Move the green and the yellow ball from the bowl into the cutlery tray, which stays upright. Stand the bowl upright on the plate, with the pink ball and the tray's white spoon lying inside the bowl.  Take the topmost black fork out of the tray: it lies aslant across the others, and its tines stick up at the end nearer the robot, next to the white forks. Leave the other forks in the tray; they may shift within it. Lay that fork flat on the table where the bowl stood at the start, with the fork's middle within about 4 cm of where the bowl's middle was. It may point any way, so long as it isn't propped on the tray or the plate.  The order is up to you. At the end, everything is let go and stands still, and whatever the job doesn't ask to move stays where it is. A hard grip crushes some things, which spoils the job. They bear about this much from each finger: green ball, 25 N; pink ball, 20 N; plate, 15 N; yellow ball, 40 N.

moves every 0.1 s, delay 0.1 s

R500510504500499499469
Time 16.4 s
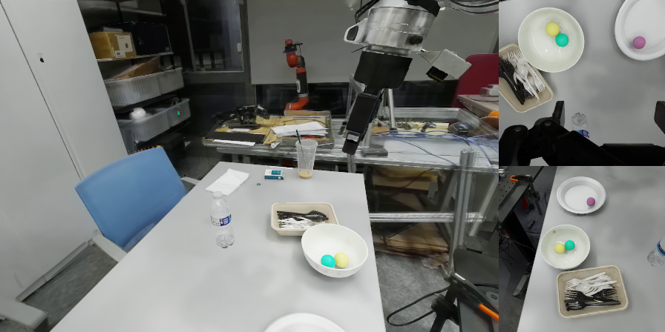C527 R542547355480598503448492415089e643454276

R500521509500499498469
R503541514500497496473
R507558519500496495483
R511572524500495493493
R513579526500494492500
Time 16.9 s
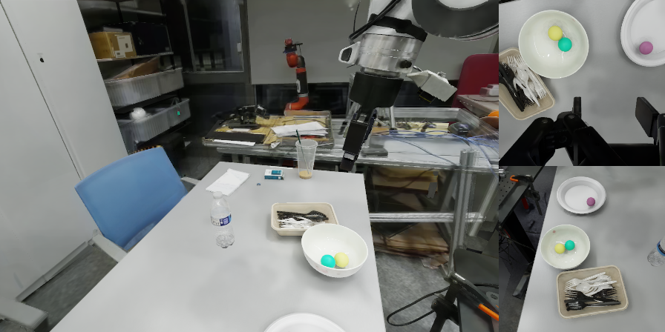C527 R543558357483598502449493414058e637453280

R514581527500493491500
R513581528500493491500
R513581528500493491500
R512581528500493491500
R510582527499494492500
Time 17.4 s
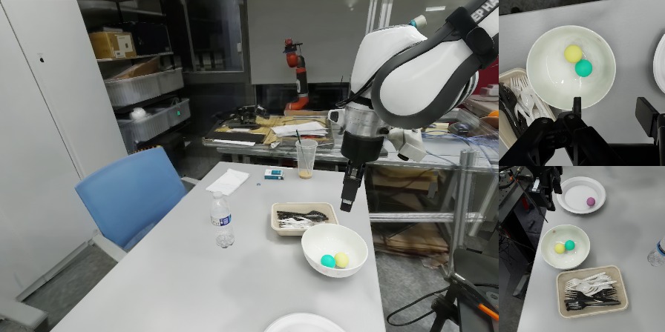C527 R549588364493600501455497411058e619454294

R507582527499494493500
R503579524499496495500
R501576521500497497500
R499562514
R499549507
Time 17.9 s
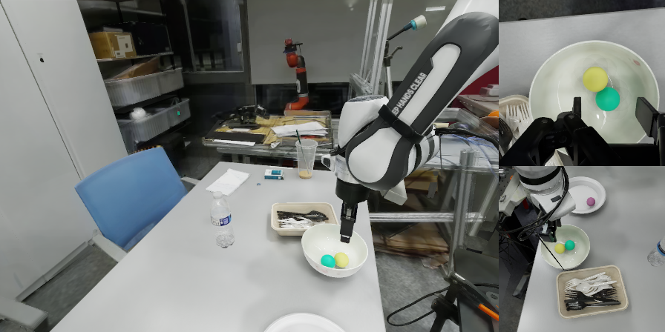C527 R553617370501600500459500409058e598463309

R497528505
R496512504
R495501505
R495497504
R496497503
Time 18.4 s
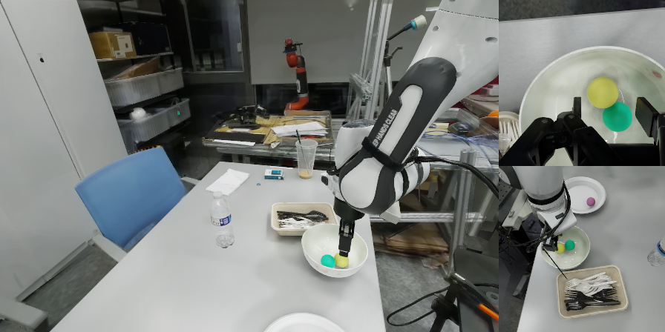C527 R553627371502600500459501409058e591469316

R497497502
R498498502
R499498501
hold
hold
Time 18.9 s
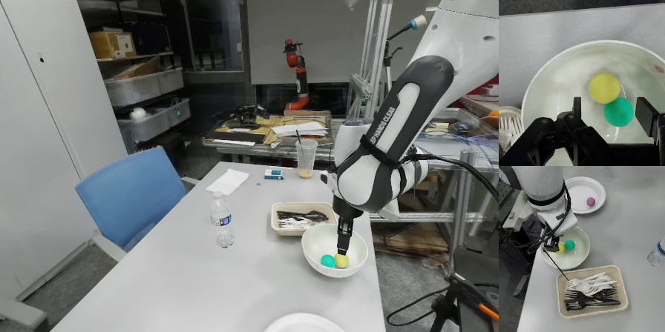C527 R553627372501600500460500408058e591470316

hold
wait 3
R499512501
R497525503
R497535503
R498543505
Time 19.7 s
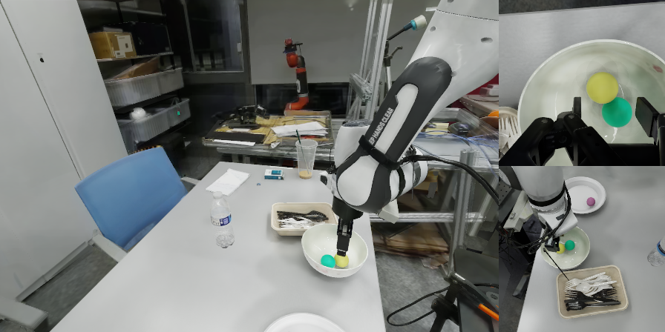C527 R552628371500600500460500408058e591471317

R498540505
R498534505
R499523503
R501514501
R501509501
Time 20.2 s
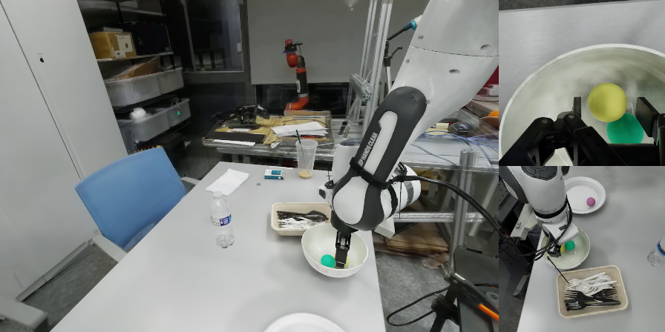C527 R552638371501600499460500408058e586477323

R501506502
R501506502
R501506501
R500506501
R500506501
R500506501500500500481
R501505501500500500481
R502499499500500500484
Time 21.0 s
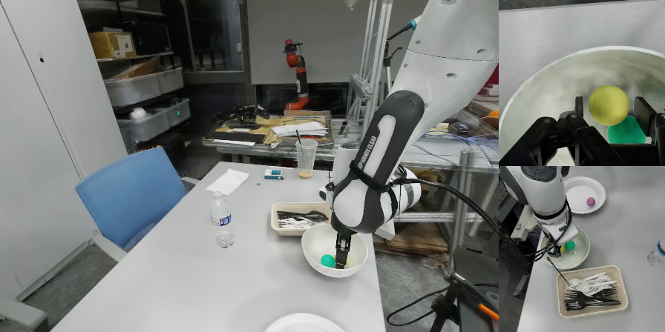C527 R552639371500600500460500408050e586478323

R503492498500500500494
R502481498
R501471498
R501455499
R503443497
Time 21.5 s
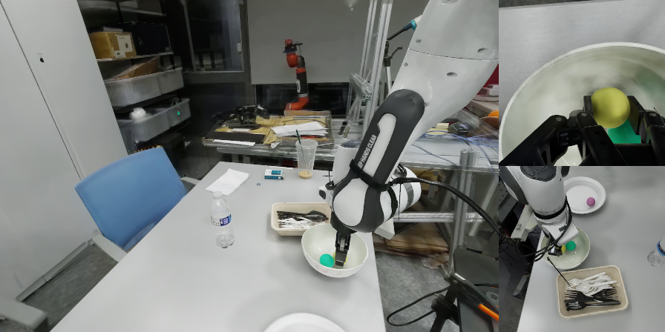C527 R552638372499600500460500408039e587477323

R505441495
R506443492
R507459489
R508474488
R509486488499502497500
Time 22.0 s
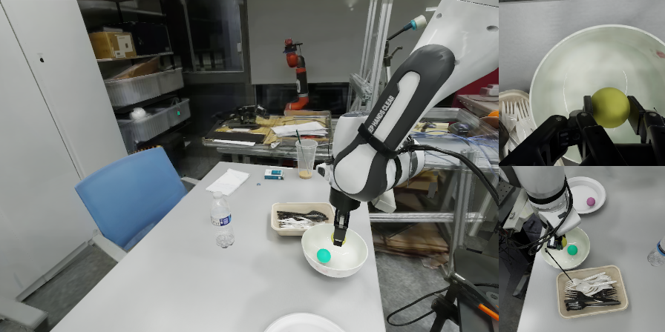C527 R550622374498600501461500408039e593468315

R509492489499502497500
R506494492
R503495495
R501495499
R500497501
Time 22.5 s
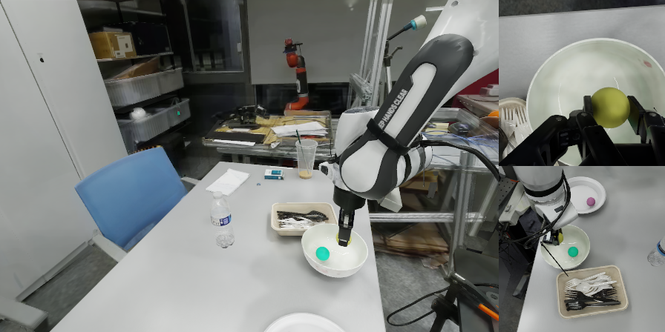C527 R552620371500600500460500408039e595466313

R500499502
hold
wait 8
R500493510500498500500
R501484520500496500500
R500478544500492500500
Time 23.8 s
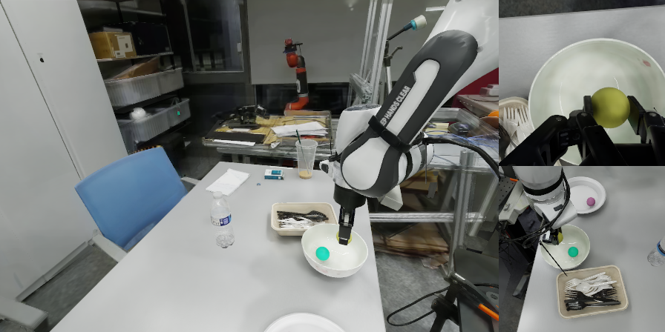C527 R552619372500600500460500408039e596465312

R500474564500489500500
R500481579500488501500
R500493587500487500500
R499523579500489500500
R495550568499491499500
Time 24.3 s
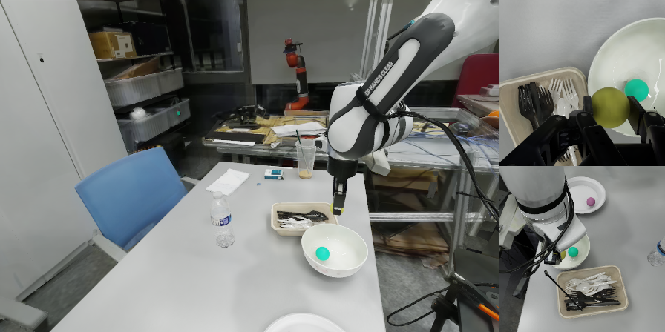C527 R554610394500600501469501405039e598468318

R491568544498493499500
R487575526498495500500
R485562514499497502500
R486546510500498503500
R489526507500498503500
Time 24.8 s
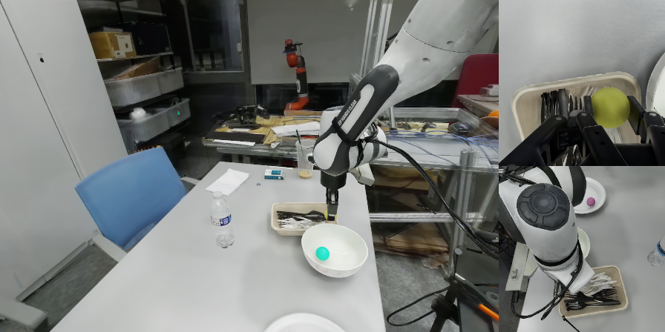C527 R555629407503600500475500403039e590481332

R492512504500498504500
R493504504501499504500
R493502504501499504500
R494502503500499504507
R494502503500499504507
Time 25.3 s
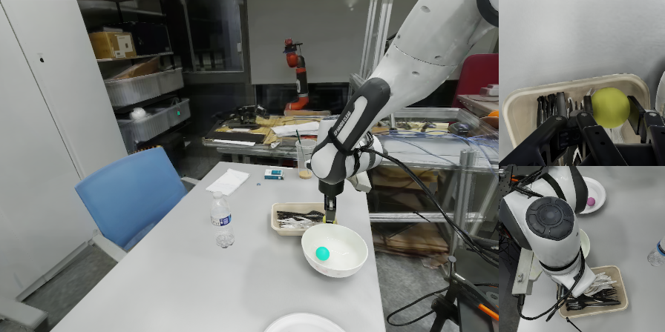C527 R554634407503600500475500403040e588485334

R494502502500499504505
R494502502500499503500
R495502502
R496502502
R497502502
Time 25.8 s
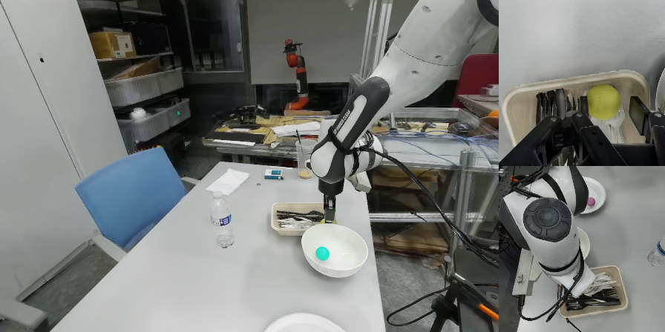C527 R553634407501600499476500403046e589485334

R499502502
R500503501
R500502501
hold
hold
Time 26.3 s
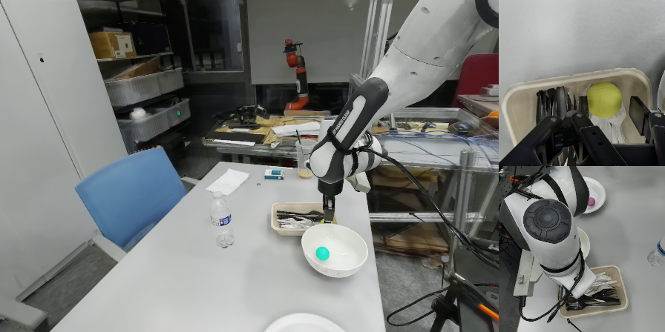C527 R552634408500600499476500403046e589486335

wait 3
R502487497
R503474495
R502455489
R501440482
R500442467499488499512
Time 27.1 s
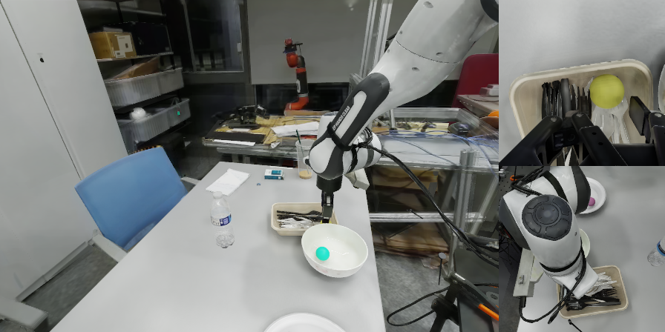C527 R551630409499600501476500403046e590483333

R498450456499477498512
R498467445499468497509
R498481439499464497500
R499490437499462497500
R499493439500461498500
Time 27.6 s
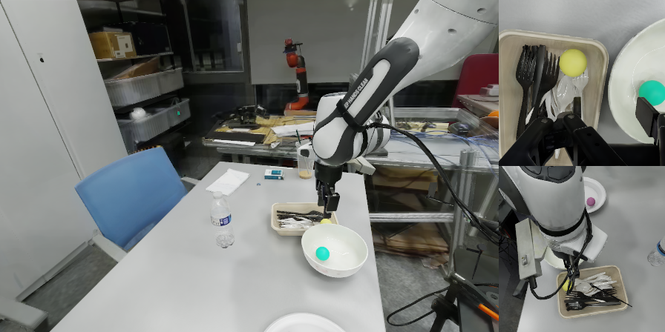C527 R546617396499600499507500400058e594473324

R499496442501461499500
R498497443502461499500
R499507449502468499500
R499516455502475499500
R503522467502484499500
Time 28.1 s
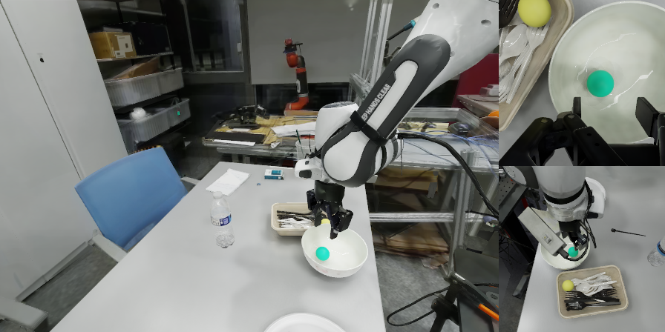C527 R542619377499600499550499414058e595469320

R505524478501491499500
R506518488501495499500
R505511495501497499500
R504504497
R503500498
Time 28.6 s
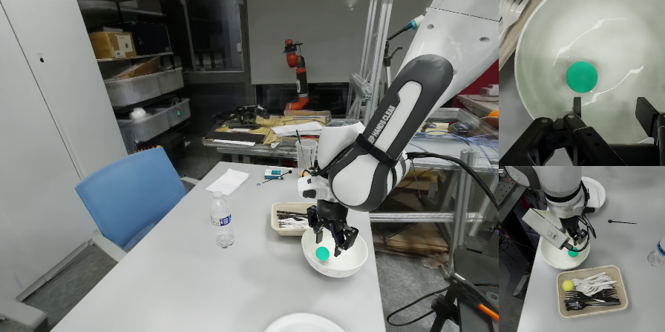C527 R542627370499600499558499419058e593471321

R503498499
R503498498
R503498498
R503498498
R503498498
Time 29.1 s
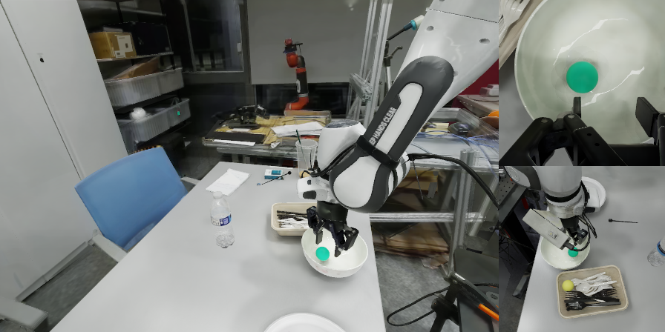C527 R542627370500600499560500420058e593471321

R503498499
R502497499
R502497500
R501497500
R501497500
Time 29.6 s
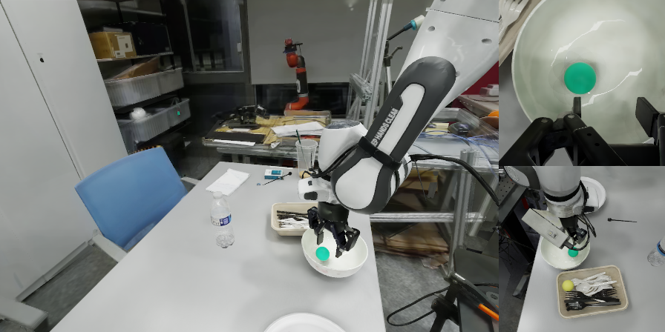C527 R543627370500600500560500420058e593471321

hold
hold
hold
hold
hold
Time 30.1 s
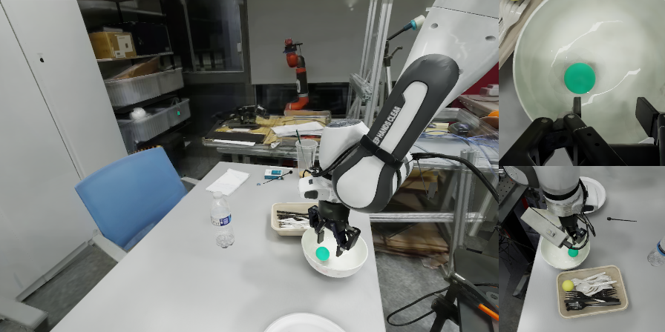C527 R543626370500600500559500420058e593471320

R499501503500511500500
R498501507500523500500
R497501510500531500500
R494501513500535500500
R492501514499537501500
R491503514499538501500
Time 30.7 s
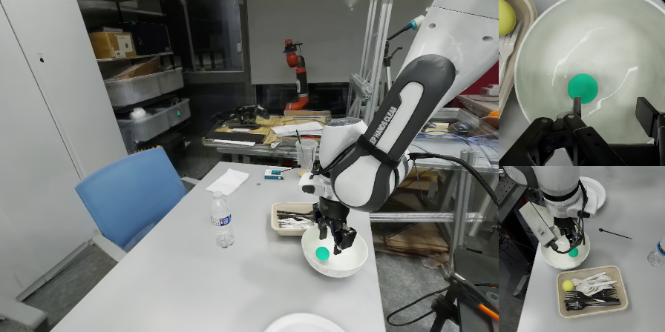C527 R543625372500600501532501405058e592471319

R492506514498538500500
R492509514498538500500
R491518514498528500500
R490525514498517499500
R491533511498509499500
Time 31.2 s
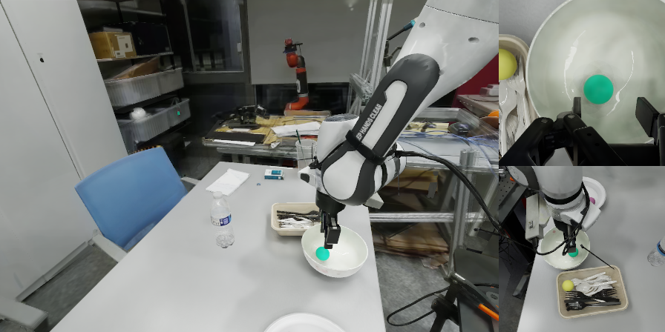C527 R542625377499600502489502401058e589472318

R493538509498505499500
R493539506498503500500
R493538506
R492533505
R492528504
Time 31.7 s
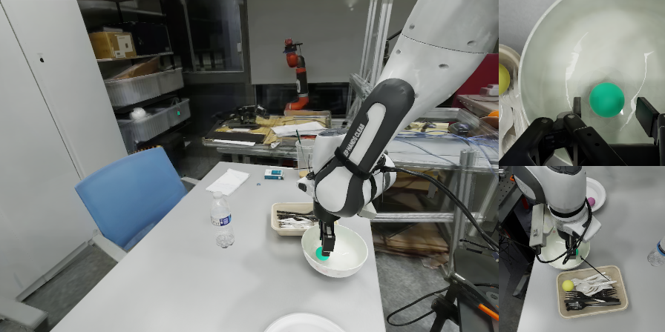C527 R542634378502600501484501401058e584478322

R493521502
R495515500
R495511500
R495510500
R495509500
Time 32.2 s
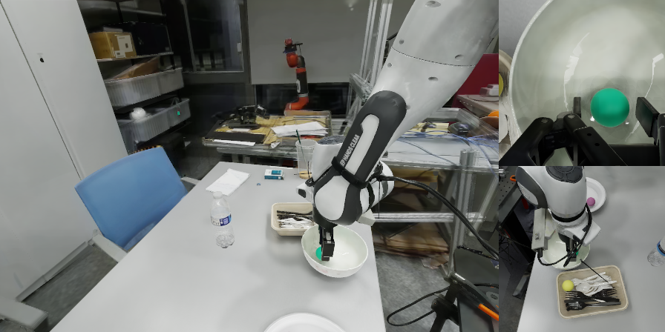C527 R542638378502600501484501401058e582481323

R495509500
R495509500
R495509500
R496509501499500502481
R497508503499499501481
R500501502499499500484
R502492500500499500494
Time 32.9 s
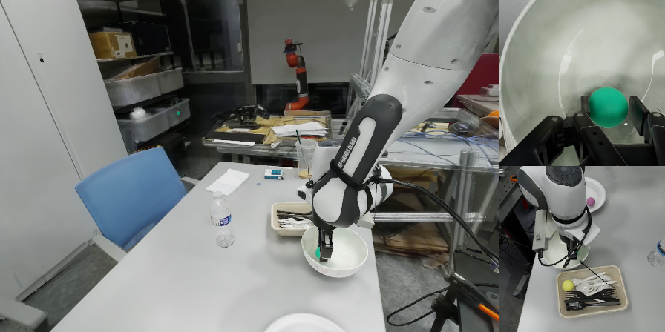C527 R541640378500600500482500402042e582482324

R502481498
R502472498
R501456498
R503443497
R506440495
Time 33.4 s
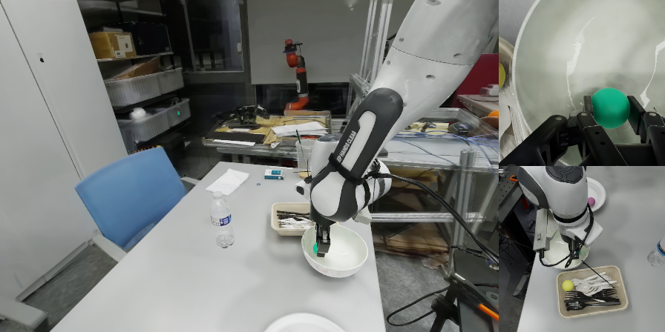C527 R539635380499600501482501402039e584480323

R509443493
R511459490499499497500
R512474488499499497500
R512486488499499496500
R512492489499499496500
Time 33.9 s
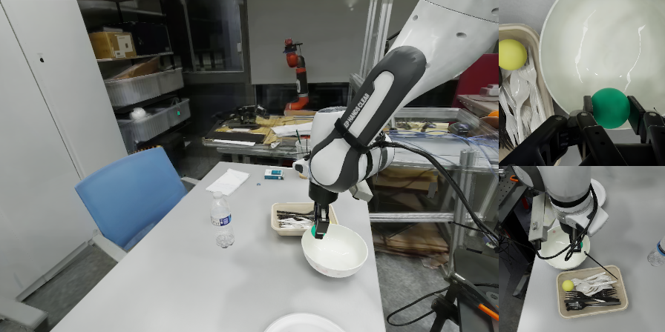C527 R538621381497600500482500402039e590472318

R511494490500499496500
R511493492500499497500
R508492493
R505492494
R503494497
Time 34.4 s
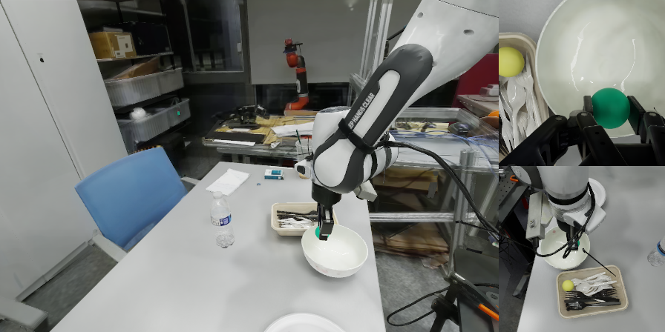C527 R540621379500600500484500401039e590471317

R501497498
hold
hold
R499502501
R499502502
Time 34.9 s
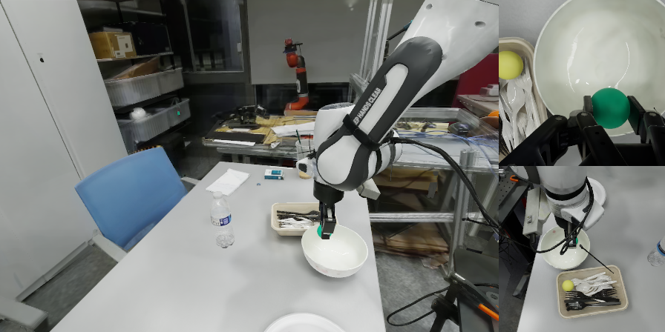C527 R541619378500600500483500401039e591469316

R499502502
R499502502
R499502502
R499502502
R499502502
R503502516
R506502530
R513502553
R518503571
R522504583
R522505589
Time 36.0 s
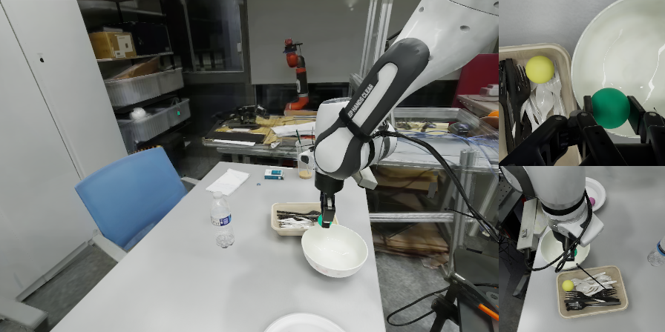C527 R545618391500600501481501402039e592472320

R520510589499497500500
R517515588498497500500
R509531569498497500500
R501545553498497500500
R494547531498497501500
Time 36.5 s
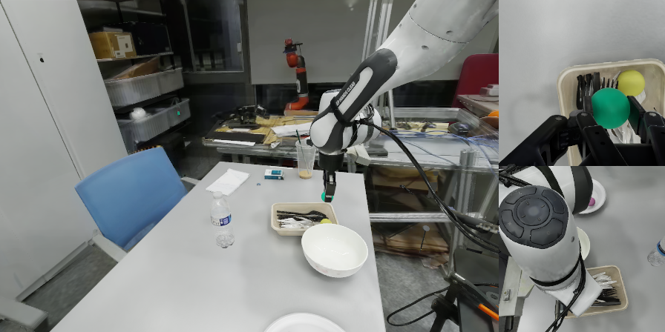C527 R556620421501600501480502402039e593482334

R490543516498497501500
R489529506498497502500
R491515502499497503500
R492505502500498504500
R493501502500498504500
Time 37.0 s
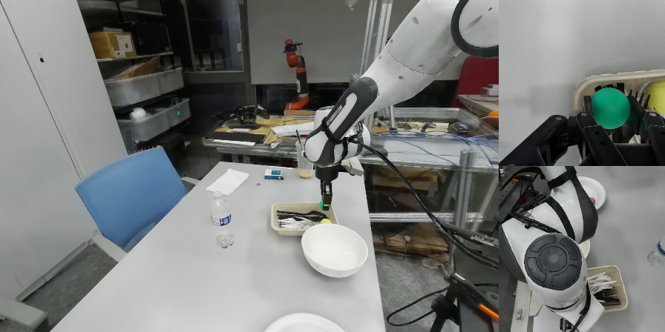C527 R556631425504600500481500402039e590492340

R494501502500498504507
R494501501500498504507
R494501501500498504505
R494501501500498504500
R495502501500498504500
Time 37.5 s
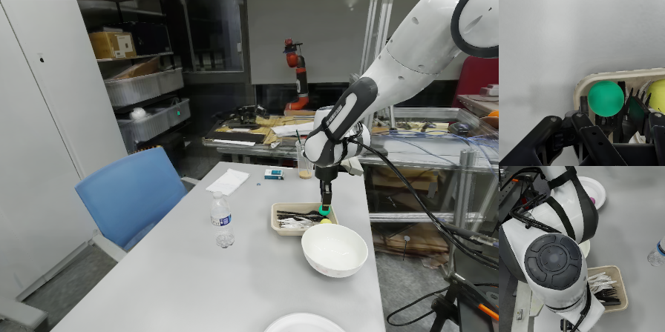C527 R555631425503600500482501402046e590492341

R497502500499499503500
hold
hold
hold
hold
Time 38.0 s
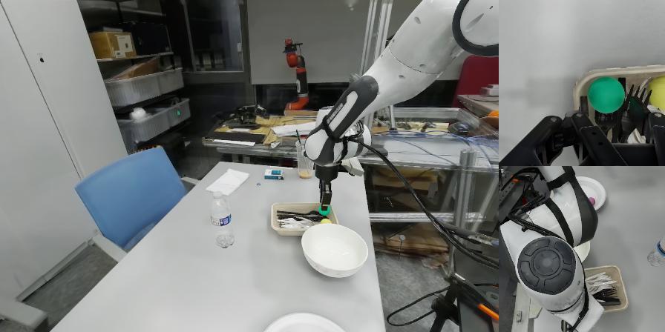C527 R554632426500600500483500401046e591492341

hold
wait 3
R501489498
R500477495
R488463490500499499476
R475451483500499499476
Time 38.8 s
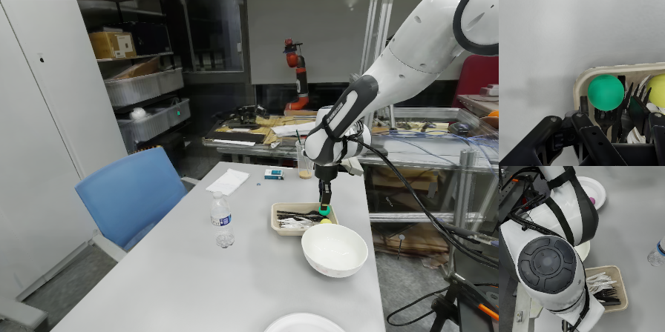C527 R554630426499600500483500401045e591492341

R458457472499498499479
R447469464499497498489
R449491462499498497500
R455510465500499496500
R474520477500500496500
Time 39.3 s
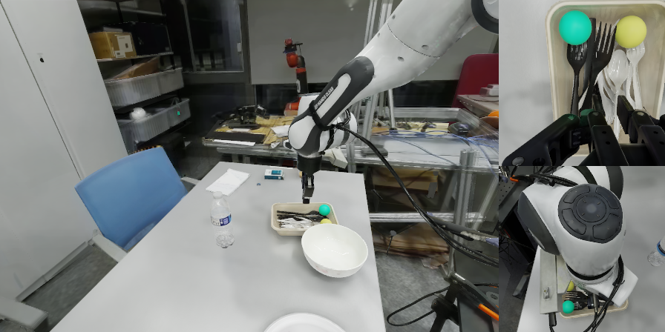C527 R535620417497600500489499401022e587487335

R490525488500501496500
R500518500501502497500
R504510506502502497500
R503503507502502498500
R502499507502502498500
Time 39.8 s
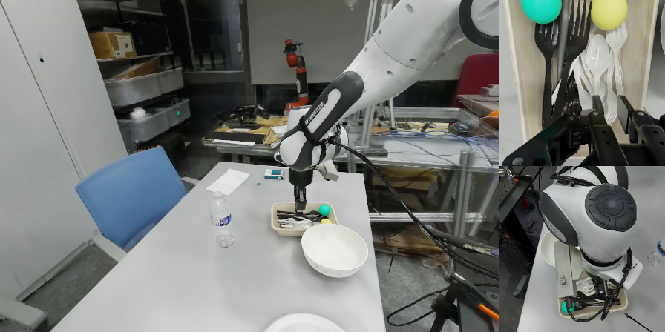C527 R530627411499600498490498401022e583490334

R502498506502502498500
R502498505502502498500
R503499504502502498500
R502500502
R502500501
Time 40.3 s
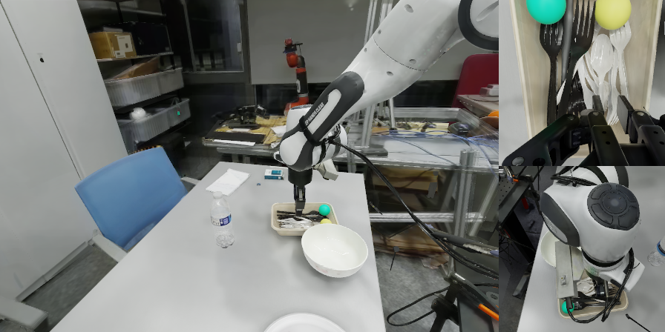C527 R530626413500600499489499401022e583490334

hold
hold
hold
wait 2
R498513502
R496525504
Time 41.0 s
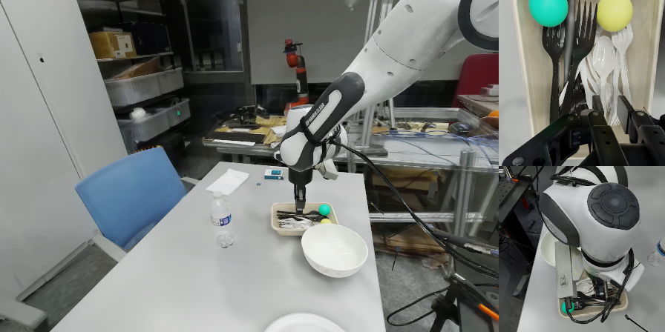C527 R530627413500600500488500401022e583491334

R496533504
R495535505
R495529504
R494521504
R495511501
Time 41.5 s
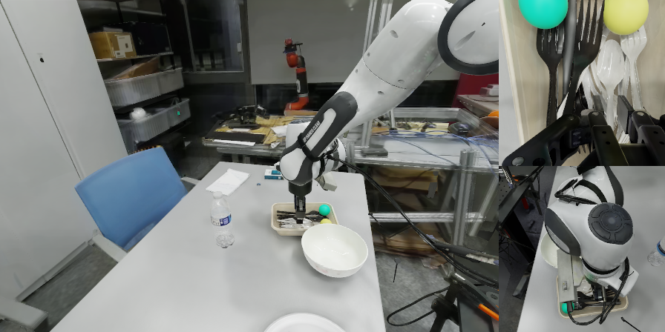C527 R531637414501600501488501401022e581497337

R497503498
R497499497
R497498497
R497498497
R497498497
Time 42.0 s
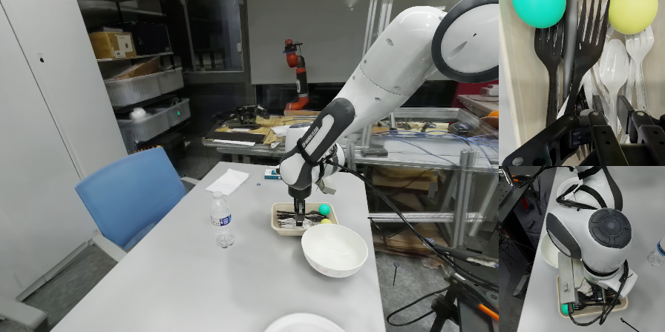C527 R531639414501600501488501401022e580499338

R497498497
R497498497
R498498497
R499498498
R500498499499500501478
R501498499499500501478
R501498499499500501482
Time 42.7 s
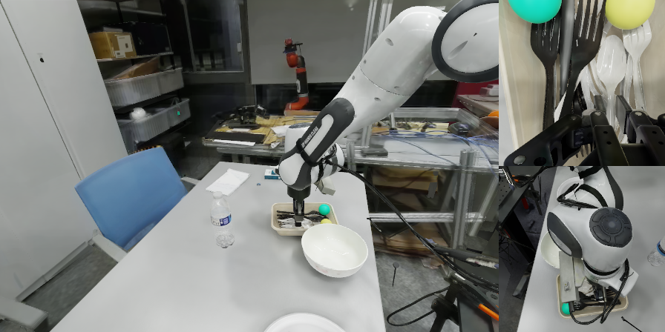C527 R530639413501600501488501401014e580499337

R501498499499500500491
R502499499499499500491
R502499499499499500491
R502500499
R502500498
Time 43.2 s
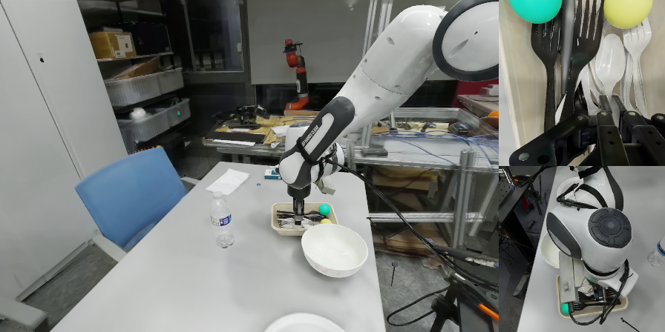C527 R530639414500600500487500401009e580499338

R501500498
R501500498
R502495496
R504490495
R503482496
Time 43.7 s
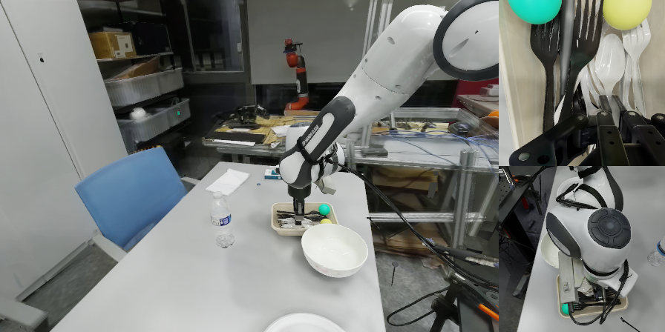C527 R530639413500600500488500401009e581498338

R502475498
R501465500
R501457501
R502457501
R503461501
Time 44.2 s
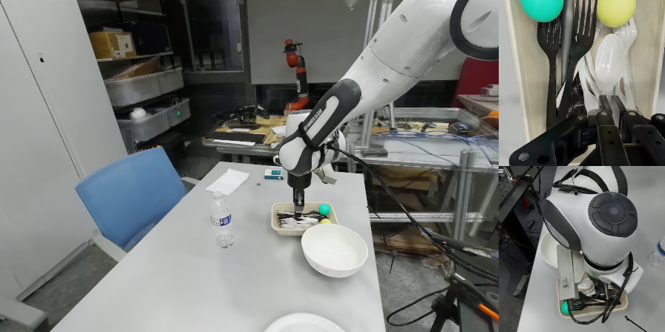C527 R529628413499600499488499401009e583492335

R505475501
R506488501
R507498502
R507503503501500497491
R505503503
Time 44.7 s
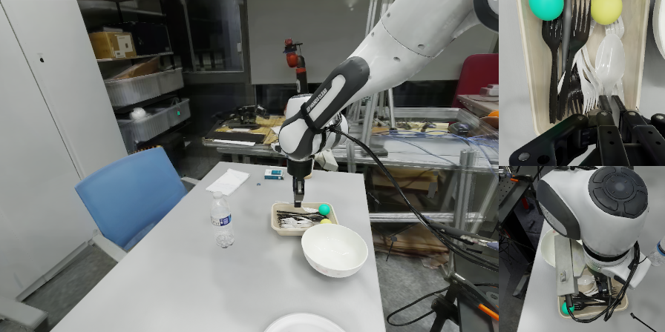C527 R529620412498600498488498401009e585487333

R502502504
R499501503
R497501502
R497501501
R497501501
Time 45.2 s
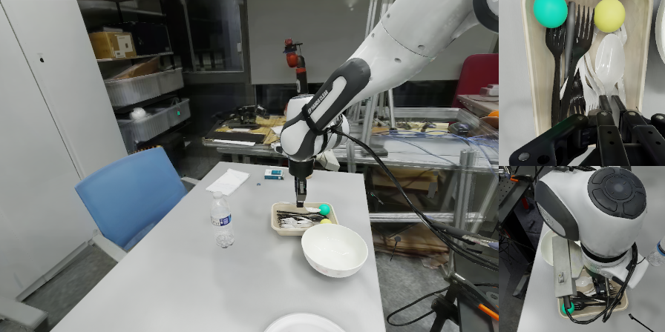C527 R531620413500600499489499401009e585487332

R498501502
R499501503
R499502503
R499502502
R498501502
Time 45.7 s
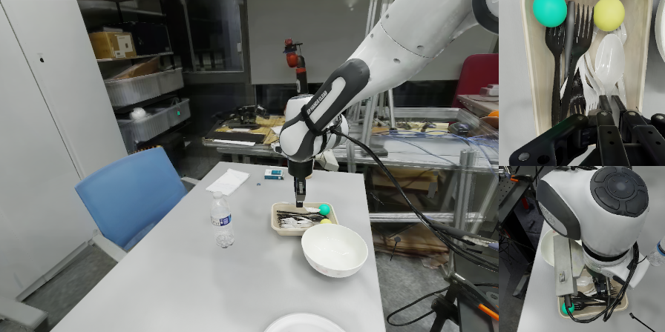C527 R530620413501600500488500401009e585487332

R499501501
hold
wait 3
R505489489
R511478479
R521471457
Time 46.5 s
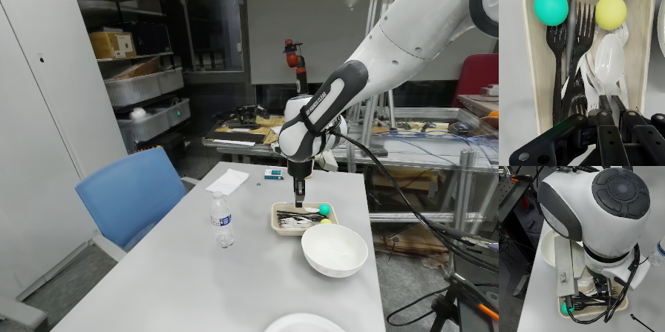C527 R530620413501600500488500401009e585486332

R530465437
R539471421
R545479411
R545503414
R542523421
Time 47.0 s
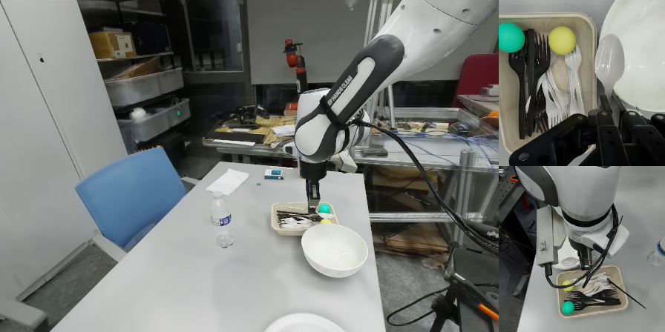C527 R538614394502600498488498401009e590475323

R530541447502500502491
R518551469502500502491
R507544486502500503491
R500536495502501503491
R499522497501501503491
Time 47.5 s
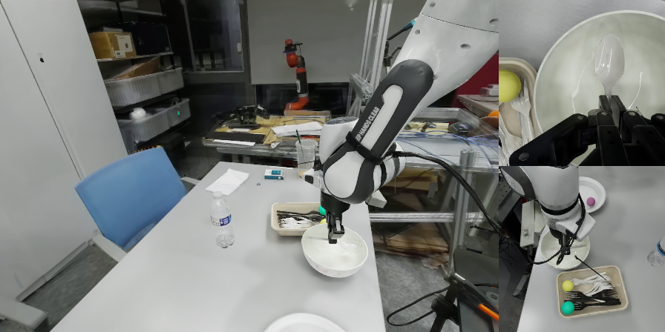C527 R548629378503600499489499401009e590473321

R499509497501501503491
R498501498501501504491
R497497499501501504491
R497496498501501504515
R498497498500500503515
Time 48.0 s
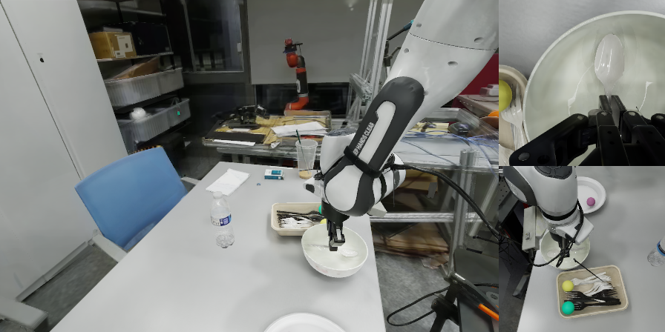C527 R548634378503600500489500401009e587476323

R498497498500500503515
R498497498500500503506
R498497498
R500497498
R502497498
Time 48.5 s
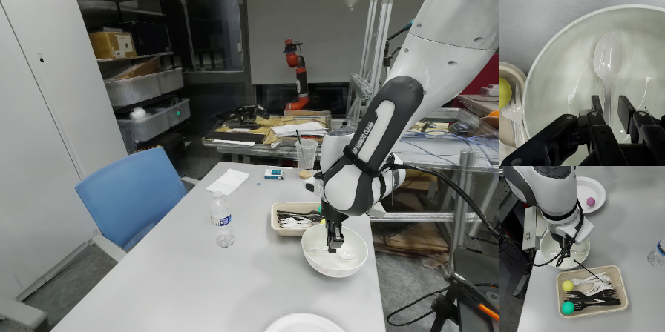C527 R547633378501600500488500401024e588476323

R503497498
R502497498
R501497498
R500497499
hold
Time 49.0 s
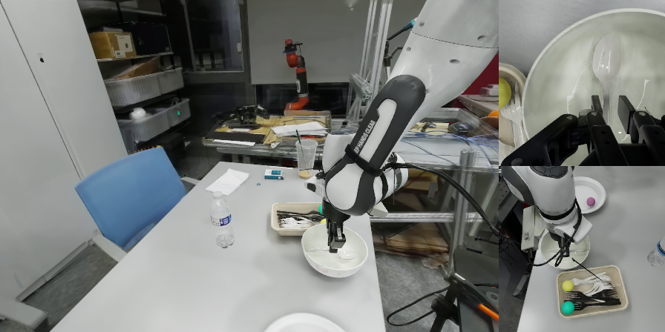C527 R548633377500600500489500401024e588476323

hold
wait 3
R500489496
R501476492
R489465478500506500534
R477458464500512499534
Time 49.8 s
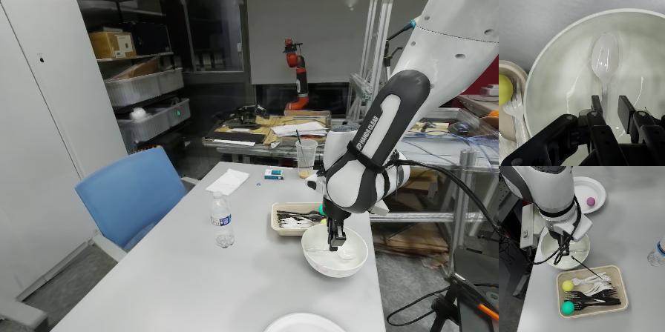C527 R547630377500600500489500401026e589474321

R465467447500520499531
R459479436500526498522
R458490431499529498512
R460498432499531498500
R461500436500532498500
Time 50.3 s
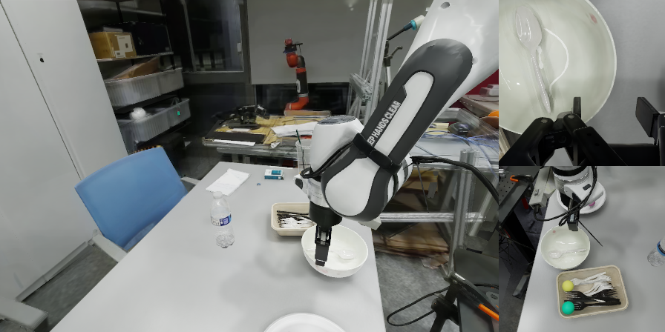C527 R532621356498600500465499406058e589467308

R461500439500533498500
R460500440500533498500
R459501440500532498500
R461511447501528498500
R462521455501523498500
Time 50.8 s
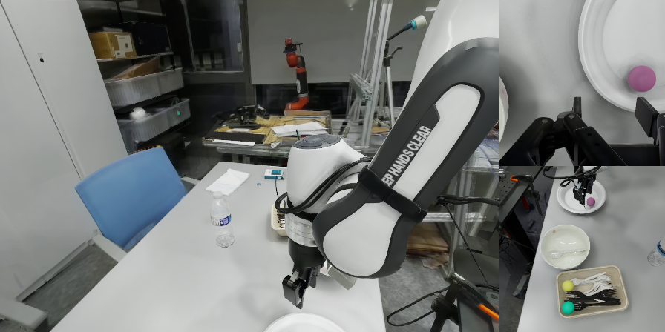C527 R517620330498600499433498425058e583468296

R473530474501516497500
R482536490501510497500
R489531503502507498500
R491522507502505499500
R491514506502504499500
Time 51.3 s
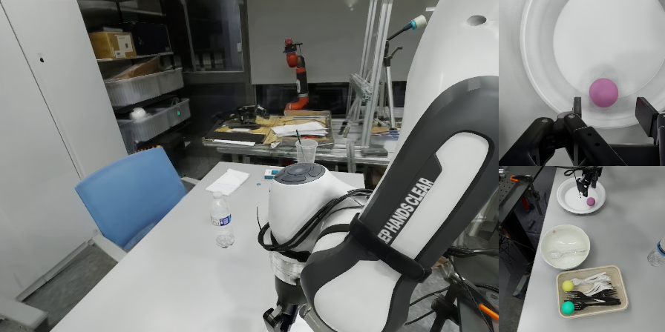C527 R511627319500600498424499436058e576472291

R491508504502503499500
R491506504501503500500
R493506503501503499500
R495507503
R497506502
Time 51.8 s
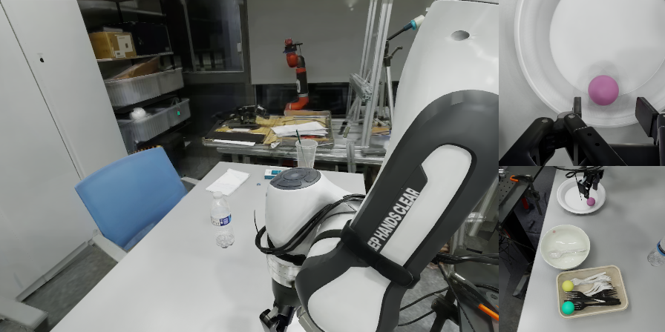C527 R509629320499600499422499437058e574473291

R499504501
hold
hold
R502498500
R502498500
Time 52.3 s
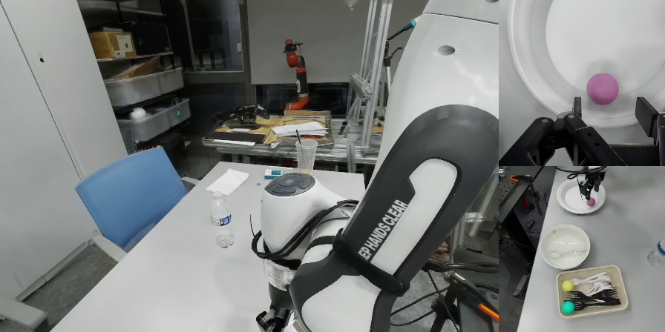C527 R508631321500600500421500438058e572475291

R502498500
R502498500
R501498500
R501498499
R501498499
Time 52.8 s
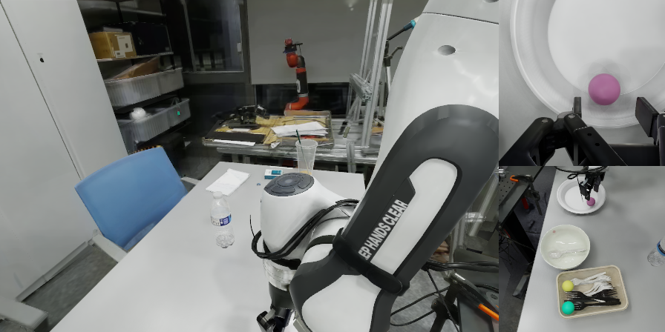C527 R508631321501600500422500438058e572475291

R501498499
R498510500
R495522500
R494530500
R493537500
R492535500
R492531501
R495522500500501503500
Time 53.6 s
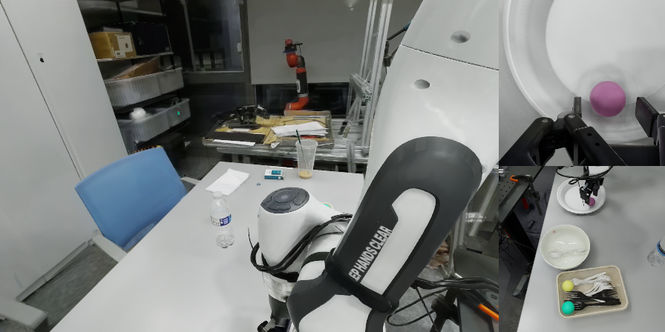C527 R509638320503600500422503437058e568479291

R497515499499501503500
R497510499499501503500
R497507499499502503500
R496506499499502503500
R496506499499502503500
R497506499499501503500
R497506499499501503500
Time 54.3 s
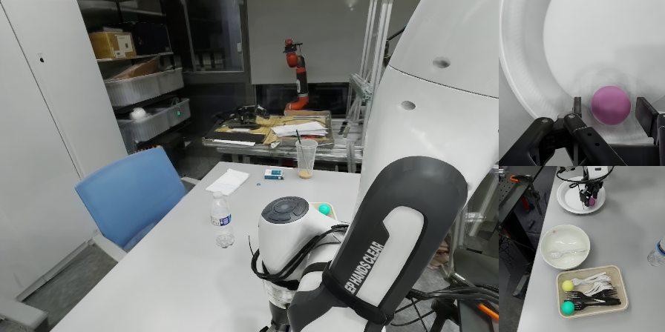C527 R509641320503600501422503437058e566482292

R498506499499501503481
R500506500500500502481
R503499500500499501484
R506492499500498500495
R505483498
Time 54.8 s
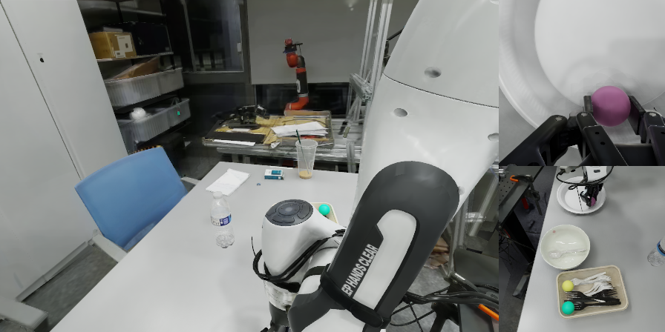C527 R508642320500600500421500439039e566483293

R504475499
R503461499
R504450499
R506447499
R508449498
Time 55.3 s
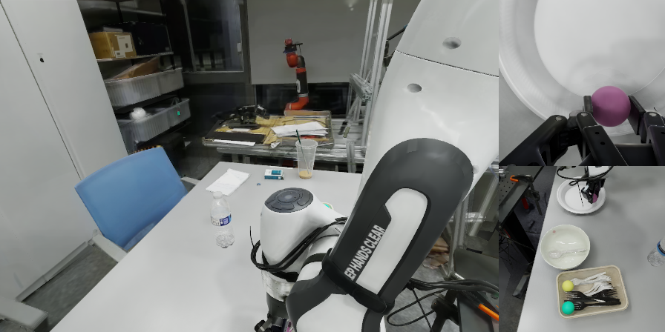C527 R506635321498600500421499439039e569479293

R510463497500498497500
R511476496500499497500
R512486497501499497500
R511492498501499497500
R510493498501499497500
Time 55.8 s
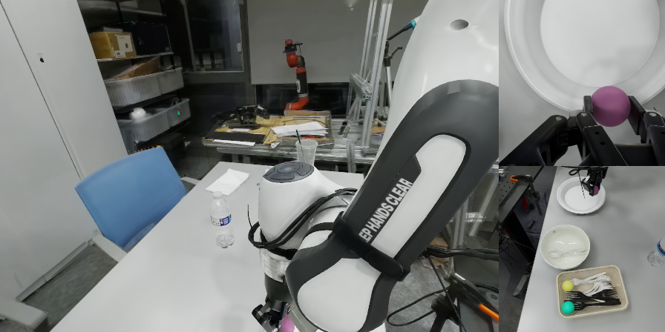C527 R506626321498600499421498439039e575473291

R508492499501499497500
R506492498
R504492498
R503495498
R502498499
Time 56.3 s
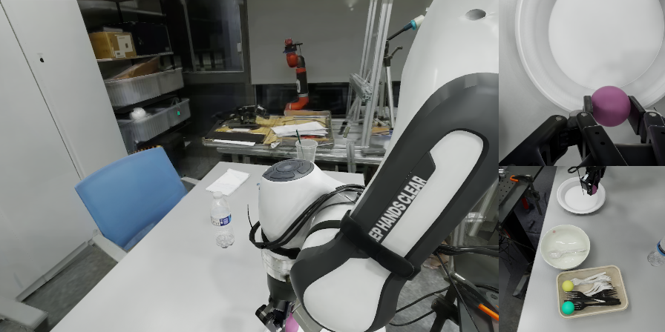C527 R508625320500600500422500437039e576472290

R501500501
hold
R499502501
R498502501
R498502500
R498502500
R498502500
R498502500
R498502500
R506493508
R513485516
R526478533
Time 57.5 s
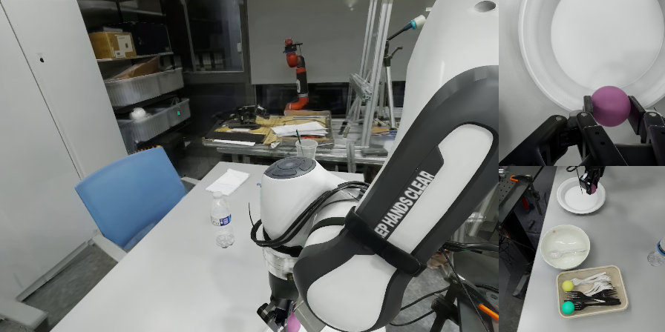C527 R509624321501600500422501438039e577471290

R538473546
R549476556
R555482560
R558488560499497501500
R557492559499497501500
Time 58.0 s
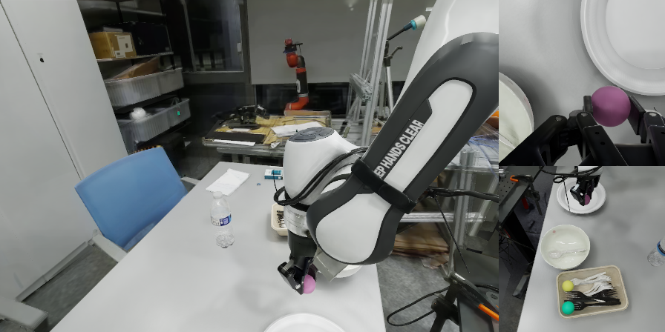C527 R522618340502600501420502440039e584467296

R555495558499497502500
R552497558499497502500
R545512554500497503500
R538527549500497503500
R521542532500497503500
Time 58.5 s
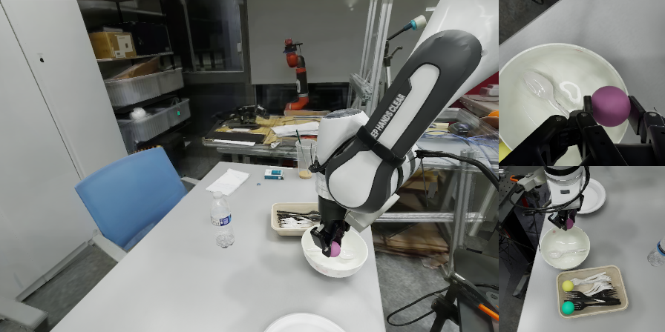C527 R543619363502600500420502440039e589466306

R506555519500497502500
R495551509501497502500
R490543506501497502500
R492527504501498502500
R496514504501498503500
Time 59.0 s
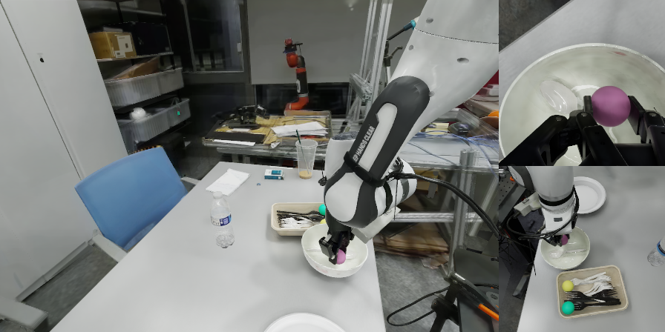C527 R548634367503600499421501439039e583474314

R497505505501499503500
R497501505501499503500
R497500505501499503507
R497500505501498503507
R497500505501498503500
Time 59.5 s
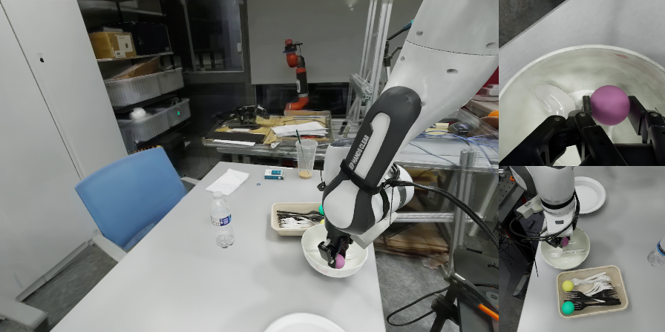C527 R548636367503600499421502439044e582476316

R497500505501499503500
R498501504
R499501502
hold
hold
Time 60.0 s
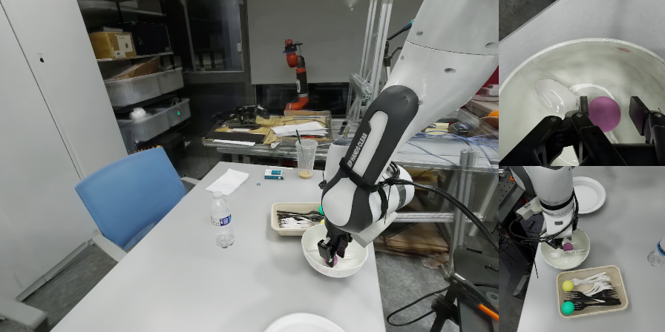C527 R547636368500600500421500438046e582476317

hold
hold
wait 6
R501488499
R503476497
R509458504499500501490
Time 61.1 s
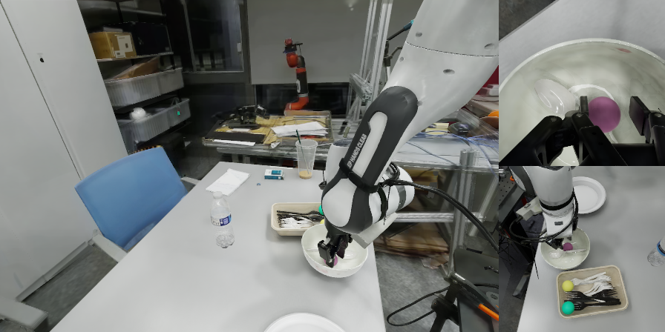C527 R547636368500600500421500438046e583476317

R516442510498500502490
R530445524493499506492
R542454535489499511500
R549472541487499513500
R548486542487499514500
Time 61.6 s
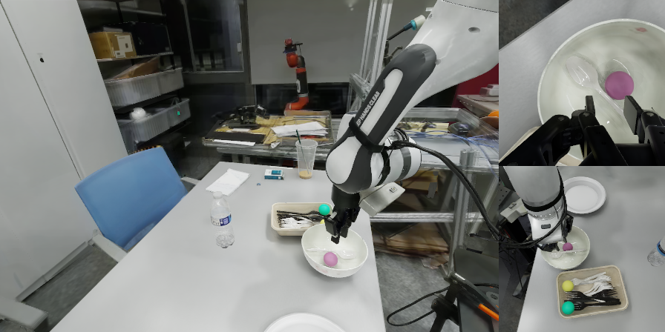C527 R554622378493600495421491439036e593469317

R532498531491498510500
R516506519494498506500
R501508506496498503500
R492508498497498501500
R491505496
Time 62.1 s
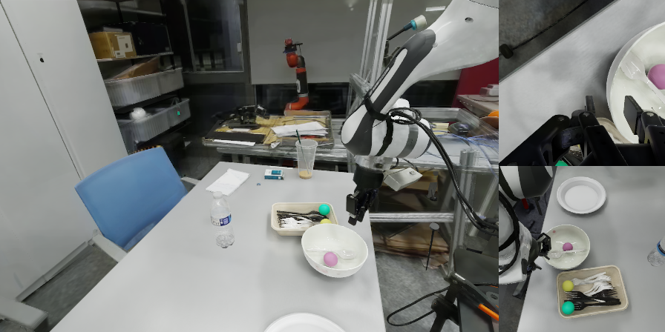C527 R567621390483598488423479440036e602469325

R494501498
R497499499
R498498500
R499499499
hold
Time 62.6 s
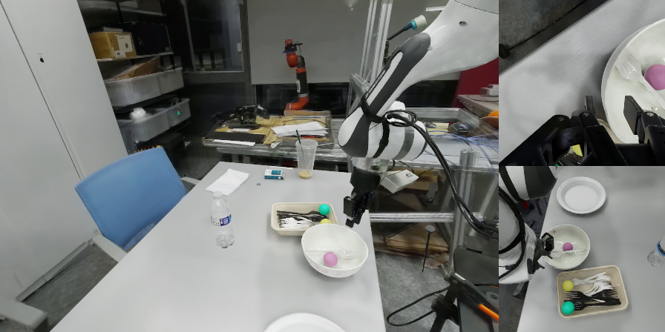C527 R565622389482598487424478439036e602470325

hold
hold
hold
hold
hold
hold
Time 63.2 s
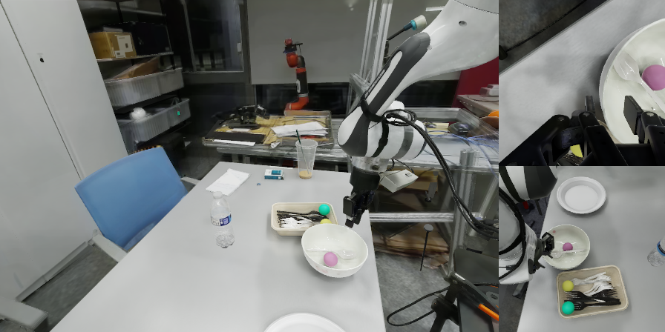C527 R565622389482597486424477439036e601470326

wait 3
R496510501
R493521503
R492526502
R490528502
R491524502
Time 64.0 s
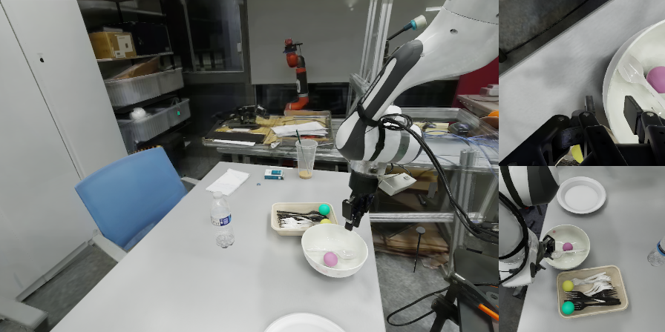C527 R565626389483597484423477440036e600473328

R492519502
R495511501
R498505499
R499502500
hold
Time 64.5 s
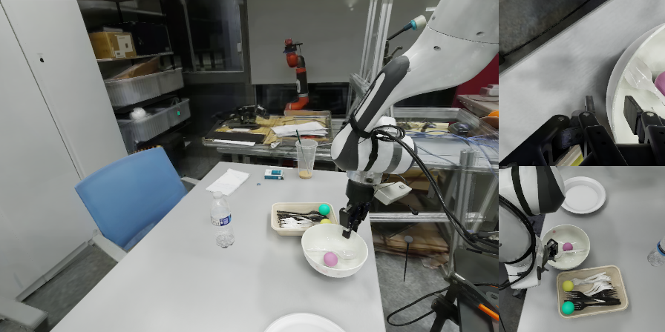C527 R563632388483597484423477440036e597476331

hold
hold
R498500500
hold
R500500498501500500464
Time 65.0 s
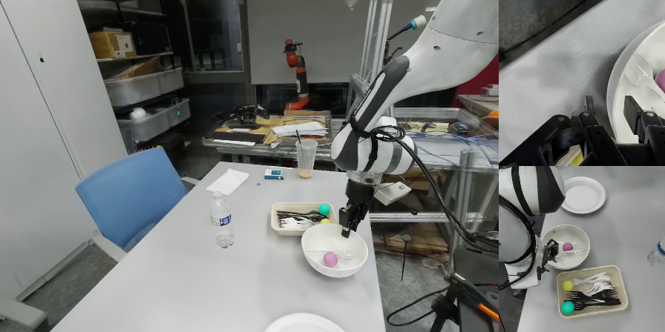C527 R563632389483597485424477440036e598476331

R501500498501500500464
R501499498500500500468
R501498499500500500478
R500498499500500500488
R500498500
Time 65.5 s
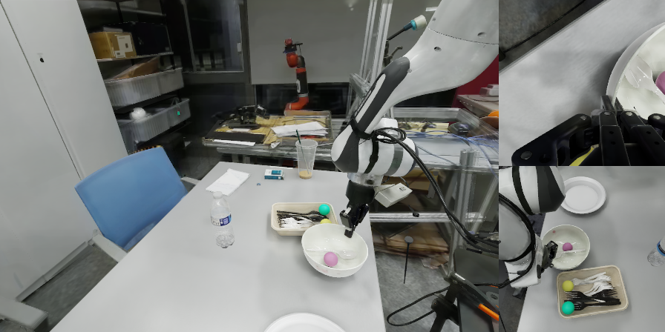C527 R563632388483597486424478440004e598476331

R500498500
R500498500
R500498500
R500498500
R500498500
R500498500
R501493498
R502488497
R502479497
R501472498
R501467499
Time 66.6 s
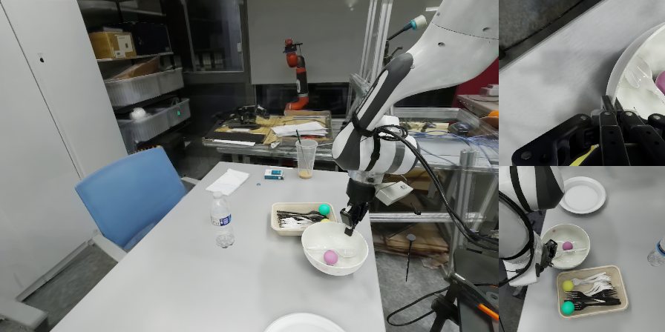C527 R563630388482597487424478439004e599475330

R501464498
R502473497
R502483495498501498496
R502492494498501497496
R502498494497501497496
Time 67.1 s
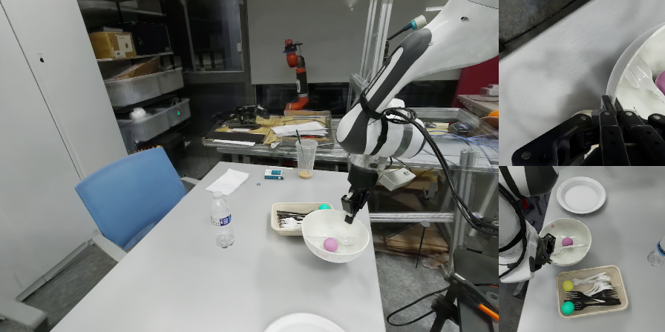C527 R563620390480597488425477438004e602469325

R502500495497501497496
R501500496498501497496
R500499498499501498496
hold
hold
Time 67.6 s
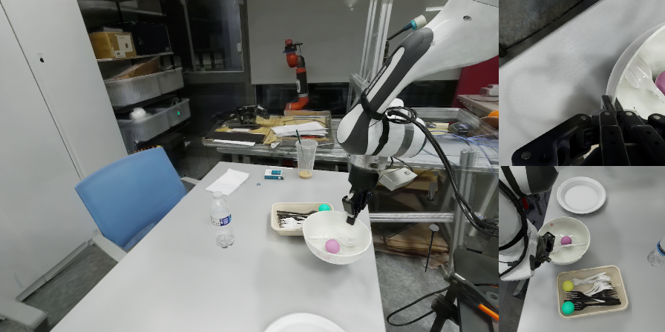C527 R563620388482597486424478439004e602469324

hold
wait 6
R494500488
R489501477
R480500457
R473500441
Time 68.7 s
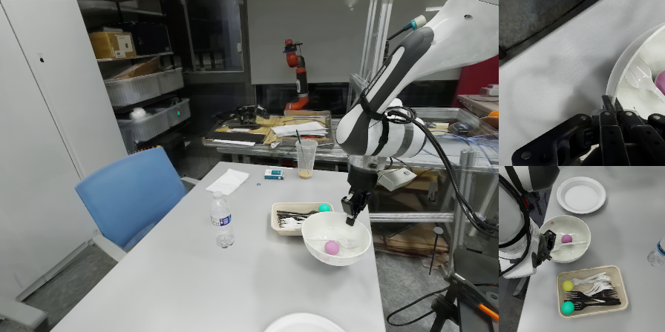C527 R562620385483597485424477439004e601468322

R469499430
R468498425
R470497425502502501496
R472497426502502500496
R473496428503503500496
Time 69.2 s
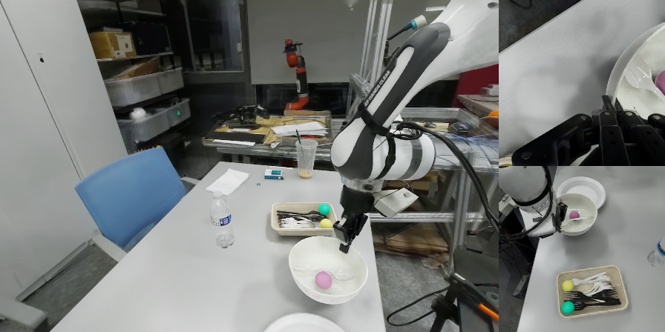C527 R548621360483597483425476438004e598465314

R474497429503503501496
R474497430503503501496
R474497431503502501496
R478500441503502500496
R481504449503502501496
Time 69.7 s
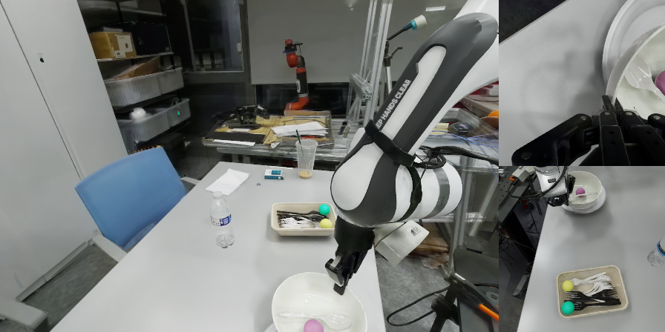C527 R536620332483597483425476439004e595463304

R486514468503503501496
R491525483503503501496
R496530496502503500496
R499532503
R498529506
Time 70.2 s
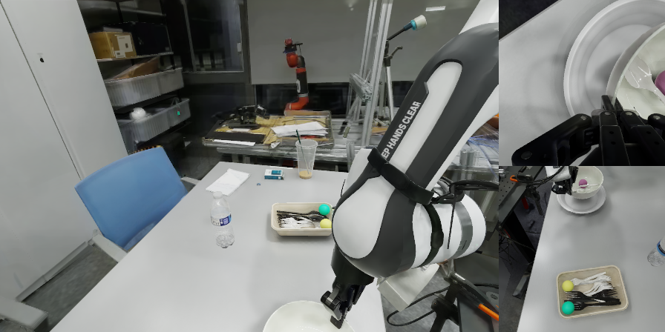C527 R531624319483597484423477440004e591464302

R497524508
R499517506
R502512503
R502508502
R502506502
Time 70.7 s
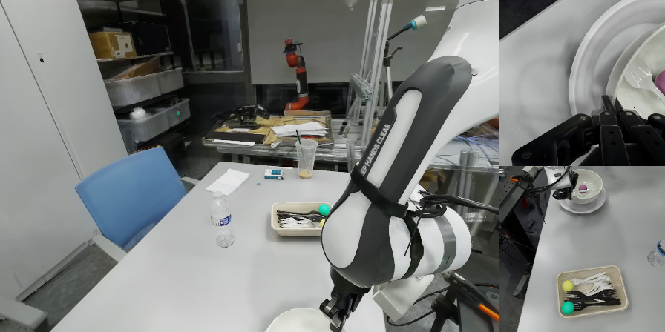C527 R531630320483597484423477441004e586468306

R501505503
R501505504
R501505504502499501526
R501505504502499501526
R502505503502499500524
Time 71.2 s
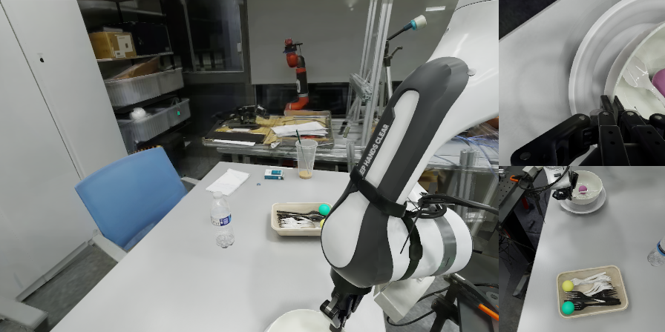C527 R531630320483597485423477440011e586468307

R501505502501500500514
R501504500501500500505
R500502500
hold
hold
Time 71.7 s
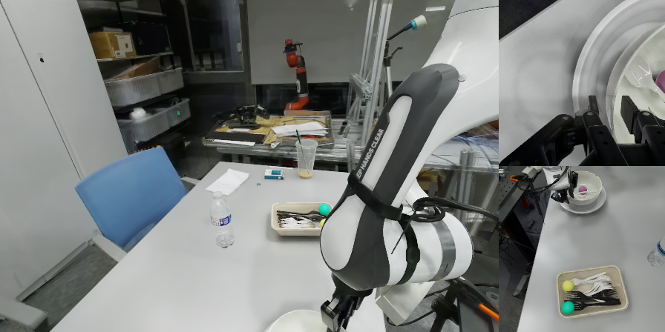C527 R532631320482597486423478440030e586469308

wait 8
R505485501
R510470502
R512456519500498499500
R514444533500496498500
R511454553502493497500
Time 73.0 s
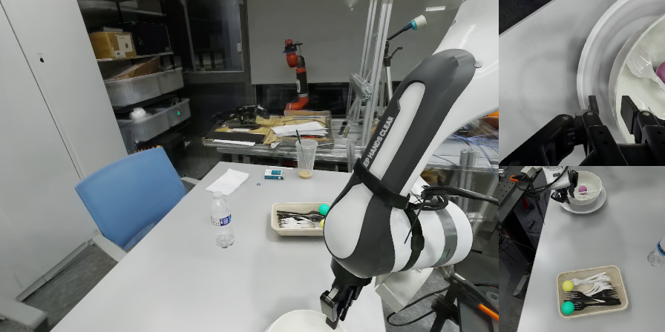C527 R532626325482598487425478438030e589467306

R510468565503491496500
R508485572503489495500
R505498577502488494500
R502505581502487494500
R501510585503486494500
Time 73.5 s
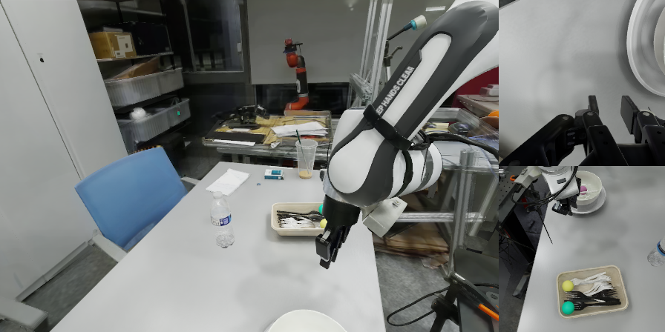C527 R535615352486599491433484427030e597463306

R501512588503485493492
R500513588503484493492
R499513589503484493495
R499513590503484493500
R500513590503484493500
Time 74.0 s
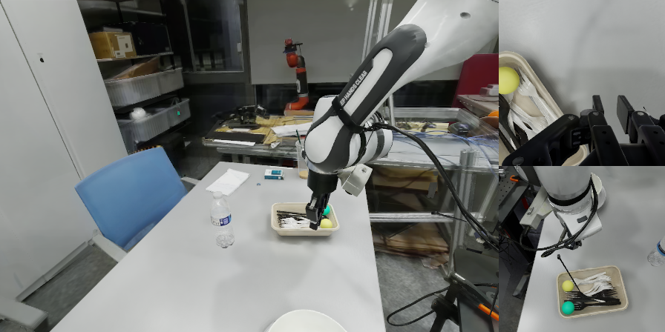C527 R535615384491600495446491416022e592471319

R500513591504484492500
R500520586503485493500
R499527581503487493500
R499534559501491494500
R500539540500494494500
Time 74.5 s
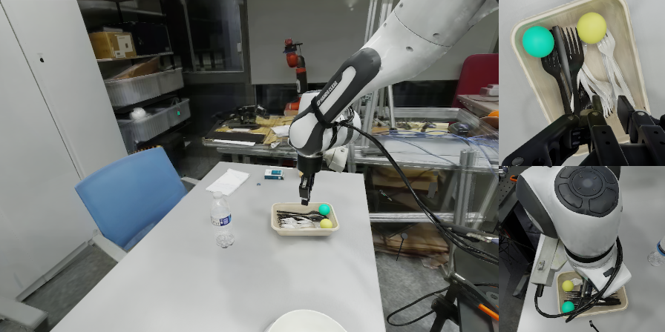C527 R535618415496600500460498408022e588483332

R499532521500496495500
R499521510499497496500
R499510505499497496500
R501503503500498497500
R502501501499498497500
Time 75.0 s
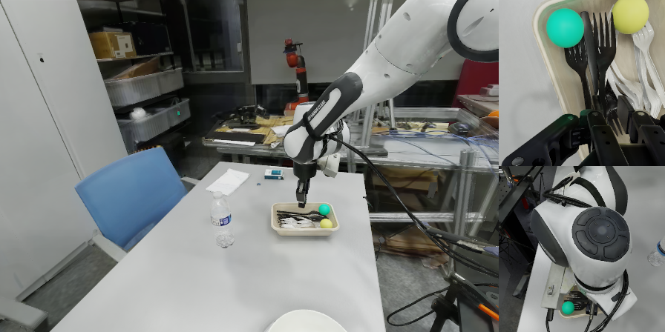C527 R535626423497600500463499407022e585493338

R503502499499498496500
R503503499499499497500
R502503500
R501503500
R501502501
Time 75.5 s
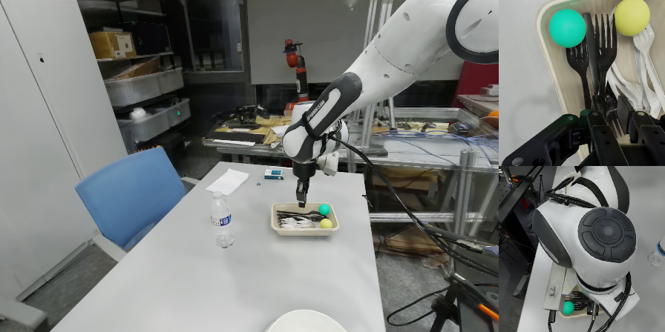C527 R535626423499600499465499406022e585494338

hold
hold
hold
hold
hold
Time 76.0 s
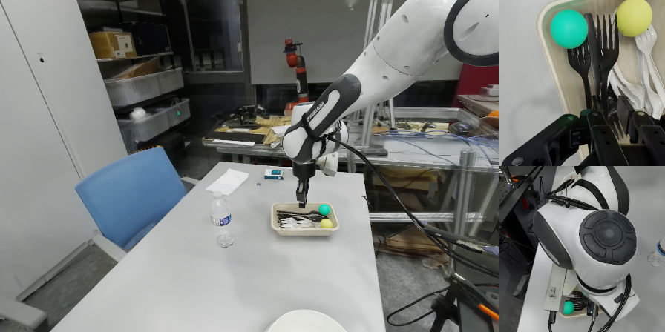C527 R535627423500600499465499406022e584494338

hold
R497512501500497500500
R493524503500493500500
R493532504500493500500
R492536503500494501500
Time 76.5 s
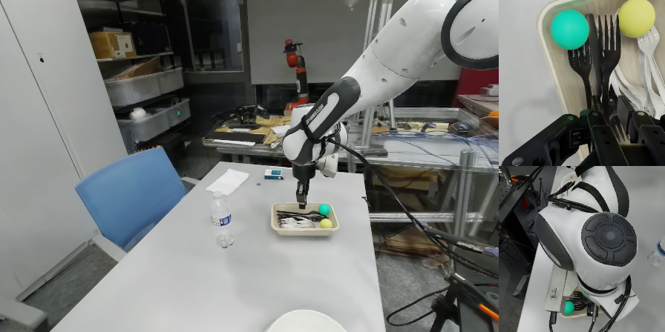C527 R535629423501600499466500406022e584496339

R493530504501495501500
R493523505501496502500
R494513503502497503500
R496505500502497503500
R496501499501497503500
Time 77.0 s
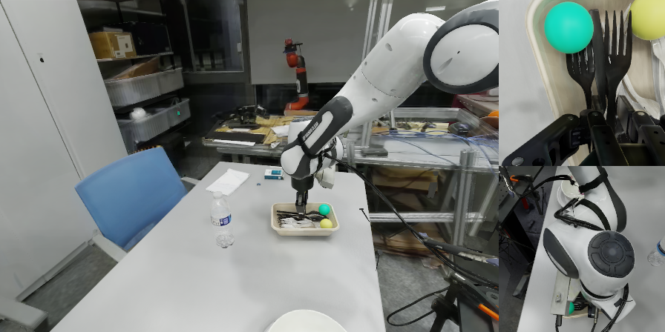C527 R535639423503600499467500405022e582503341

R496500499501497503500
R496500498501497503500
R496500498501497503500
R496500498501497503500
R496500498501497503500
R498500498500497502500
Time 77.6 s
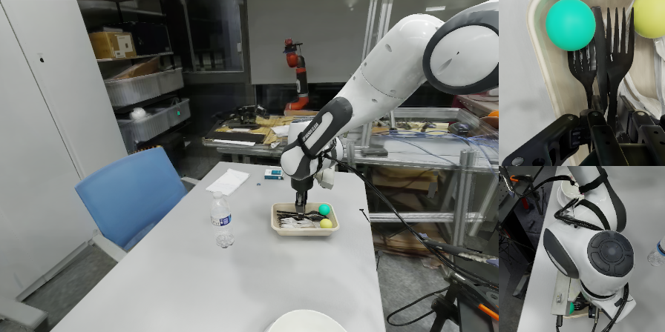C527 R535639424502600500468500405022e582503341

R500500497
R501499498500499502478
R501499499500500501478
R501498498499501501481
R501497498499501501491
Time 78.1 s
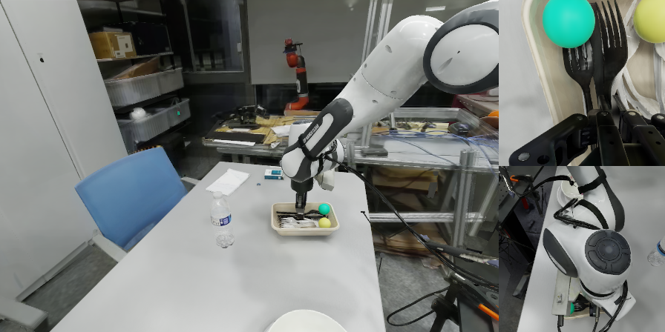C527 R534640423501600501471501404008e582503342

R500497498499501501493
R500497498499500500493
R500498499500500500493
hold
hold
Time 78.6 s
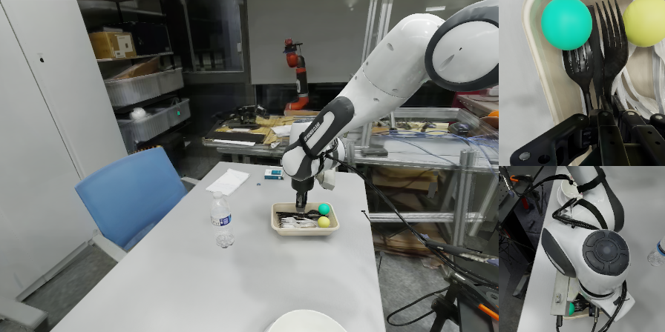C527 R534639423500600500470500405007e583502342

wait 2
R500495499
R501489497
R501477498
R500468499
R500461499
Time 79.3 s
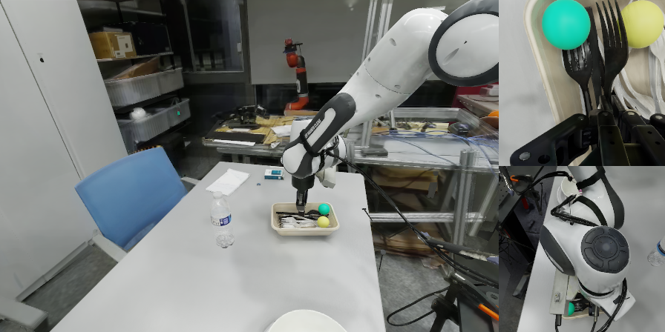C527 R534636423499600501470500405007e583500341

R501459498
R503471498
R504483497
R505495497
R505501498
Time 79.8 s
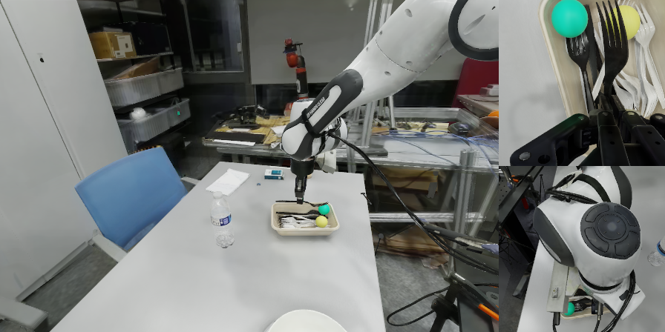C527 R533624423498600500470500405007e585493338

R505503499
R504502500
R503501501
R502500502
R502500503
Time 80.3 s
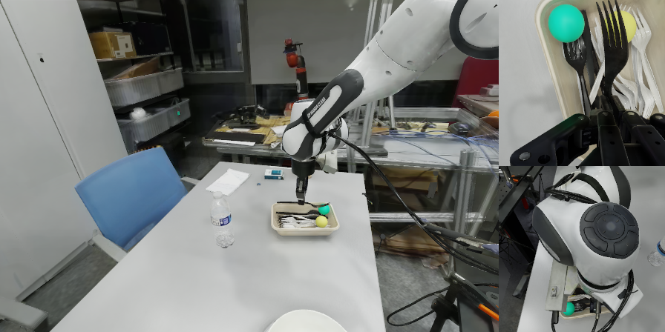C527 R534624422499600500470499405007e585493338

R501500503
R500500503
R499501502
R499501502
R498501502
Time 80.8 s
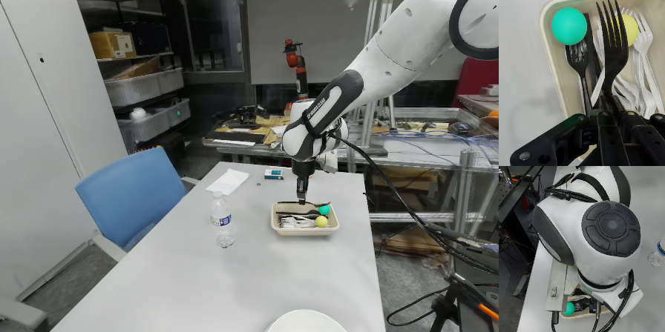C527 R535624423500600500471500404007e585493338

R498501502
R499501502
R499502501
R499502501
R499502501
R499502501
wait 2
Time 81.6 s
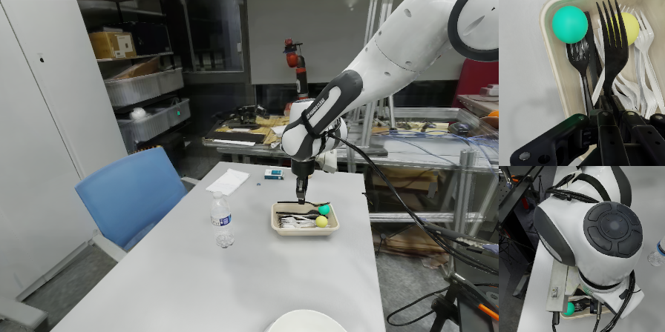C527 R534624423500600500470500404007e585493338

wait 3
R504497485
R507495470
R513494445
R519491425
R524489410
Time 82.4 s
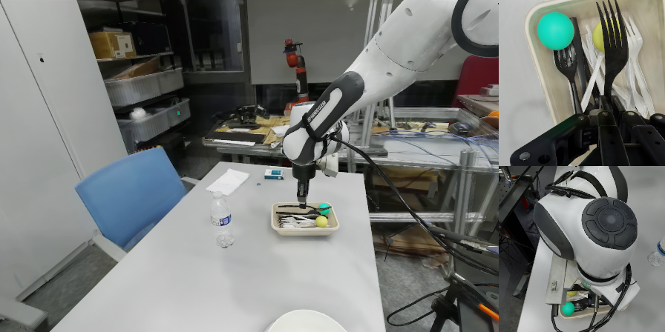C527 R535626417501600499470500405007e585491335

R528487402
R529497403
R529508407
R522526434
R515540460
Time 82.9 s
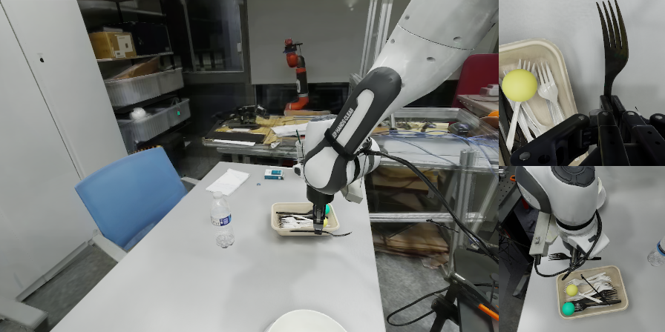C527 R541630386502600499470500404007e586479325

R508537482
R504532495
R502520498501502503493
R500509497500502503493
R498502498500502503493
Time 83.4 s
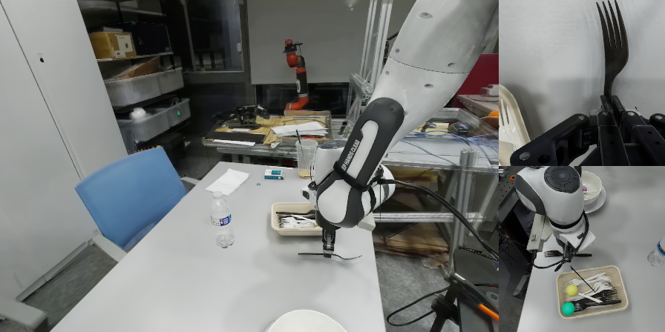C527 R545642379503600500471501404007e582483326

R497498499500501504493
R497497499501501504517
R497497499501501504517
R498497499500501503517
R498497498500501503507
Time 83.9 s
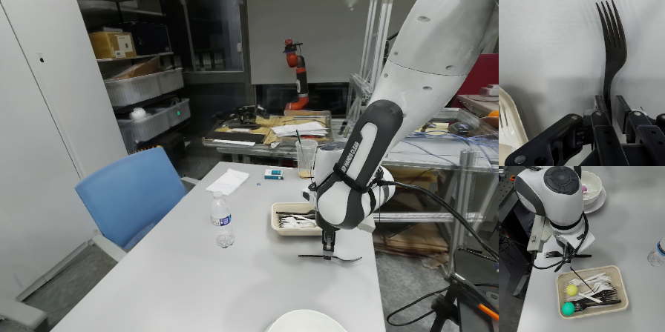C527 R545642379503600500471501404021e582483327

R500498498
R501498498
R502498498
R502498498
R501497498
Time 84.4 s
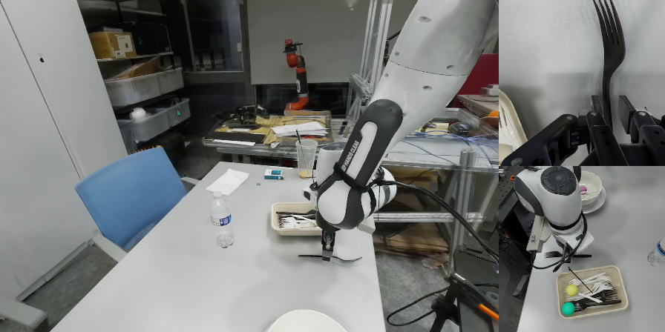C527 R545642379500600500469500405024e583483328

R501497498
R501497499
R501497499
R500498500
hold
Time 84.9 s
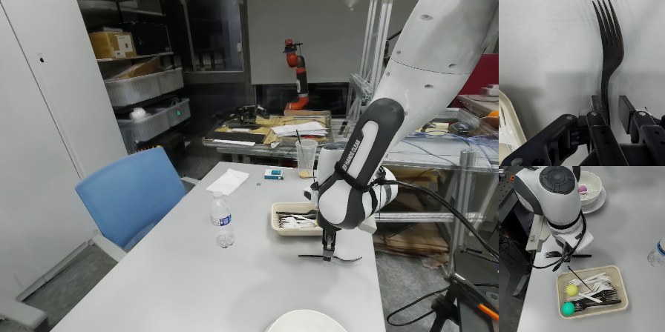C527 R545642378500600500470500405024e584483327

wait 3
R502489498
R504478496
R503456497500500500540
R503437497500500499540
R503424498499500499540
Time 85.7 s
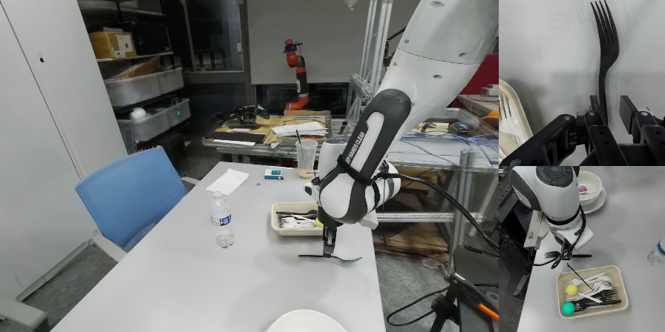C527 R544636378499600500470500405032e586479325

R504419498500500498540
R505432497500500498540
R505447497500501497534
R506470496500501497525
R506488497500502497515
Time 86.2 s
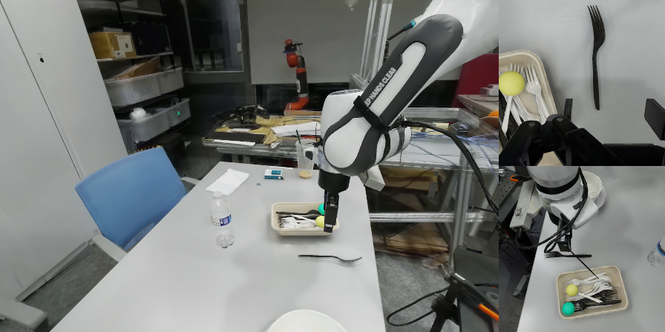C527 R543611379497600499471499404078e597465314

R505499498501502496506
R504503500501502496500
R503502501501502496500
R502501503501502497500
R501501502501502498500
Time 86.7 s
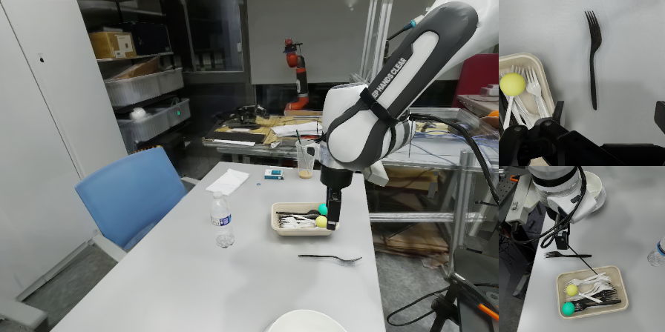C527 R545609378498600499471499404089e599464311

R500501502
R500501502
R499501502
R499501502
R499501502
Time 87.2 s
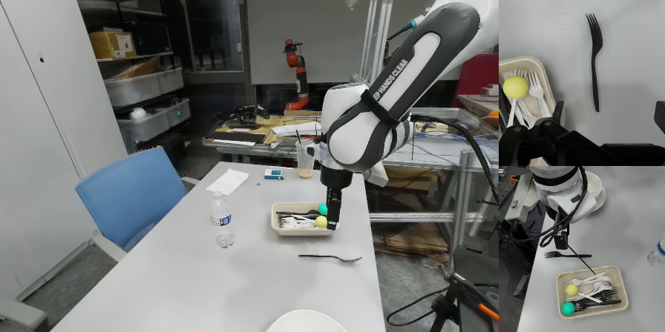C527 R545609378500600500470500405089e599464311

R499501502
R499501502
R499501501
hold
hold
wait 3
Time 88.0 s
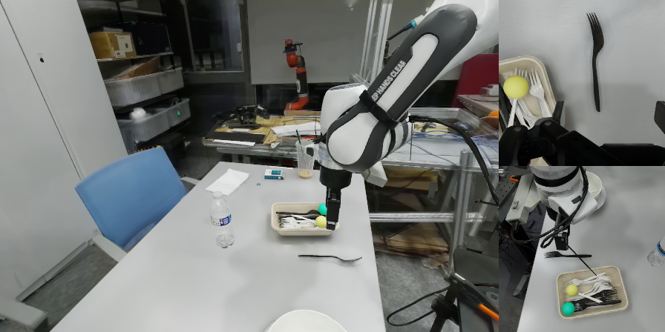C527 R545609378500600500470500405089e598464311

hold
hold
hold
hold
hold
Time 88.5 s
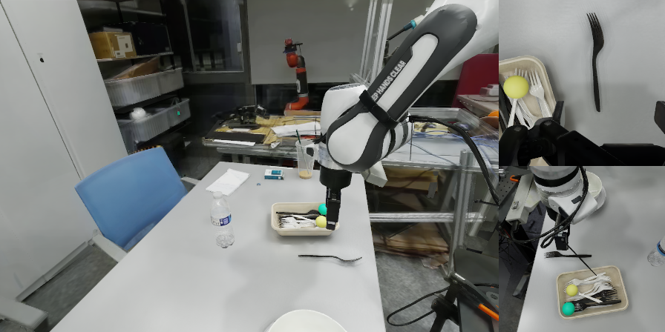C527 R545609378500600500470500405089e598464311

hold
hold
hold
hold
hold
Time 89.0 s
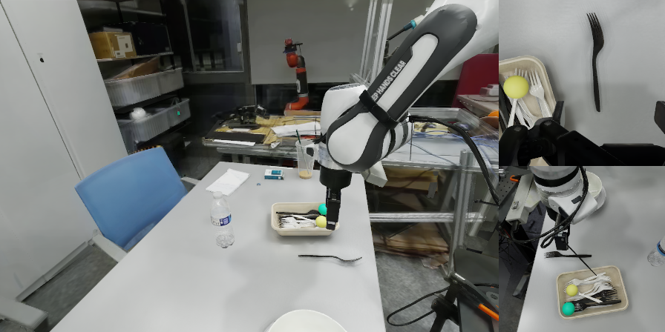C527 R545609378500600500470500405089e598464311

done
